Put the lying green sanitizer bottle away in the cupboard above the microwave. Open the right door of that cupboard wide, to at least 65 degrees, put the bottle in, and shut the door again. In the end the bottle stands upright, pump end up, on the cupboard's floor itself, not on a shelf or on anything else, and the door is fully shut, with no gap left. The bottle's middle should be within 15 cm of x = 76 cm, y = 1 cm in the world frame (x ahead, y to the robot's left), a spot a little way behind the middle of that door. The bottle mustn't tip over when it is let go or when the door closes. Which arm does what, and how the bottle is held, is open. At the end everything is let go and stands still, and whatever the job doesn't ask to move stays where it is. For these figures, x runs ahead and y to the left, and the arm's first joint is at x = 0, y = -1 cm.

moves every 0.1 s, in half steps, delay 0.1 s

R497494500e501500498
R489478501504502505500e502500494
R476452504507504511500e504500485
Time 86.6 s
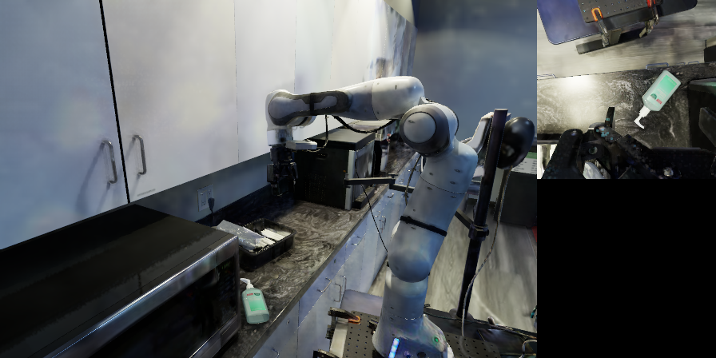C516 R517593509508597475440485422087e604524451

R462418506514506518500e505500474
R448380505519510527500e508500461
R440348499523512533500e508500451
R432324490527514536500e505502441
R426306478531514539500e499502433
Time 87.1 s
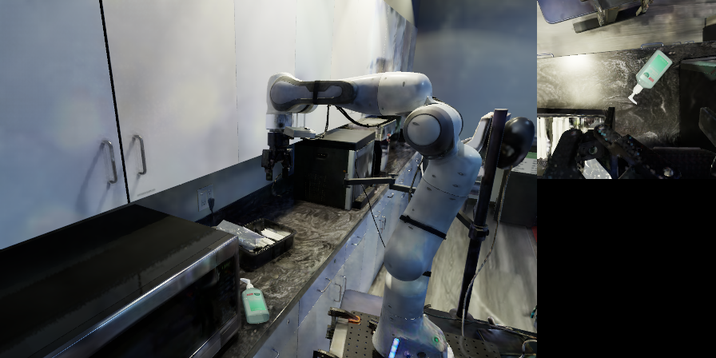C516 R509577510495599484440485422087e604524446

R420296463534514541500e489506426
R414292444535512540500e476508420
R408296426536510538500e462512418
R400308407536508535500e448514417
R389328392536506533500e436518420
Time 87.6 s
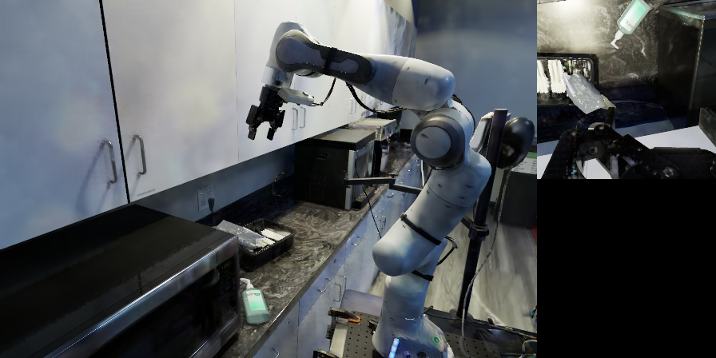C516 R494541500470595507439487422087e602525432

R379354381535504527500e423524426
R369386376533502523500e410528433
R358418373528500519500e400532443
R352450378525498514500e394534454
R352480388520496510500e390538466
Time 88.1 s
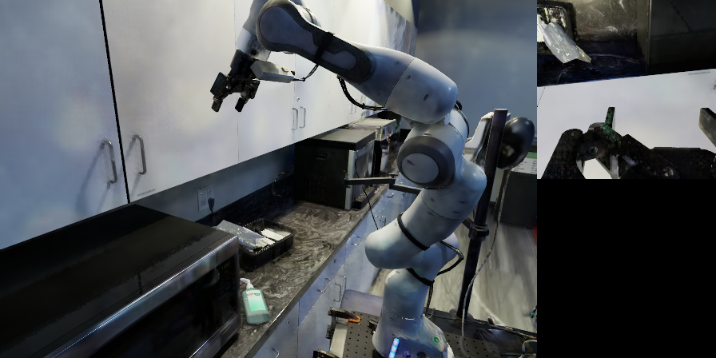C516 R470519474455586526442494419087e590530419

R353502402515496507500e392538477
R361520418512496504500e394540486
R372530434508496503500e400538496
R386534448506496502500e410536502
R402532460e424532507
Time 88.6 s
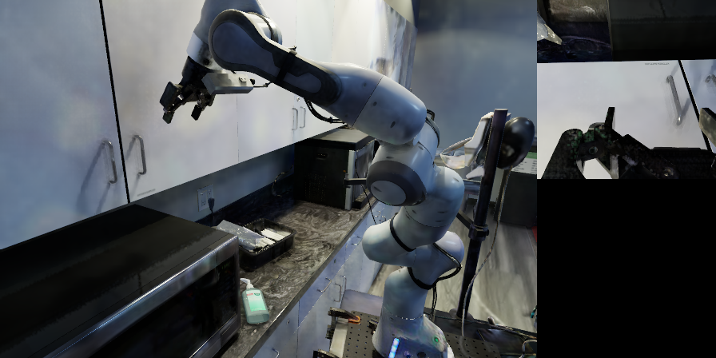C516 R444524454453583530446500416087e573536414

R424522471503498502500e438526508
R445510483e455520509
R468494493e469512507
R480484497
R486482499501502506500
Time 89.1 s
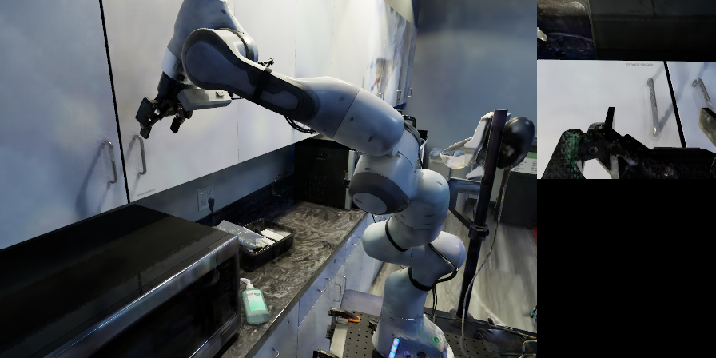C516 R433531449453583530448502414087e565540414

R487482500
R489486501
R489486501
R490488503
R492494501
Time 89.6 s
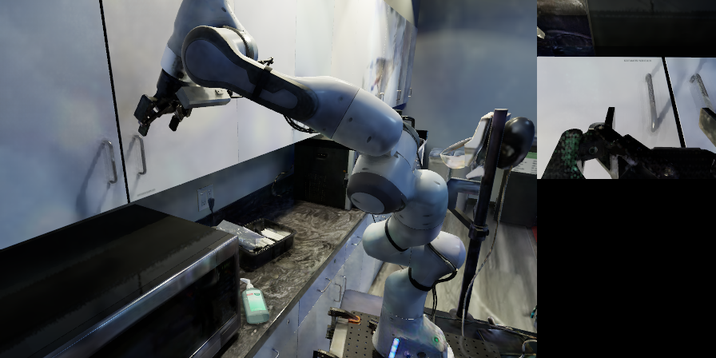C516 R432529449452582530448500414087e564540414

R496498499
hold
hold
hold
R504500501
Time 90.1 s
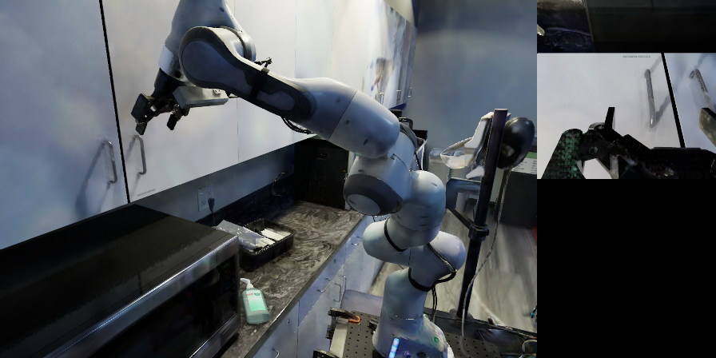C516 R431529449451582531447501415087e563541415

R504500501
R504500501
R504500501
R504500501
R504500501
R489524507498500499460
R475550513498500499460
R464564517498500499460
R454572520500500500460
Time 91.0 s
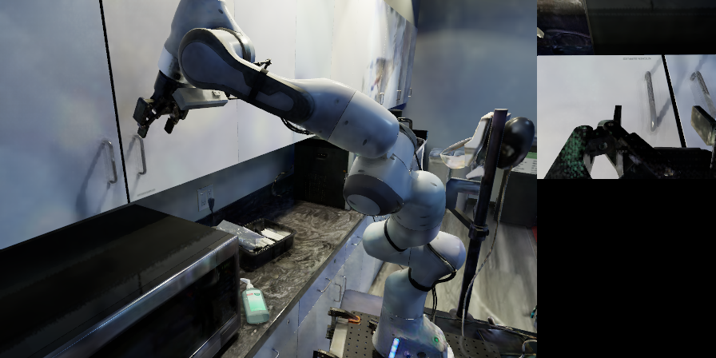C516 R431530449452582530447500415074e562541415

R454566520503498502468
R458556518503498502477
R467542513505496504487
R471534511503496502500
R475528509503496502500
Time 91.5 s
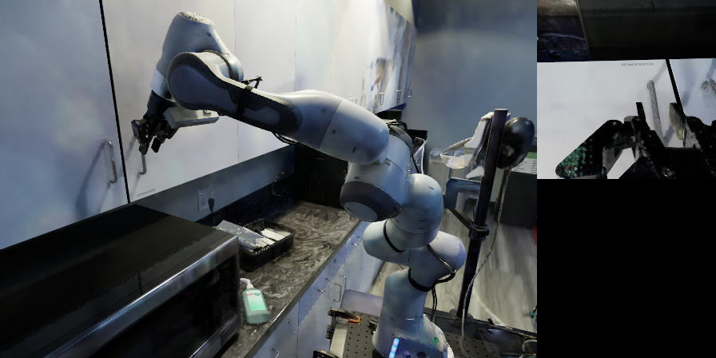C516 R425541452453583530446499416032e560543413

R477526510503494502500
R477526510504494501500
R478526508504494501500
R477526507506494502500
R477526507506494502500
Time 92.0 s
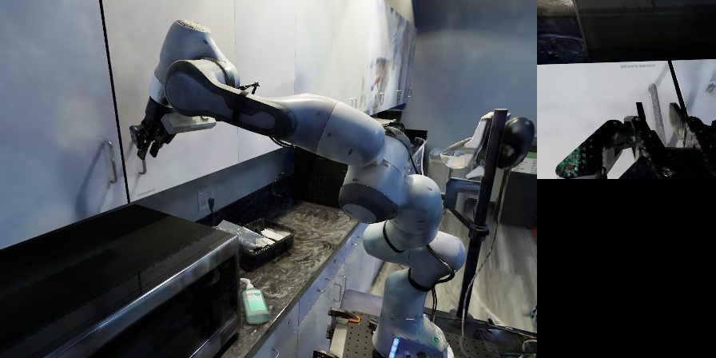C516 R423544454453583530445499416032e559544413

R481520505506494502500
R484516505504494501500
R485512503504494501500
R486508502503494502500
R486508502505494504500
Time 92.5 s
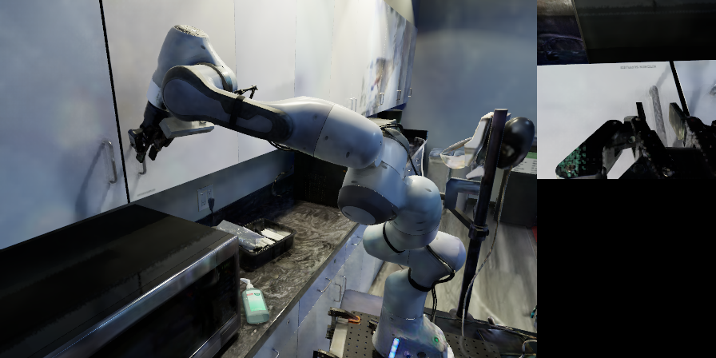C516 R422546454453583530445499416032e559544412

R487506500506494502500
R492508501504494501500
R496508499
R498504499
hold
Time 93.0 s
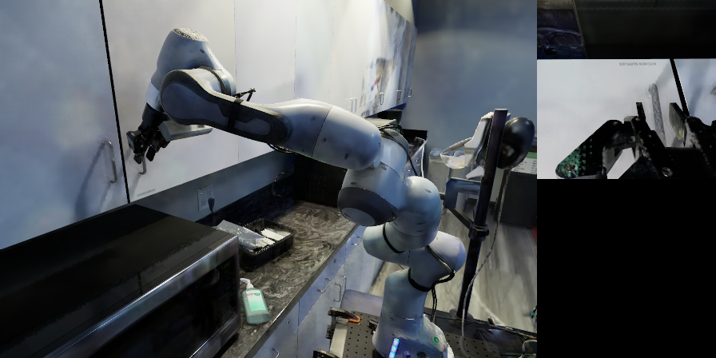C516 R420547455452582531447501415032e558545412

hold
hold
hold
hold
hold
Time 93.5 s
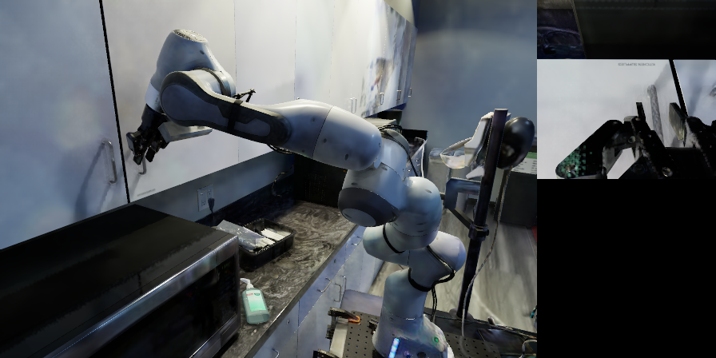C516 R420547454451582531448501415032e559545412

hold
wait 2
R501500498498500499468
R501500498498500499468
R501500498498500499471
R501500498498500499481
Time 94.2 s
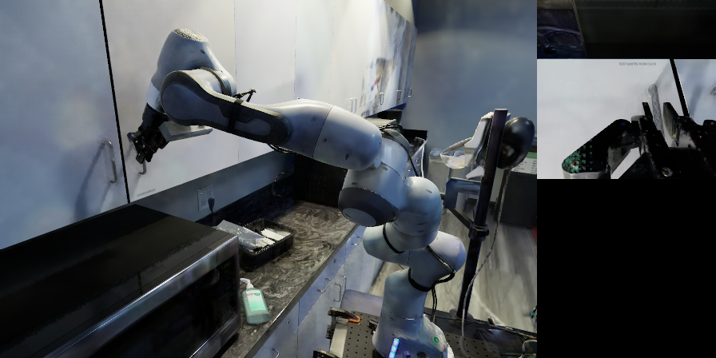C516 R420547455451582531448501415014e559545411

R503502500500500500491
R503500500500500500490
R530500488500494500490
R556502473500488500490
R563502471500486500490
R578500467500484500490
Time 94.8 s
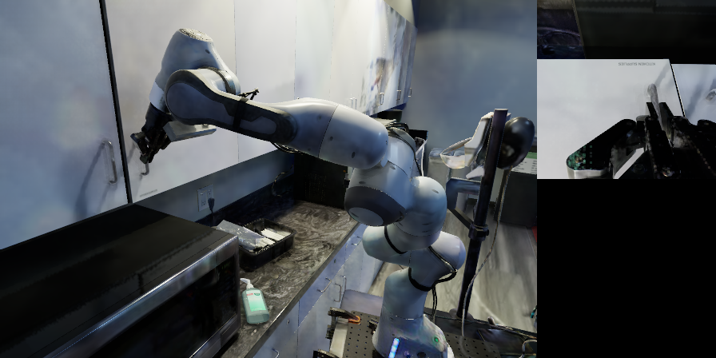C516 R422547453451582529449501414010e561544410

R583500468500484500490
R587500469500482503490
R593500471500482503490
R594500474502480504490
R594500477502482504490
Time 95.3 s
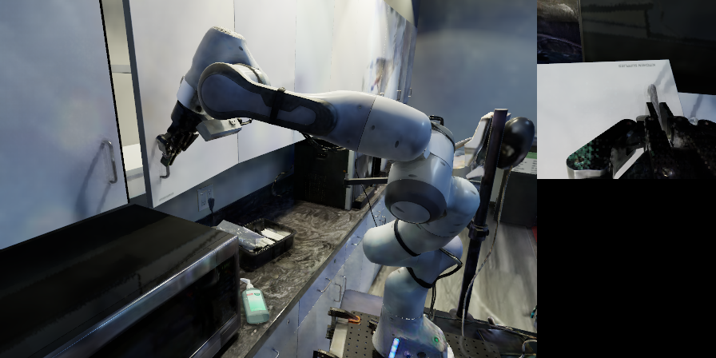C516 R440547446449583522461500408010e580540403

R596498481502482504490
R598498485504484505490
R599498486504484505490
R604498490505484506490
R609498493506484505490
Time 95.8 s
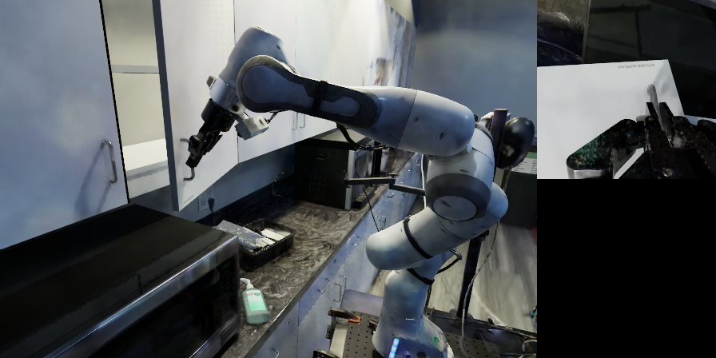C516 R456547442446583513475498403010e598538401

R612498496505486504490
R614498500505486504490
R616498504505486504490
R616498506505486504490
R617498512505486504490
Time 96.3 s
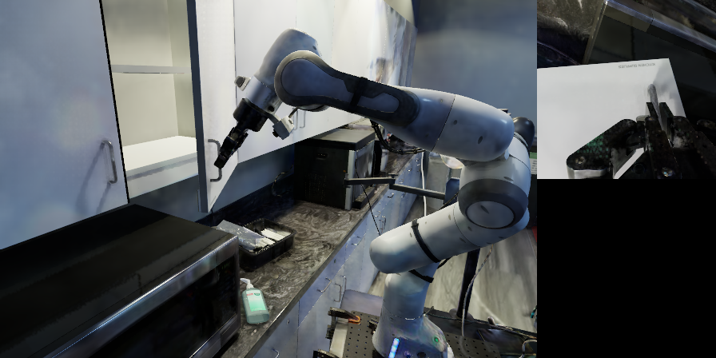C516 R474547441444583506487499401010e613541398

R616498516505484504490
R617498519503484502490
R616498524502484504491
R615498528502486504490
R612498531502486504490
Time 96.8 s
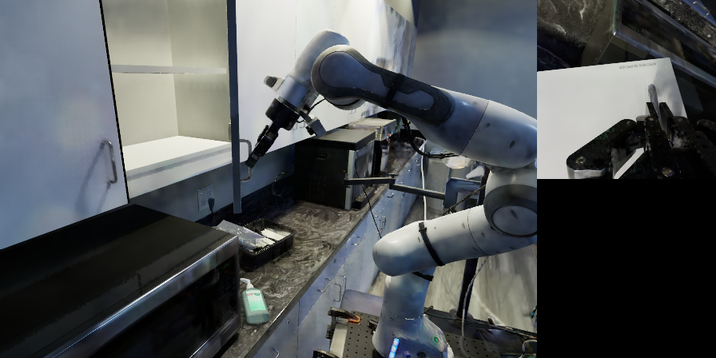C516 R492547443444583499500499400010e626546397

R610498537505486504490
R611498540505486504490
R608498543505486504490
R609498549505486504490
R606498552506486502491
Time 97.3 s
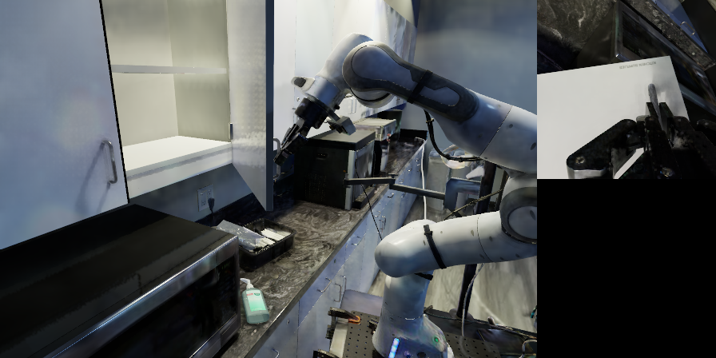C516 R510547448444582491514498401010e636550398

R604498555506486502491
R600498560504486501491
R598498563504486501491
R595498566504486501491
R593498569506488502491
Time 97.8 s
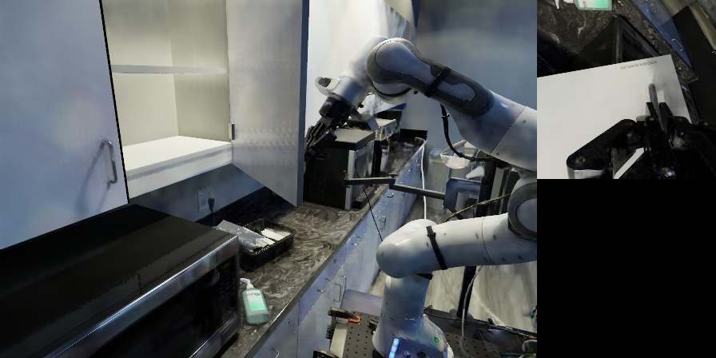C516 R527547456445582483526498404009e642552401

R591498573506488502491
R587498574504486501491
R586498579506486499491
R583498582504484498491
R579498584505484496491
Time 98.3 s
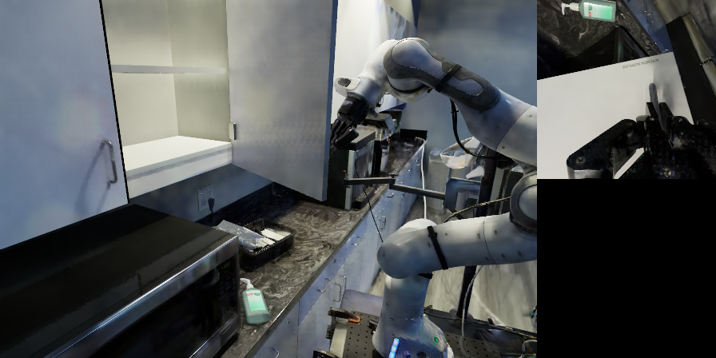C516 R542547467445581478537499407009e647552406

R575498586504482495491
R573498589504482495491
R570500589504482495491
R568500595503482492491
R565500599503482492491
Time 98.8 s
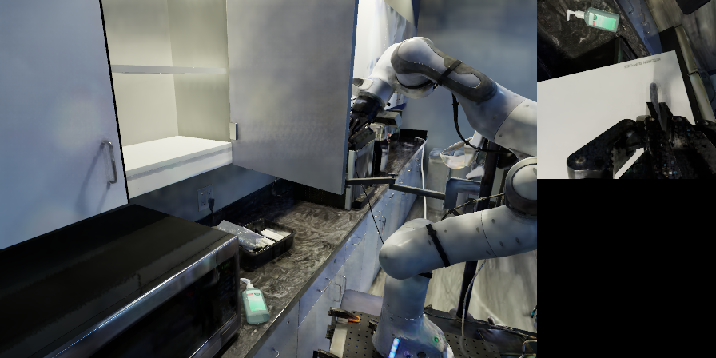C516 R555547479447580471548500412009e649549413

R563500602503482492491
R559500604503482492491
R553500602503484492491
R546500594503486492491
R538500585503488492491
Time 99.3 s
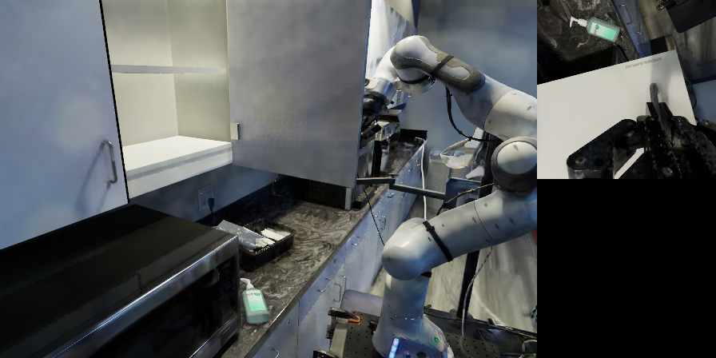C516 R564547492451580466558501419009e648543423

R525500565503494492491
R520502559505496494491
R517502553505498494491
R515502552505498494491
R515502549504498495491
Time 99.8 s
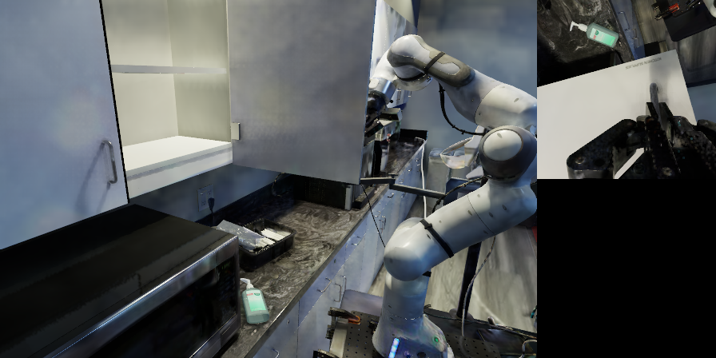C516 R569547501454580462564500423009e646539431

R513502548504498495491
R512502547504498495491
R511502544504498495491
R511502544504500495491
R508502539504500495491
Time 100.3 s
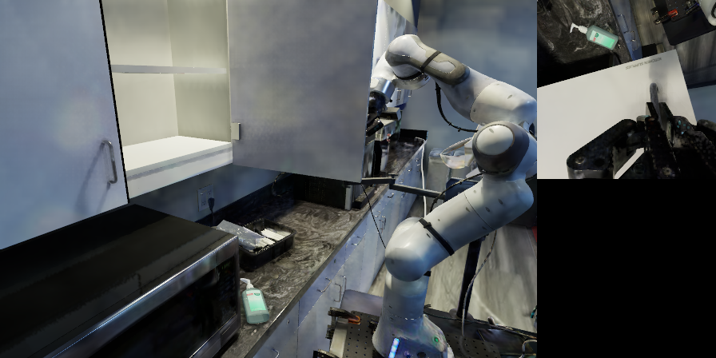C516 R571546505455580461566500425009e644538434

R506502535504502495491
R504502528504502495491
R502502527504504495491
R502502524504504495491
R502502524505504496491
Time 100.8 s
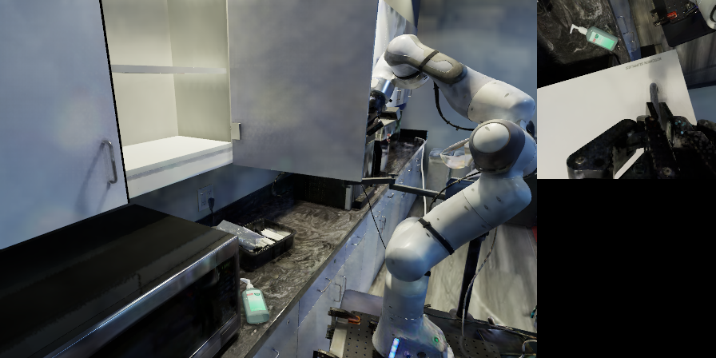C516 R572546507456580460567500426009e643537436

R502502524505504496491
R502502524505504496491
R502502524505504496491
R500502520
R498502516
R495502509
R494502508
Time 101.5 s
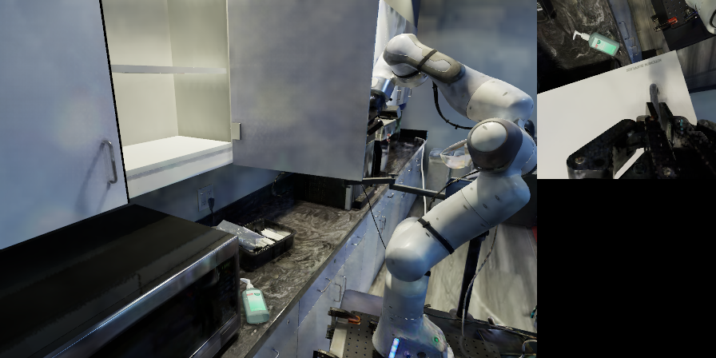C516 R573546509457582462566500425009e643536437

R494502505
R494502505
R494502505
R494502505
R494502505
R492502504
R492502504
R492502504
R492502504
R492502504499500502525
R494502505499500502525
R495502504499500502524
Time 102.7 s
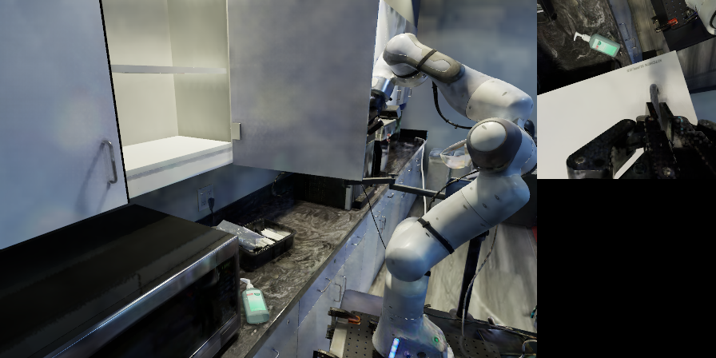C516 R573547510457582463566500425014e642536437

R500498497499498502515
R526484502500500503505
R549470512503502502500
R574456509507506501500
R587446499508508496500
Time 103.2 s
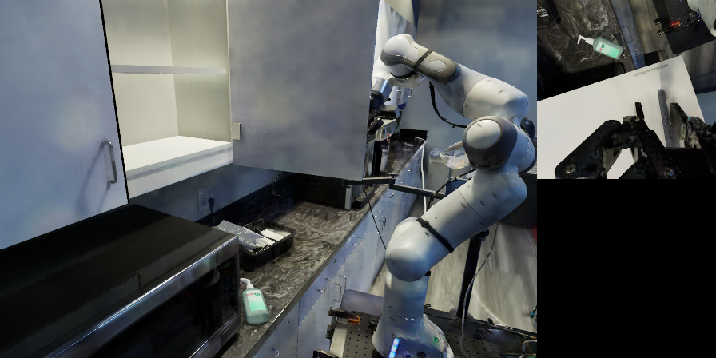C516 R574547513457583464564500424034e641535438

R588440474511512493500
R584438456513516490500
R577440436514522488500
R571442421514526485500
R561446408513530483500
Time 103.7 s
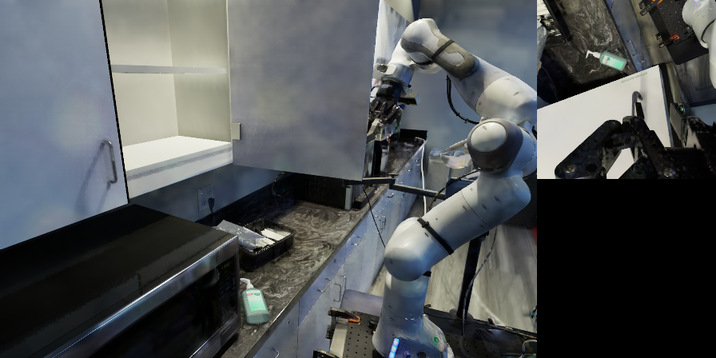C516 R587537511457587475558505419034e642537434

R555454403513532483500
R544462397513534480500
R536472391513536480500
R523484389513540477500
R512496386511542476500
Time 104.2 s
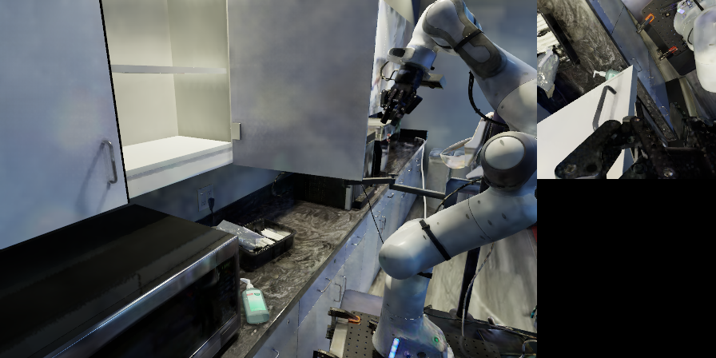C516 R595528497464593492544510411034e642540420

R498514388508544473500
R486530391506546472500
R473548401504546472500
R467560409504546472500
R459572423501544473500
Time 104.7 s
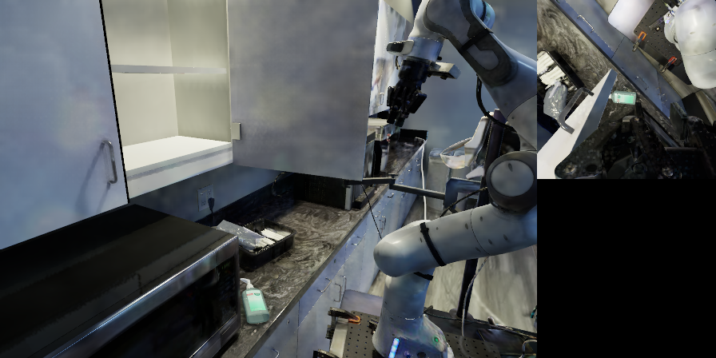C516 R592528480478597506524511404034e637545406

R456580433500544474500
R449586448498542476500
R443588459497542478500
R439588468497540480500
R434588477495538484500
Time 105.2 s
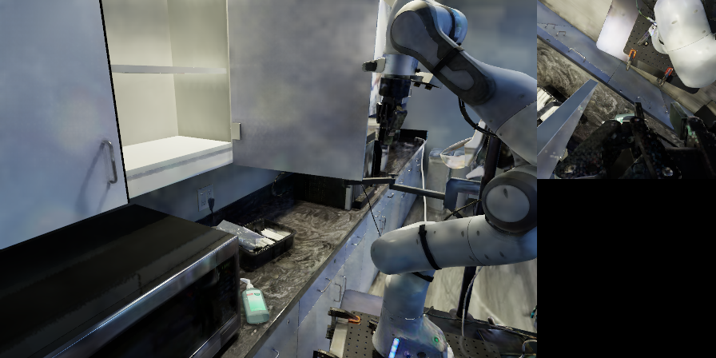C516 R583538471495600508507509401034e630549396

R433588481497536485500
R433588486495534486500
R433588489497534488500
R433588491496534489500
R435586495494534488500
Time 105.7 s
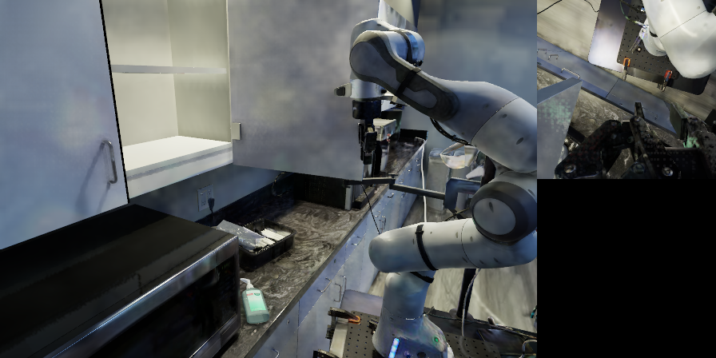C516 R570553469510599505490506401034e622549391

R434586500494534488500
R434586504493532489500
R434584504493532489500
R434584507493532489540
R435584508493532489540
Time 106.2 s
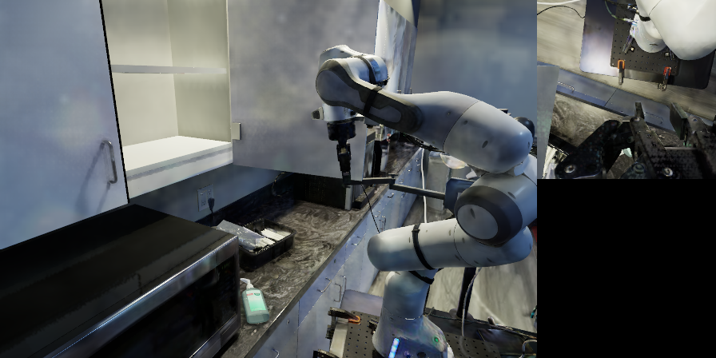C516 R558567470518598499477504403035e613548390

R437584509495532491540
R437586509495532491540
R438586508493532492532
R440584509493532492523
R441586510493532492514
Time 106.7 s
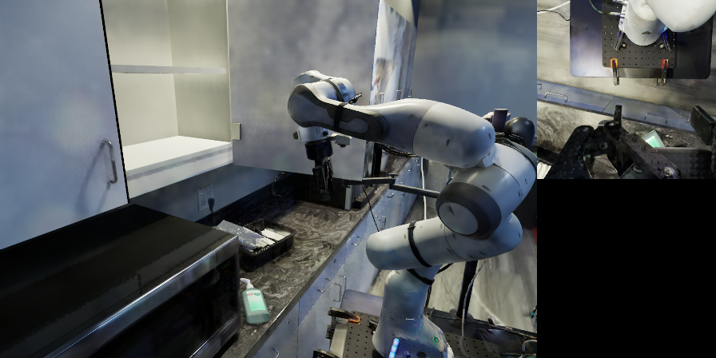C516 R546581472523597493465501406078e605545393

R441586510493532492500
R443586512495532494500
R443586512496534492500
R443588512496534492500
R446588511496534492500
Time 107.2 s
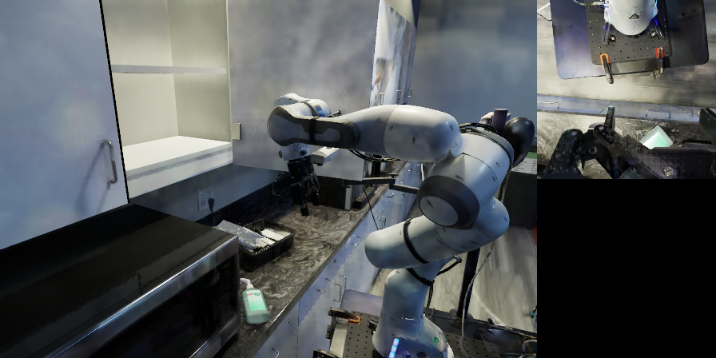C516 R536594475525596487454500411088e597541397

R446588511495534494500
R447590512496534495500
R447588512496534495500
R449590511496534495500
R450590512496534495500
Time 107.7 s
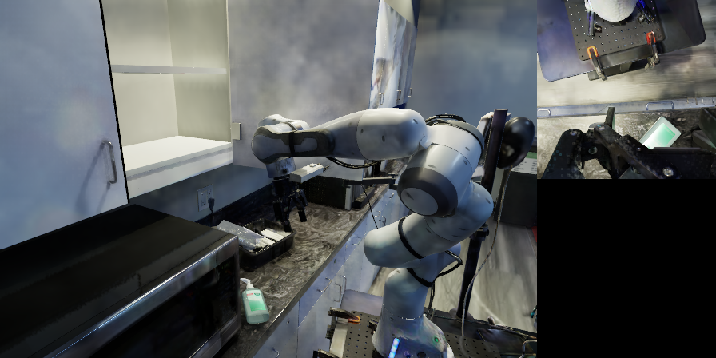C516 R524610478525595481441499419088e587537404

R451590511496536495500
R453592512496536495500
R453594512496536495500
R455592513498536496500
R456594511497538498500
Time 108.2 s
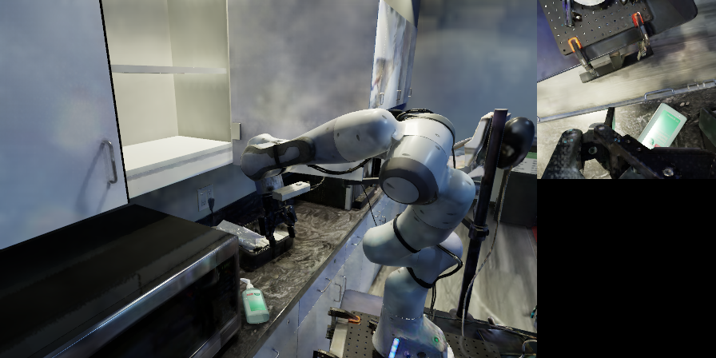C516 R515625481523594476430499428088e579534413

R456594511497538498500
R457594513495538496500
R457594513495540496500
R457594513494540498500
R457590513493540499500
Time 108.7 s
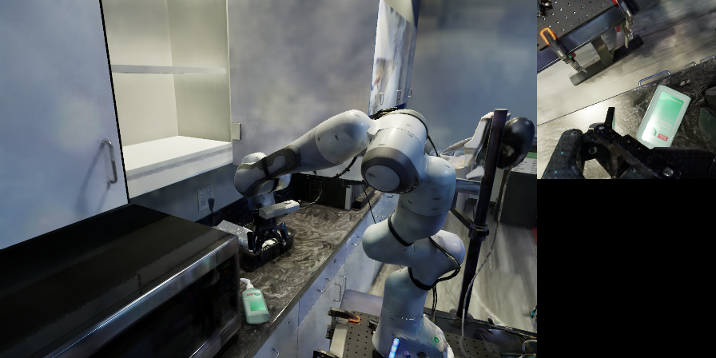C516 R505642484518594472419498441088e572533424

R456588514493540499500
R455588516494540501500
R459582517494540501500
R473564512496532499500
R480560513497530498500
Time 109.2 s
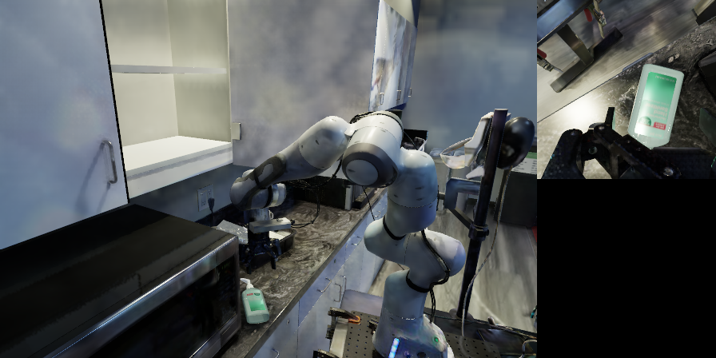C516 R497656487508594466410491457088e564534434

R485556516499528494500
R487558517499526494500
R491556518501524493500
R495554516501522493500
R498550516502518491500
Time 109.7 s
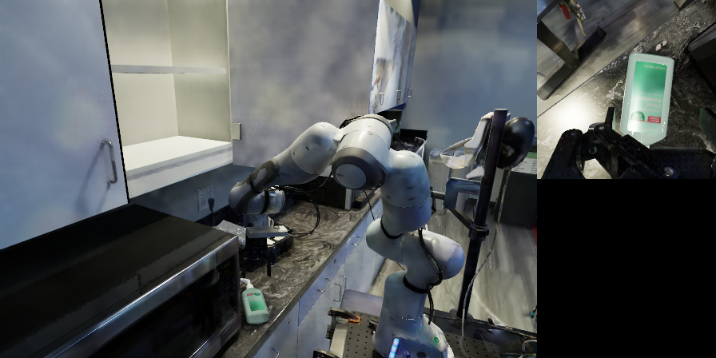C516 R492662488500593463407487467088e558536436

R499546514502516491500
R499544514501516493500
R499544514501516493500
R502544514501516493500
R505538514501514493500
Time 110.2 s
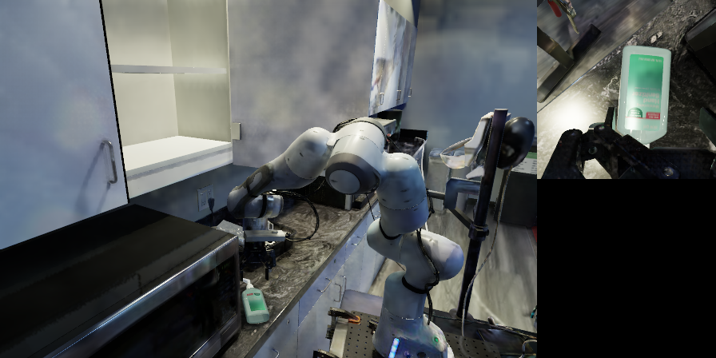C516 R490666489498593463405486472088e555539436

R507534511501512493500
R508530509501510493500
R509528507501508493500
R509528507499508492500
R509528507499508492500
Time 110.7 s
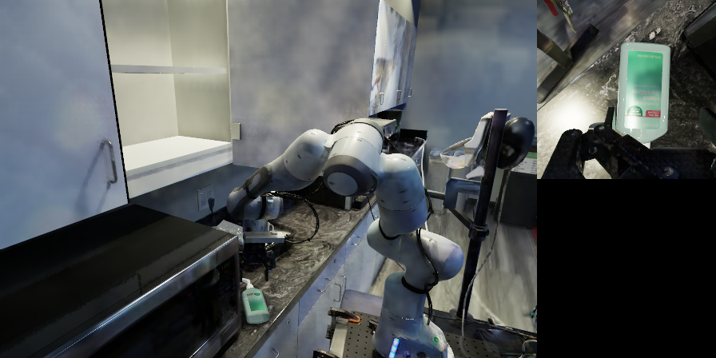C516 R490667490497593463405486473088e554540435

R509524507501508493500
R508516506501506493500
R504508501499504494500
hold
R498494496
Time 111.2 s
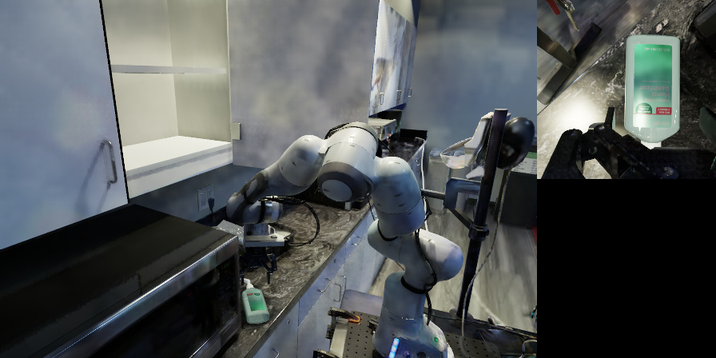C516 R491671491499593464403490476088e551542435

R498492496
R500492497
R501494498
R502496497
R502496497
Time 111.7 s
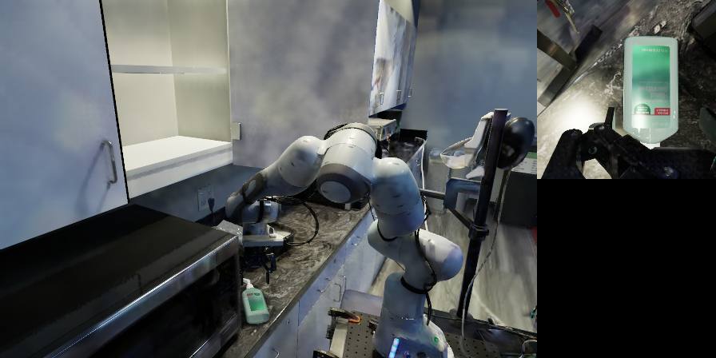C516 R491671491500593463403490477088e550543434

R502496497
R501496498
R501496498
R499508492
R497522485
R496534479
R497546475
R502554481
R504562488
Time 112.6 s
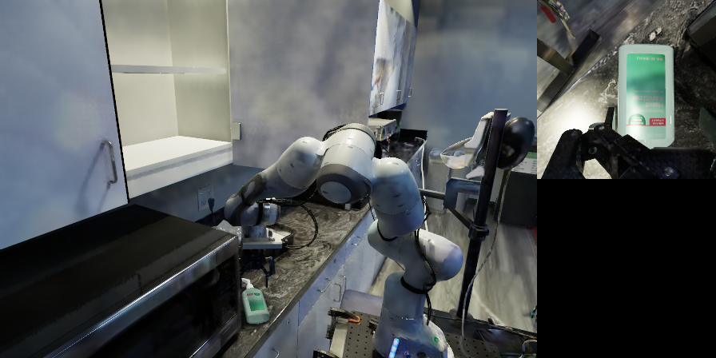C516 R489673487499592461403489477088e549543434

R506552499507500501500
R506552502507500501500
R506548505508498503500
R506546505508498503500
R507540508508496503500
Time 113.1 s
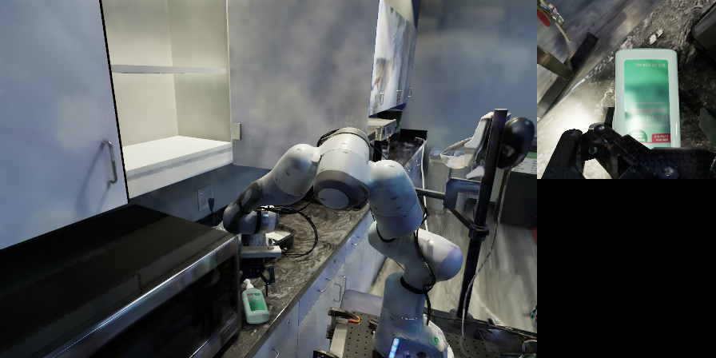C516 R489679484499592460403490479088e547546433

R508538509506496502500
R508536509506496502500
R509538507506496502500
R509538507508496503500
R509538507508496503500
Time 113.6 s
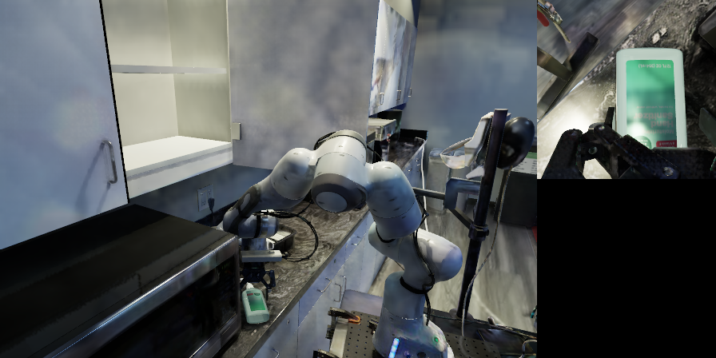C516 R490682483499592460403490480088e545547433

R508532509508496503500
R507528511509496502500
R506522512508496503500
R506520512506496502500
R506520512506496502500
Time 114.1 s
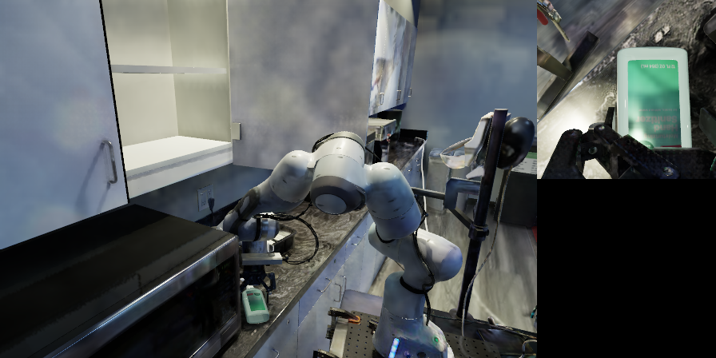C516 R490684482499592460403490479088e544548432

R507520511506496502500
R507518511506496502500
R505514506
R503508502
hold
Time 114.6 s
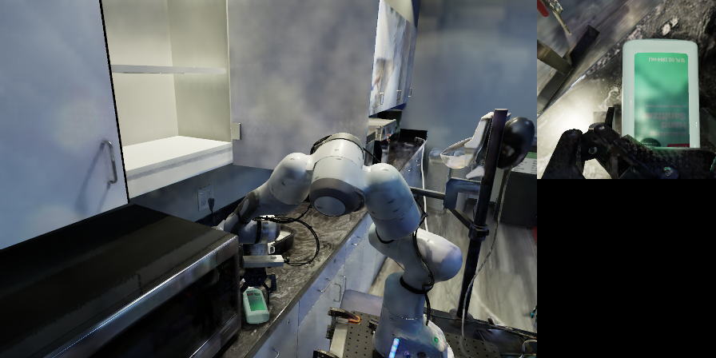C516 R491686484499593463403490477088e544549432

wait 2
R498496499
R498496499
R498496499
R498496499
R498496499
R498496499
R498496499
R498496499500502500460
R498496499500502500460
R498496499500502500460
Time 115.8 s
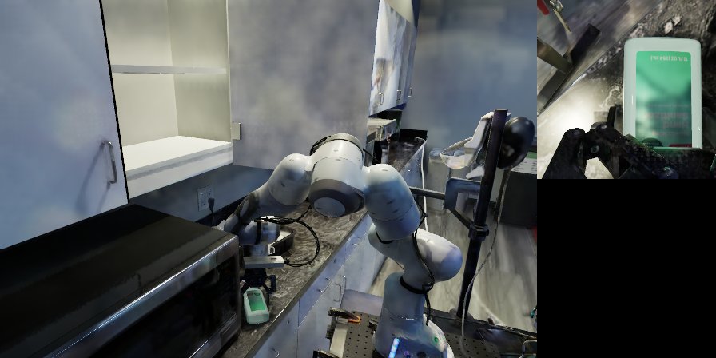C516 R491687484499593463403490477080e543549432

R500496500500500500460
R501496498500500500460
R501496498500500500460
R501496498
R501496498
R500474500
R499454502
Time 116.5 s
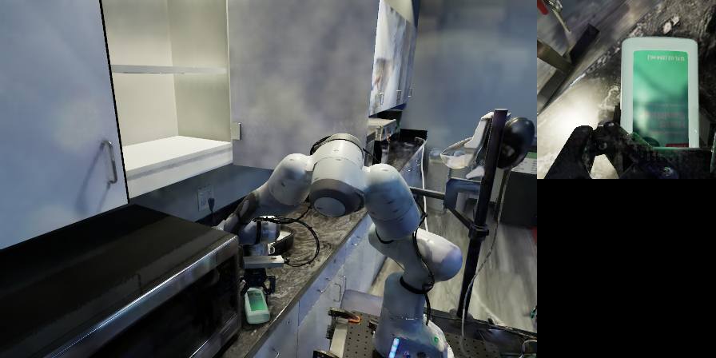C516 R491686484499593463403490477075e544549431

R498420506505498504490
R498394506506498505490
R493368509510496510490
R487352513513494515490
R482346517518492519490
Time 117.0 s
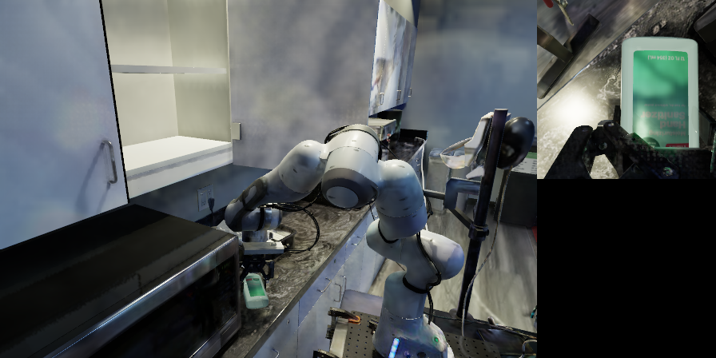C516 R489671488496595470404488473075e553542429

R480346520521492522490
R475350519524490524490
R473352522529490525490
R469352527537488524490
R467348533544486524490
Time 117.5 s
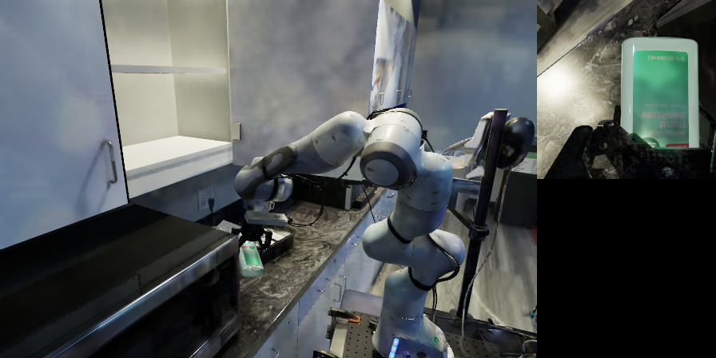C516 R485645492483597480408477467075e572532427

R466342534552484525490
R464332530556484526490
R457326523558484527490
R455324516558484527490
R453326509558482527490
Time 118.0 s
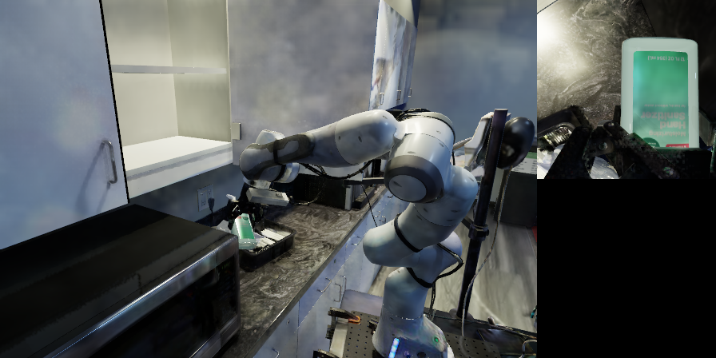C516 R477616497466594504416472453075e582534411

R454328505556482528490
R452330501556482528490
R451332498556482528490
R449334494556482528490
R449334491555482527490
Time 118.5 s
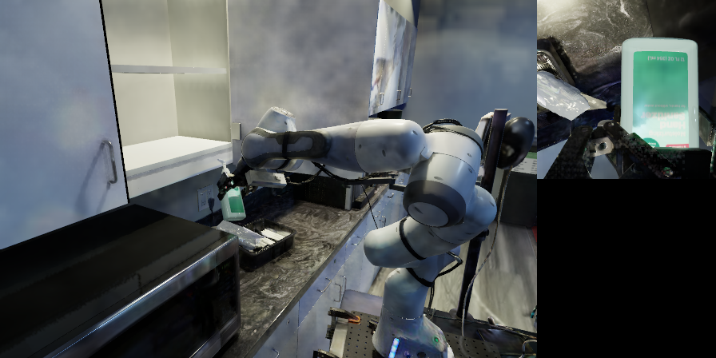C516 R469589498449582527427475437075e588541399

R449334488555482527490
R447334487555482527490
R444332487555482530490
R441332485555482530490
R438332485554484529490
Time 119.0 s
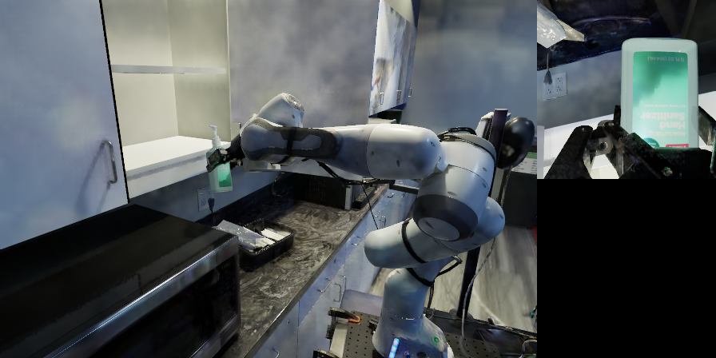C516 R460563497433560543437483424075e591544394

R434332484554484529490
R431340485550484526490
R431348487547484524490
R445388493533488516490
R458422498523492510490
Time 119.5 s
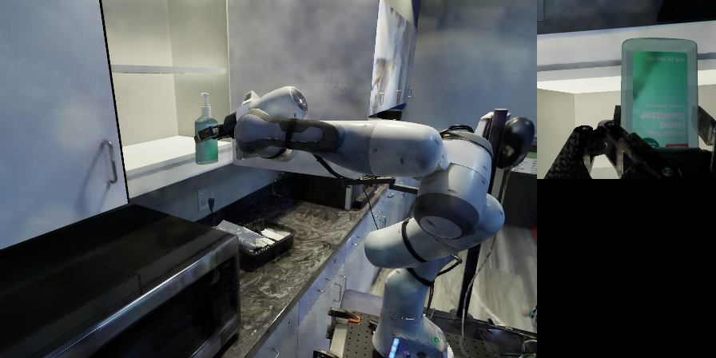C516 R452539494421535550445495417075e591543395

R472448501515496507490
R478460498512496504490
R479464494512498504490
R481464493510498503490
R483468492510498503490
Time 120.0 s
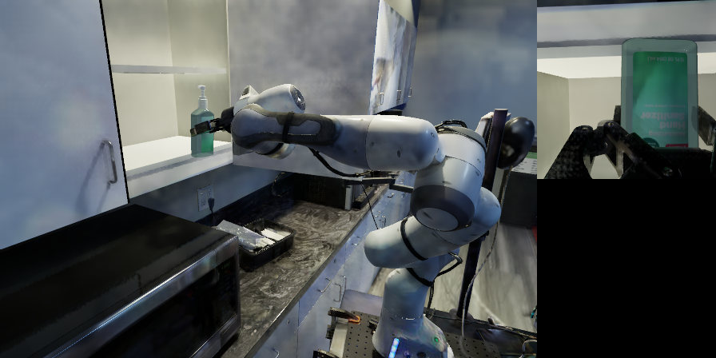C516 R449534495419531550447498415075e589541398

R490478497507498501490
R497488500
R502496501
hold
R503504500
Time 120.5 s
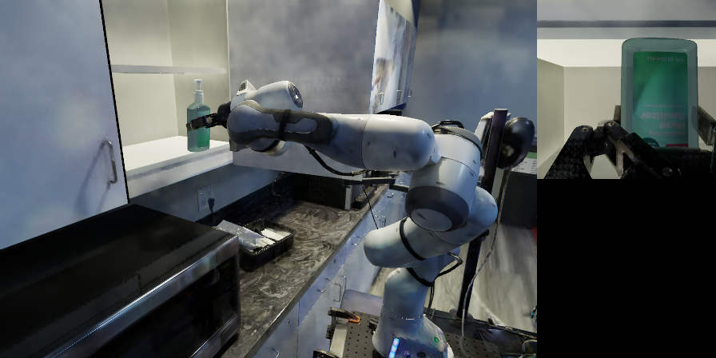C516 R447530494418528550448501415075e587541398

R503504500
R503504500
R503504500
R503504500
R503504500
R503504500
R503504500
R476504514
R451506530
R429504543
R410498554
R404486559
R403478557498498506490
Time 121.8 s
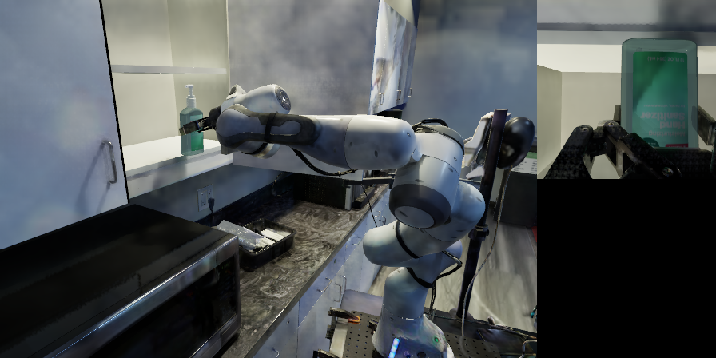C516 R439534500420531551447502415075e579541402

R428472538499498507490
R436470531498498509490
R440472522498498509490
R443476519499498507490
R447476520499500507490
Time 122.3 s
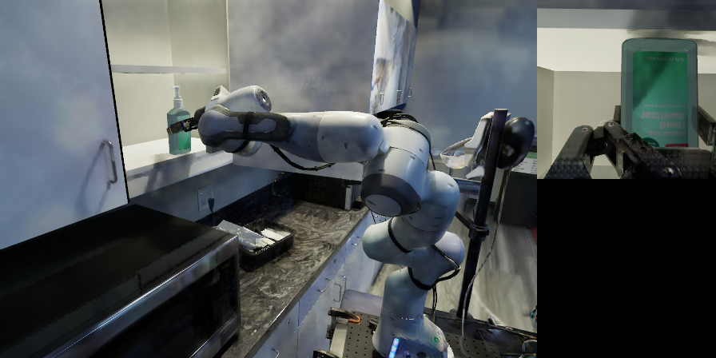C516 R427535508420531551447503415075e569539411

R459474514498500506490
R468482508497500508490
R473486502498498506490
R476492499498498506490
R477496500498498506490
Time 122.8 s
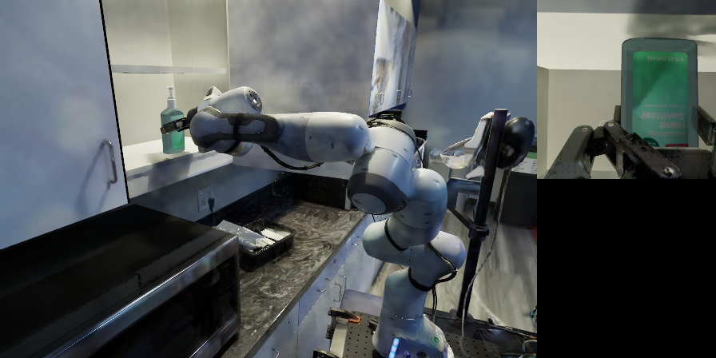C516 R422535511420530551447503415075e563540415

R481500498
R485504496
R488506496
R489506494
R491506493
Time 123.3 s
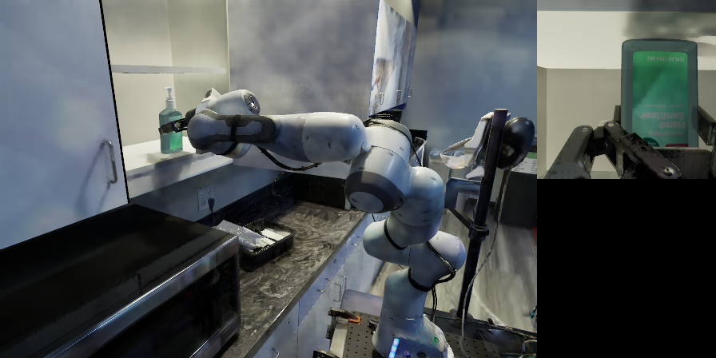C516 R421536512419528552447502415075e562540416

R492506494
R492506494
R492506494
R493506492
R495506494
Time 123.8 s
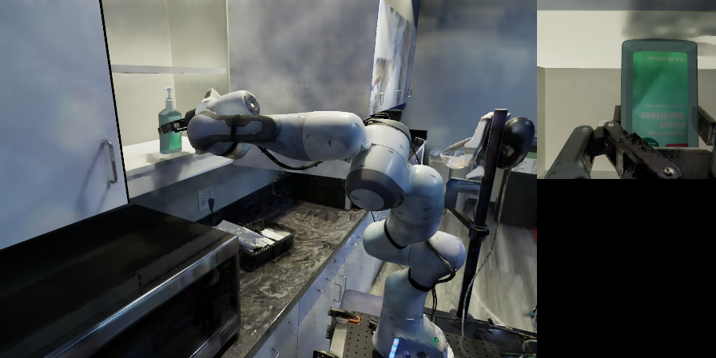C516 R420536512419528551447502415075e563539418

R496506495
R498506496
R500506497
R500506497
R501506498
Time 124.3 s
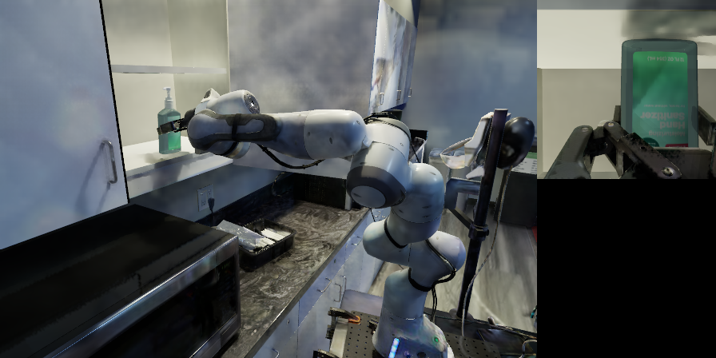C516 R419536511418528550448501415075e563539419

R501506498
R501506498
R501506498
R500506500
R500506500
R501506498498502499514
R501506498498502499513
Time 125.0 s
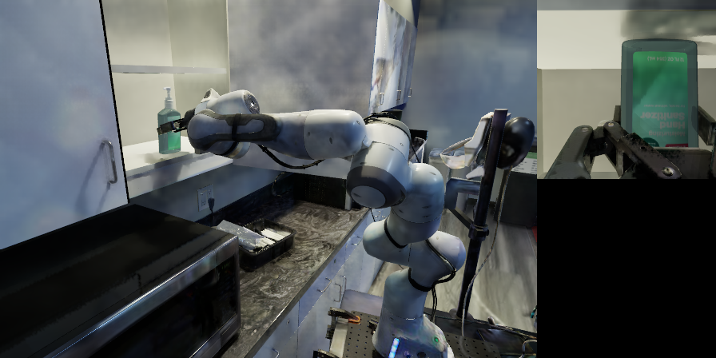C516 R419536511418528550448500415075e563539419

R501506498500502497513
R503498502503502500507
R532484492
R558476477503502500500
R565476472
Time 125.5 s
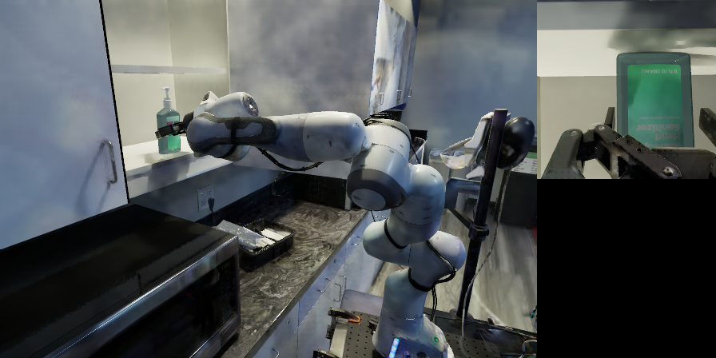C516 R420538510419530550447500415088e564539417

R575476462498498499500
R579482460
R585484462496500495500
R589484460498500493500
R593482458497500490500
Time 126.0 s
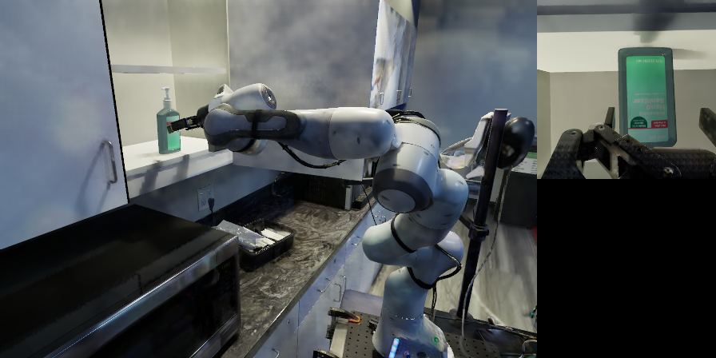C516 R432533502418531548449499414088e575538409

R592482460496500492500
R593482461495500491500
R595482462495500491500
R594484464496500489500
R588486467496502489500
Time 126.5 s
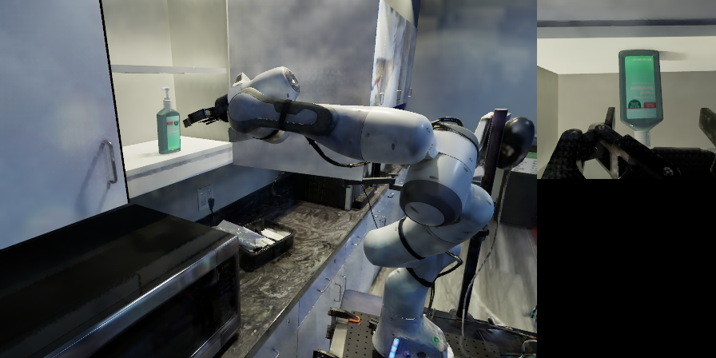C516 R445528494419536546450498413088e586540400

R579492473496502489500
R566496480496500492500
R547502491498500493500
R539506495498500493500
R534506498498500493500
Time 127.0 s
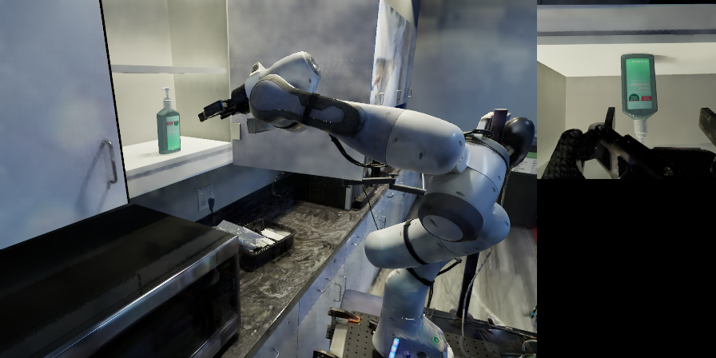C516 R459523487420541545450498413088e595545392

R531506499496500495500
R527504498496498495500
R525504497496498495500
R524504498496498495500
R524504498
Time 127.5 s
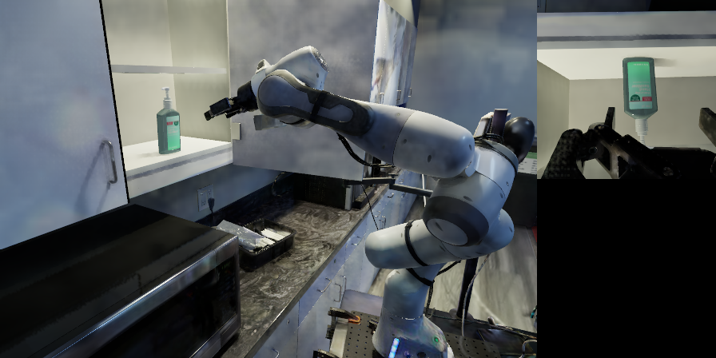C516 R463523486421543544450498413088e597546391

R521504499
R517506501
R512510504
R508512506
R507512508
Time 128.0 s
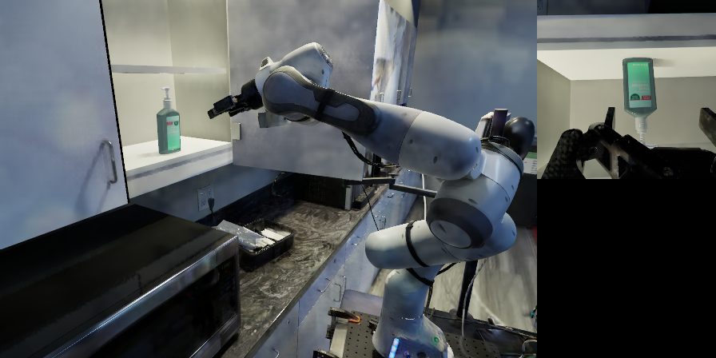C516 R465521484421543544450497413088e598547390

R505510506
R505510506
R504508505
R502506504
hold
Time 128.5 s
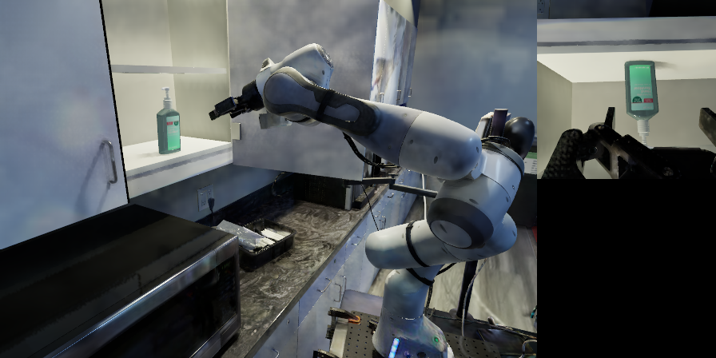C516 R466523485422544544450497414088e599547390

hold
hold
hold
hold
hold
hold
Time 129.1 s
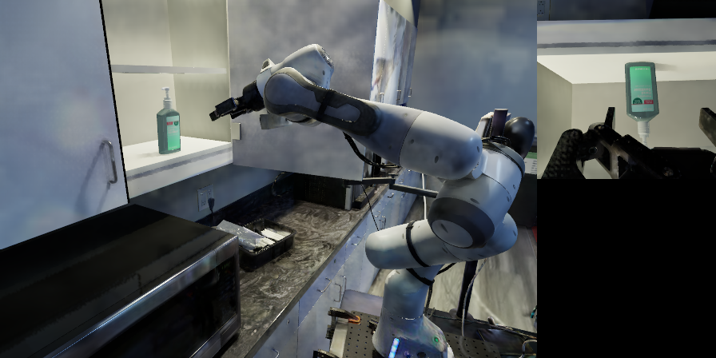C516 R466523485422545544450497413088e599547390

hold
R498496499
R498496499
R498496499
R524486488498498496460
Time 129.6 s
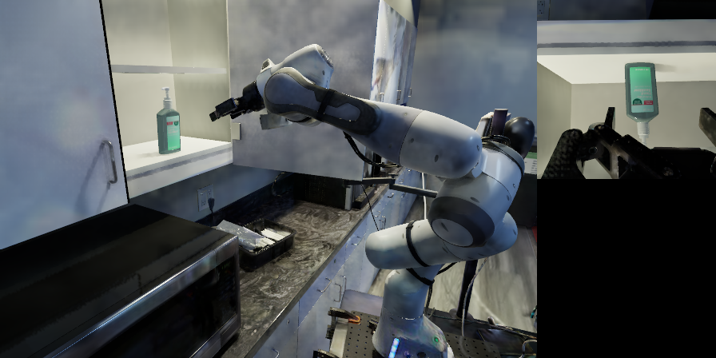C516 R466523485422545543451498413088e600547390

R550476475495498494460
R571468467495496491460
R585462459495496491460
R590464456495498491460
R589468457495498491460
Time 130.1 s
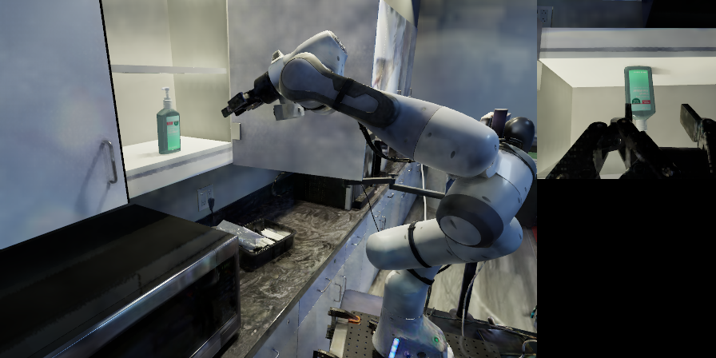C516 R476519482423550539453497412050e604547390

R589470460495498491460
R589470463495500491465
R588470464493500492475
R588470464493498492485
R590470466492498491495
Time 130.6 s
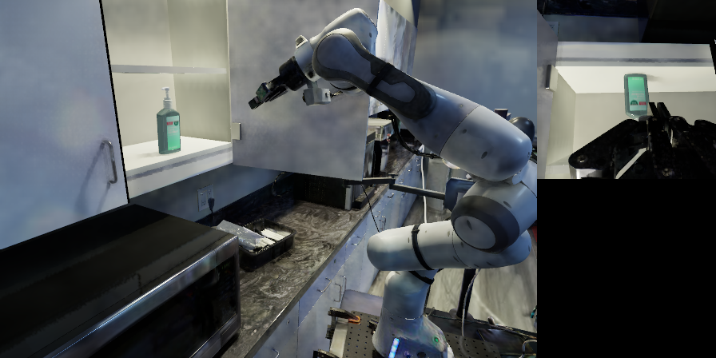C516 R492513476424555535456497410002e612550388

R588470467495498491500
R589470470495498491500
R590470471496498492500
R589472473496496492500
R592474475496496492500
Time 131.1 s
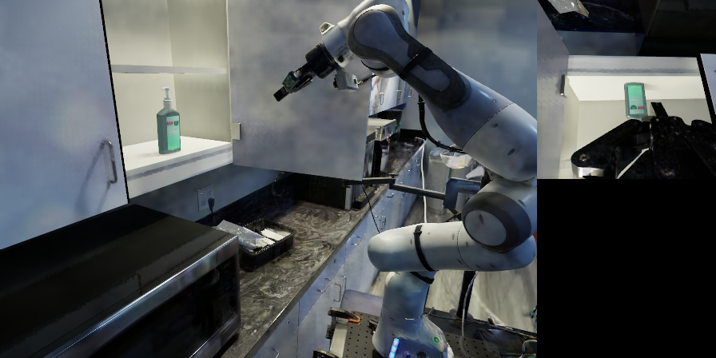C516 R510508471427561530458495409000e618551388

R593474478498494493500
R592474480498494493500
R592474483498494496500
R593476484498494496500
R592476485499494494500
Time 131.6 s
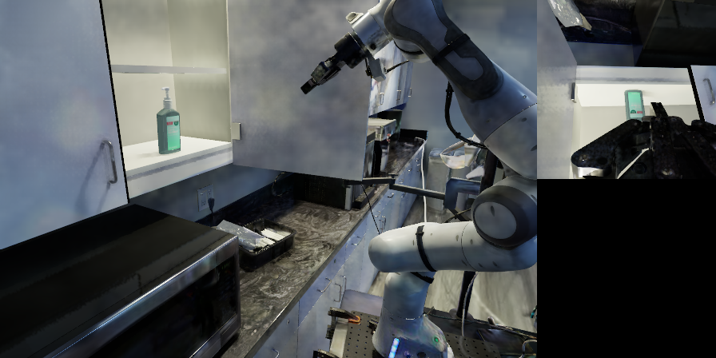C516 R527503468428564526462494408000e624551390

R593478488499494494500
R593478491501492496500
R592478493500492497500
R594480497500492497500
R594480499501490498500
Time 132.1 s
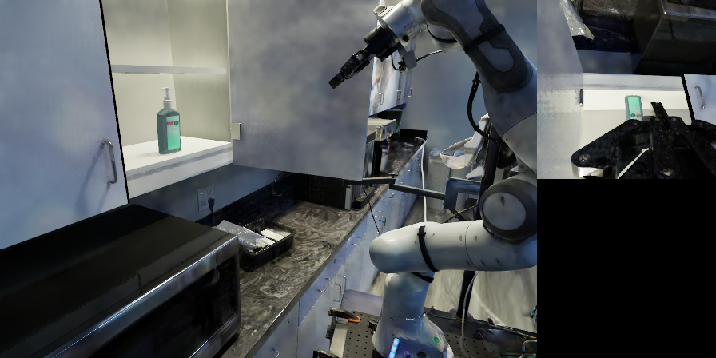C516 R545500468428566522466494406000e629551393

R592480503501490498500
R591482507501490498500
R590482511501488498500
R587482514501488498500
R587482522503486500500
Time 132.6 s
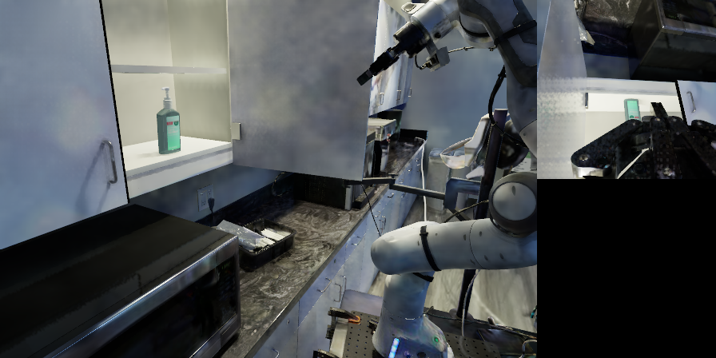C516 R564498470426565517472494404000e635551397

R586482526503486500500
R585482530503486500500
R582484538503484500500
R580486544503482500500
R576486549504482501500
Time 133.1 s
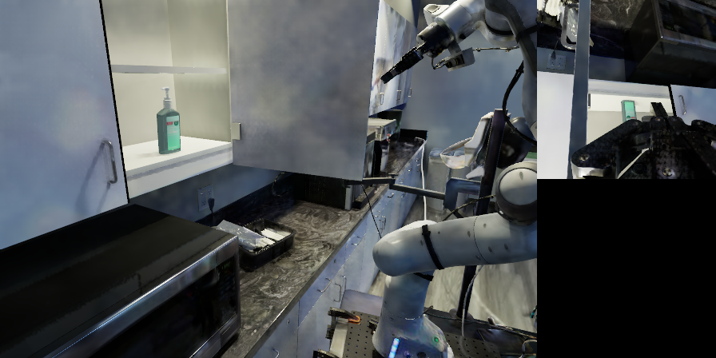C516 R581497475424564511481494402000e642550404

R568490560503480502500
R559492568503476502500
R553494572503476502500
R536496581503472502500
R521500587504472501500
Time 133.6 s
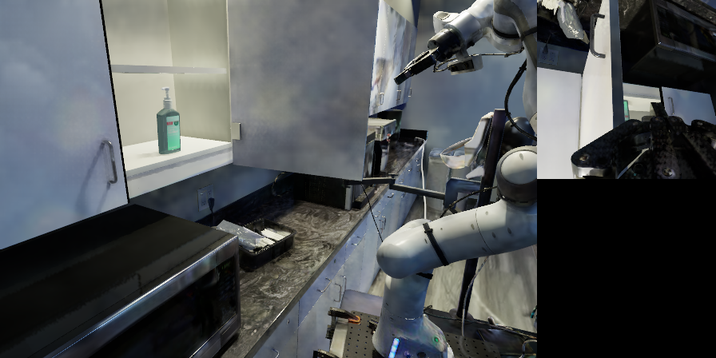C516 R593498487421562501495495400000e648547415

R510500589504470501500
R490504588504470501500
R474504586504470501500
R465506582507472501500
R451506570506472499500
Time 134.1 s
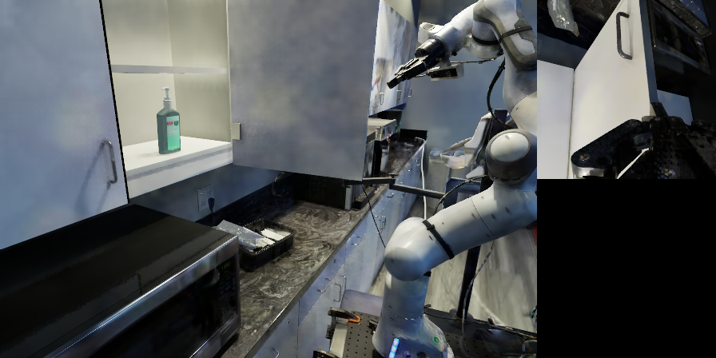C516 R593501504421560486514496401000e650542432

R440506562506474499500
R434506555506474499500
R424504543506476499500
R416500531506478502500
R412498523506482502500
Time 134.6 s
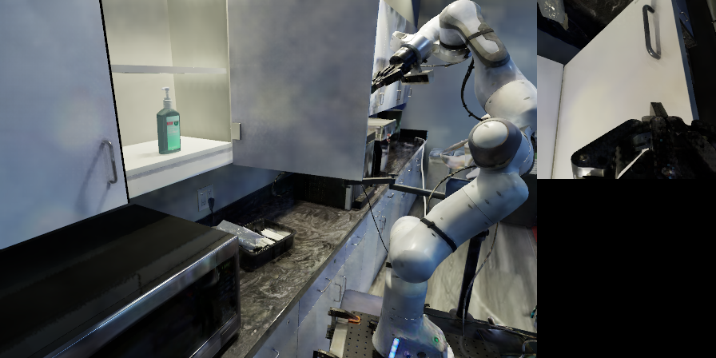C516 R581506515426561474531497405000e647538445

R407492509505486504500
R404490497504490505500
R410490489502492507500
R412492470502496507500
R414492454502500507500
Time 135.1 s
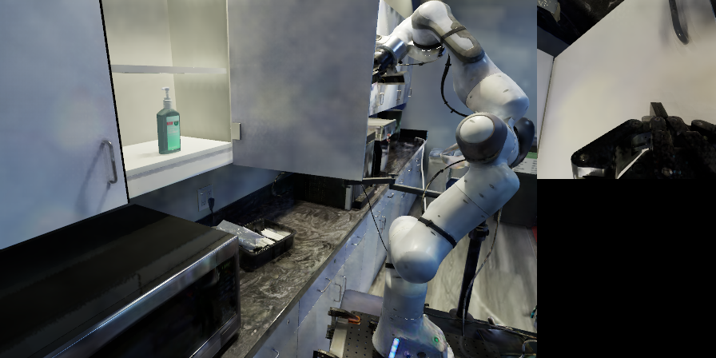C516 R565507515430564468540499408000e642535450

R430492453499502507500
R441492439497508508500
R448492427497512508500
R447492411494514508500
R445492402494516508500
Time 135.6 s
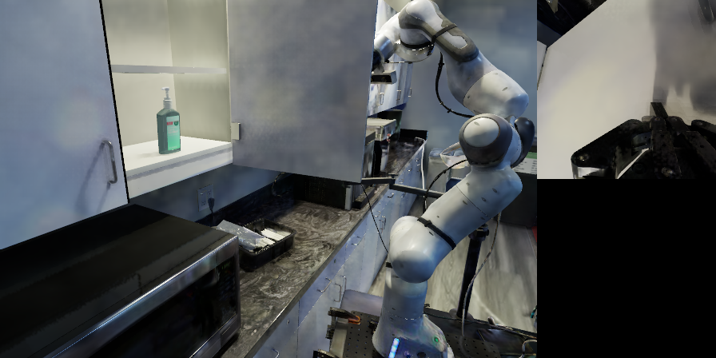C516 R553507508430565470540501408000e640534444

R441492399494518508500
R440496401494518508500
R437498405494518508500
R434498409494518508500
R432500415494518508500
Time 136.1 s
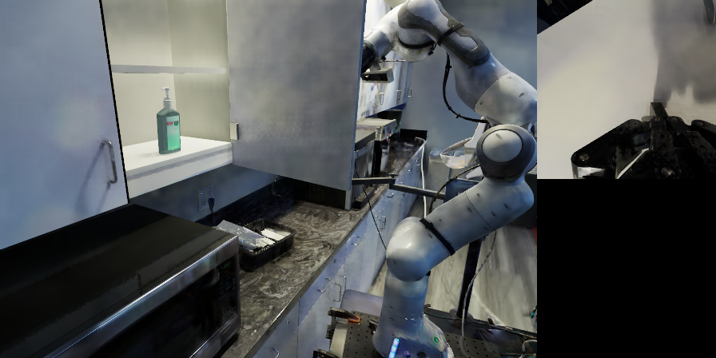C516 R543506492428565476533502406000e643537432

R428500417494520508500
R424500421492520507500
R425500424492520507500
R421500429492520507500
R419500432495520506500
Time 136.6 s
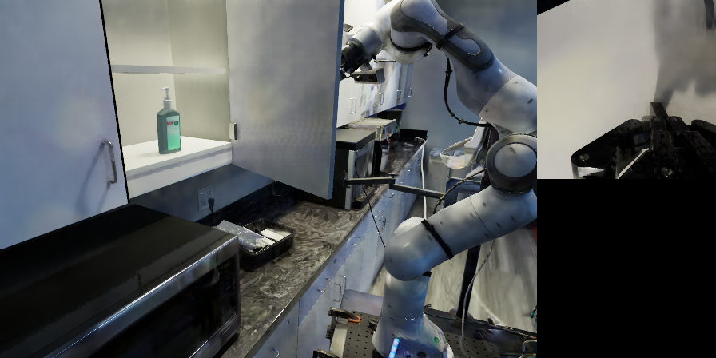C516 R530506479425564481526502403000e642539424

R418500436495520506500
R416498442495520506500
R413498446495520506500
R412498450494520505500
R409498455494520505500
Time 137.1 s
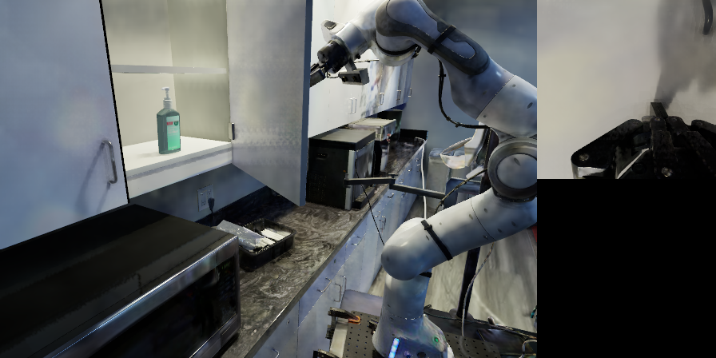C516 R515506468424564488518502402000e638539418

R404496461494520505500
R400496466494520505500
R396496471494520505500
R394494474494520505500
R394490476494518505500
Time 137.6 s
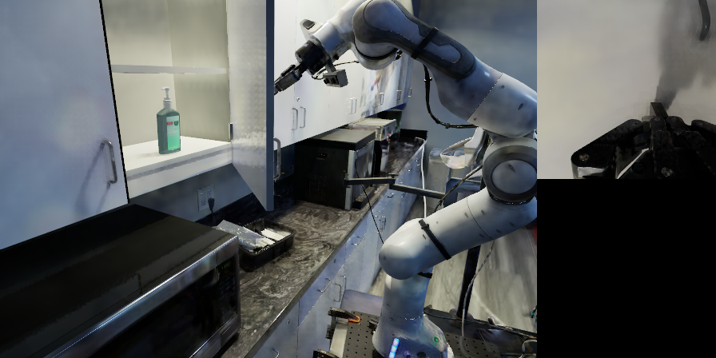C516 R498508461423563494509502400000e632537415

R393484481495518506500
R391482484495518506500
R391480487495518504500
R391480491495518504500
R387480496495518504500
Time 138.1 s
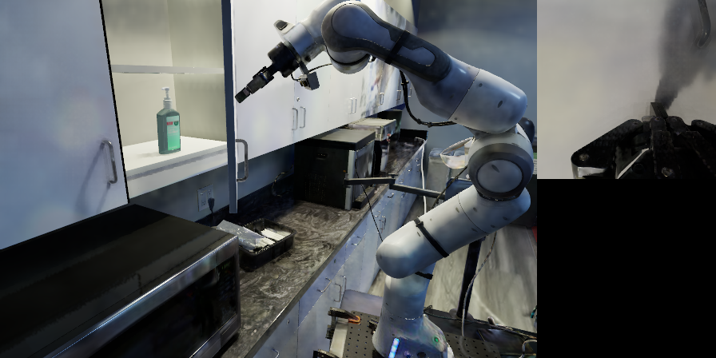C516 R481509457422563500502502400000e622534414

R389480500496518505500
R387480506496520505500
R389480510496520505500
R389480513498520503500
R389480516498518503500
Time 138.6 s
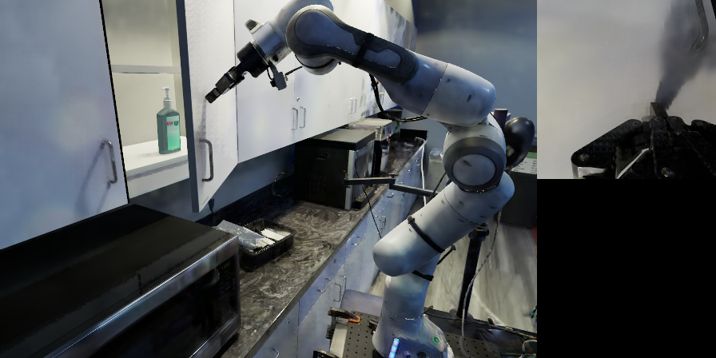C516 R463509458423563506493502400000e610530417

R388478520496518505500
R390476521495516506500
R389476526495516506500
R391476530495516506500
R397476529495514506500
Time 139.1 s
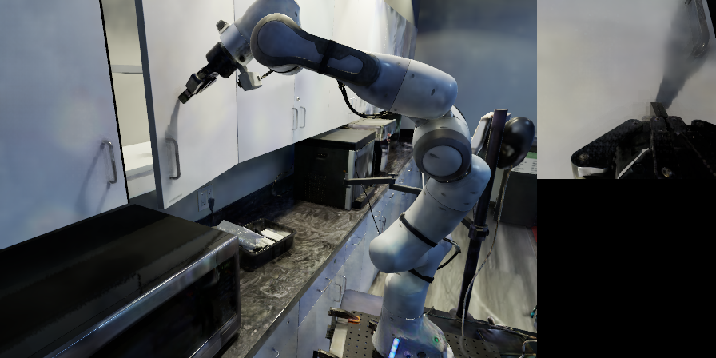C516 R445509462424564514484503401000e596527425

R421474520494510508500
R434472517493508509500
R445470513493508509500
R450474506494508508500
R460476499494506508500
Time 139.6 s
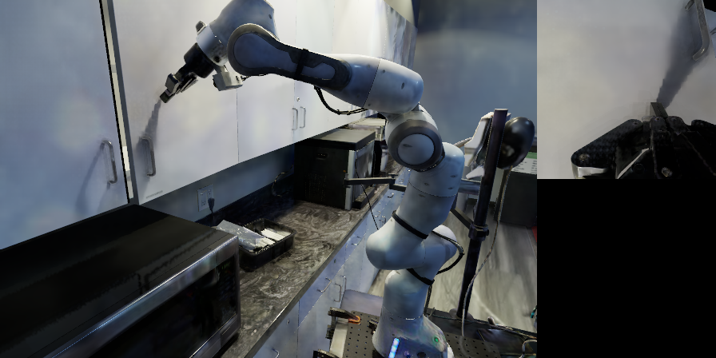C516 R432509468425563519478504403000e585526437

R467478497492504507500
R474478498492504507500
R477482497492504507500
R481484495492502504500
R482488494492502504500e475512569
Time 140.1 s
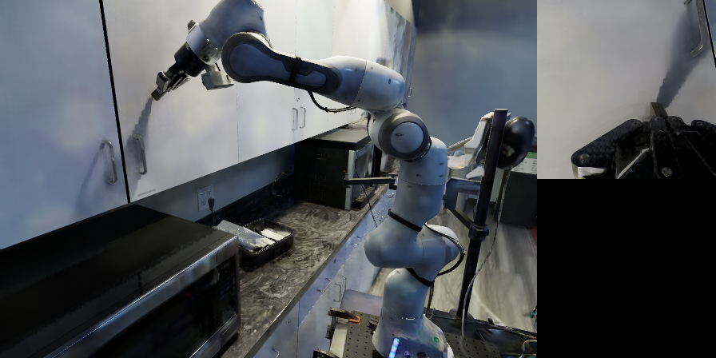C516 R427508471425562522475504403000e580527449

R479488494492502504500
R475488496492500507500
R475488496494500508500
R477490497494500508500
R476490499495500509500
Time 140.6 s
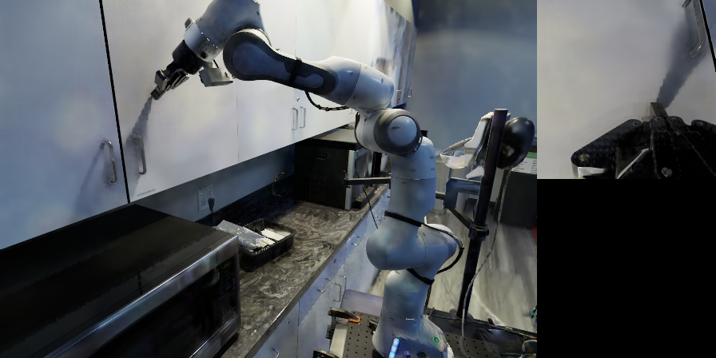C516 R426507470427565522474503404000e577528457

R476490499496498512500
R476490499496498512500
R476490499496498512500
R476490499496498512500
R476490499496498512500
R476490499496498512500
R476490499496498512500
R476490499496498512500
R476490499496498512500
R476490499496498512500
R497482490497498513500
R499498484496498512500
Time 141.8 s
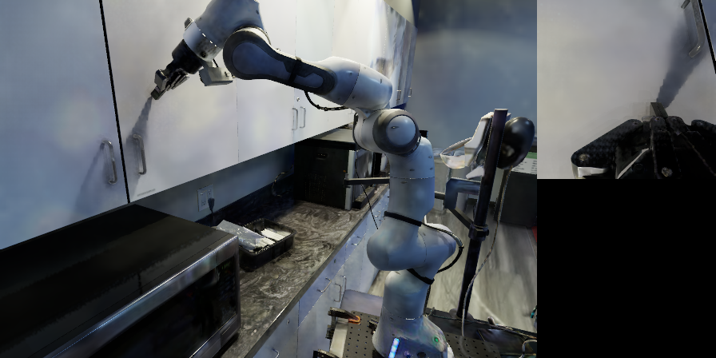C516 R426507470427565521474502404000e577528457

R508520476499500507500
R526520472505504504500
R545528459510510503500
R569516453514514505500
R579510453514514505500
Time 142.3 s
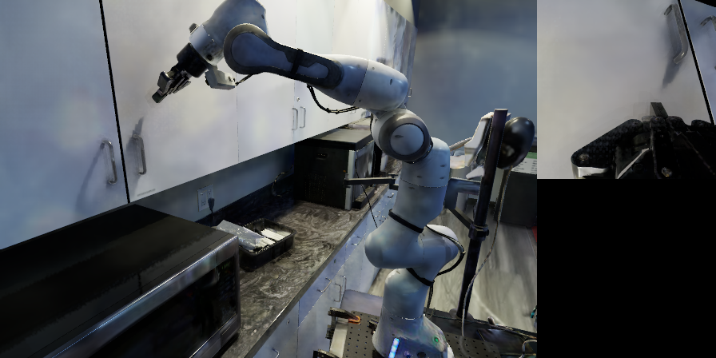C516 R429509466425565513480495402000e582526444

R579512460512514507500
R568516471509512507500
R545518484506508505500
R537518488504506505540
R530516488504504505540
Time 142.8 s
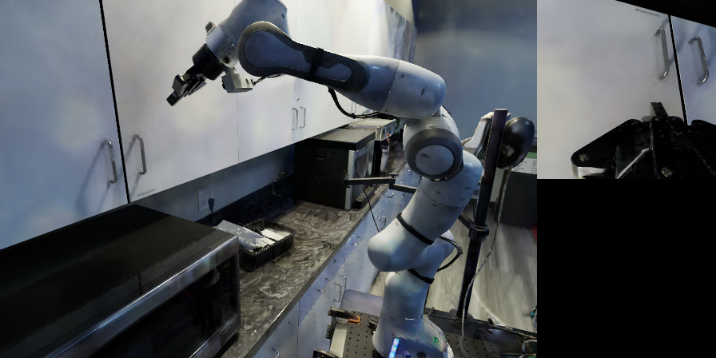C516 R440511459425563519475500403001e592527425

R527514485501504506540
R525512484501502506540
R523510483501502506540
R521508483502502504540
R521508483502502504540
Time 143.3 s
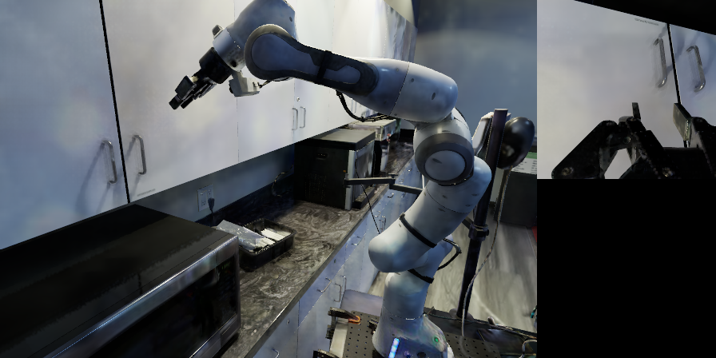C516 R445512458425563519475500403045e596528421

R521508483502502504538
R517508485501502506529
R511506489501502506519
R507504491501502506510
R505502494
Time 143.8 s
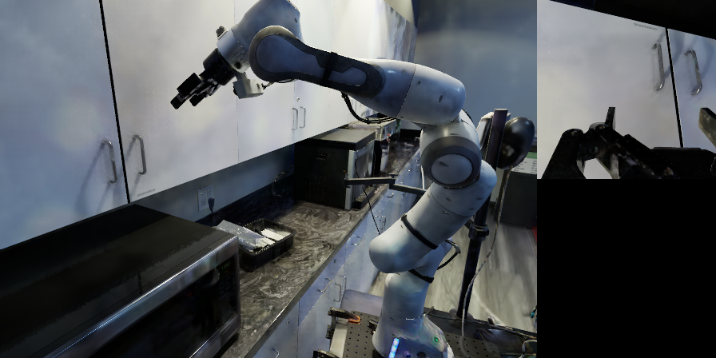C516 R447513456425563520474500403087e599529419

R503502492
R503502492
R503502492
R504502495
hold
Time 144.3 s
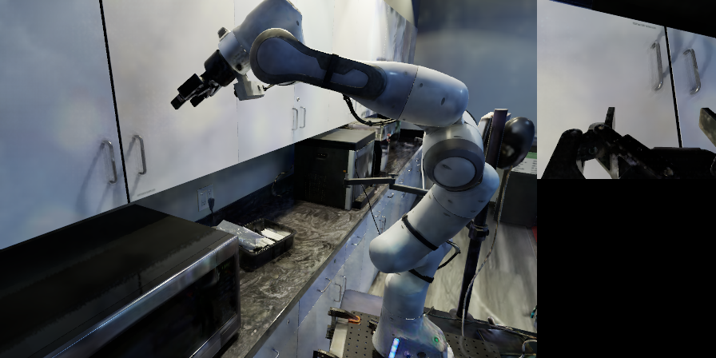C516 R447513455424562520474500403088e600529417

hold
hold
hold
R496498502
hold
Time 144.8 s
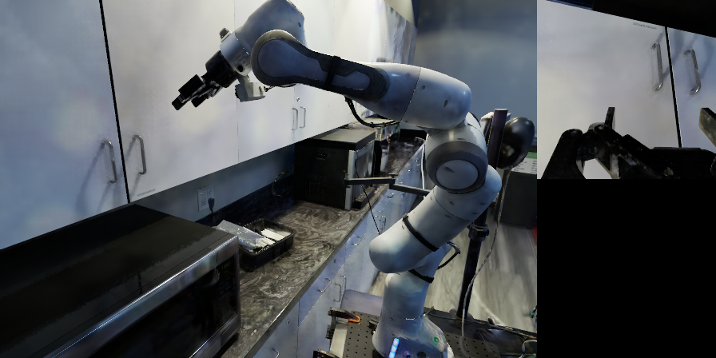C516 R448514455424561521473500404088e600530416

R496500499
R496500499
R496500499
R496498499
R496498499
R497498498
R497496498
R498496496
R498496496
R498496499
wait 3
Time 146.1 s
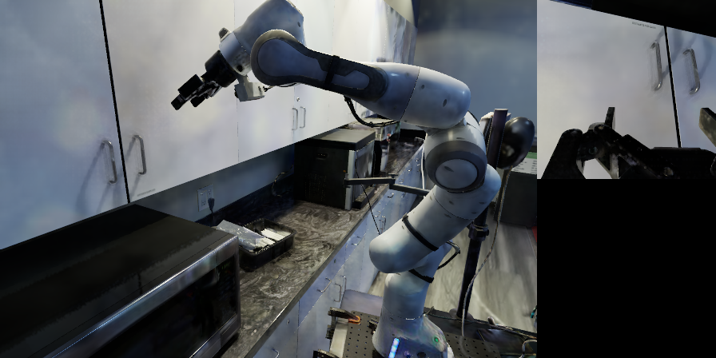C516 R447514455424561521474500403088e600530416

hold
hold
hold
hold
hold
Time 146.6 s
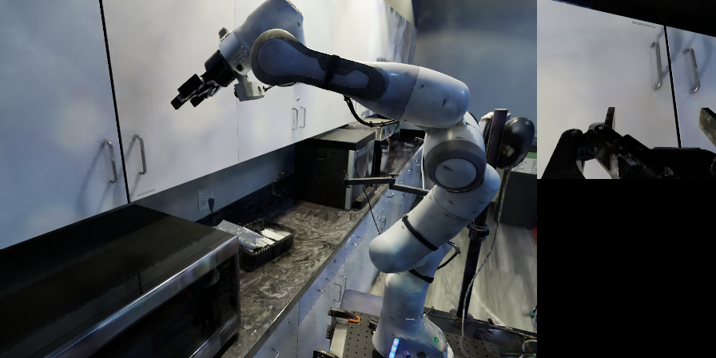C516 R447513455424561520474500403088e600530416

hold
hold
hold
hold
hold
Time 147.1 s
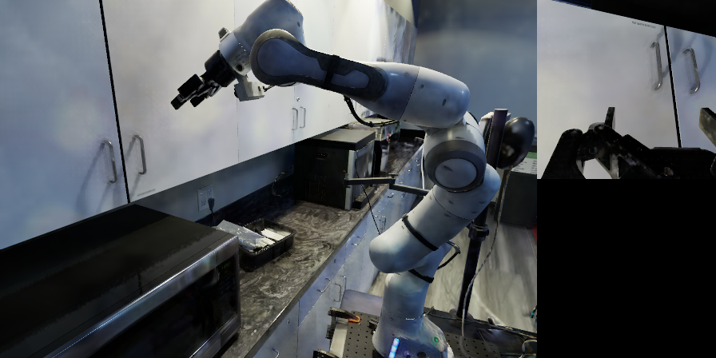C516 R447513455424561520474500403088e600530416

hold
hold
hold
hold
hold
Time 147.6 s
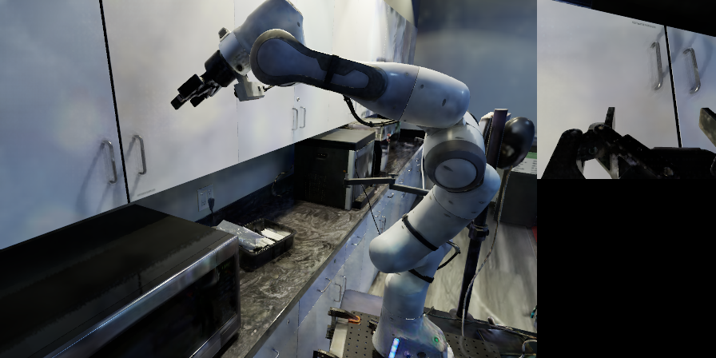C516 R447513455424561520474500403088e600530416

done
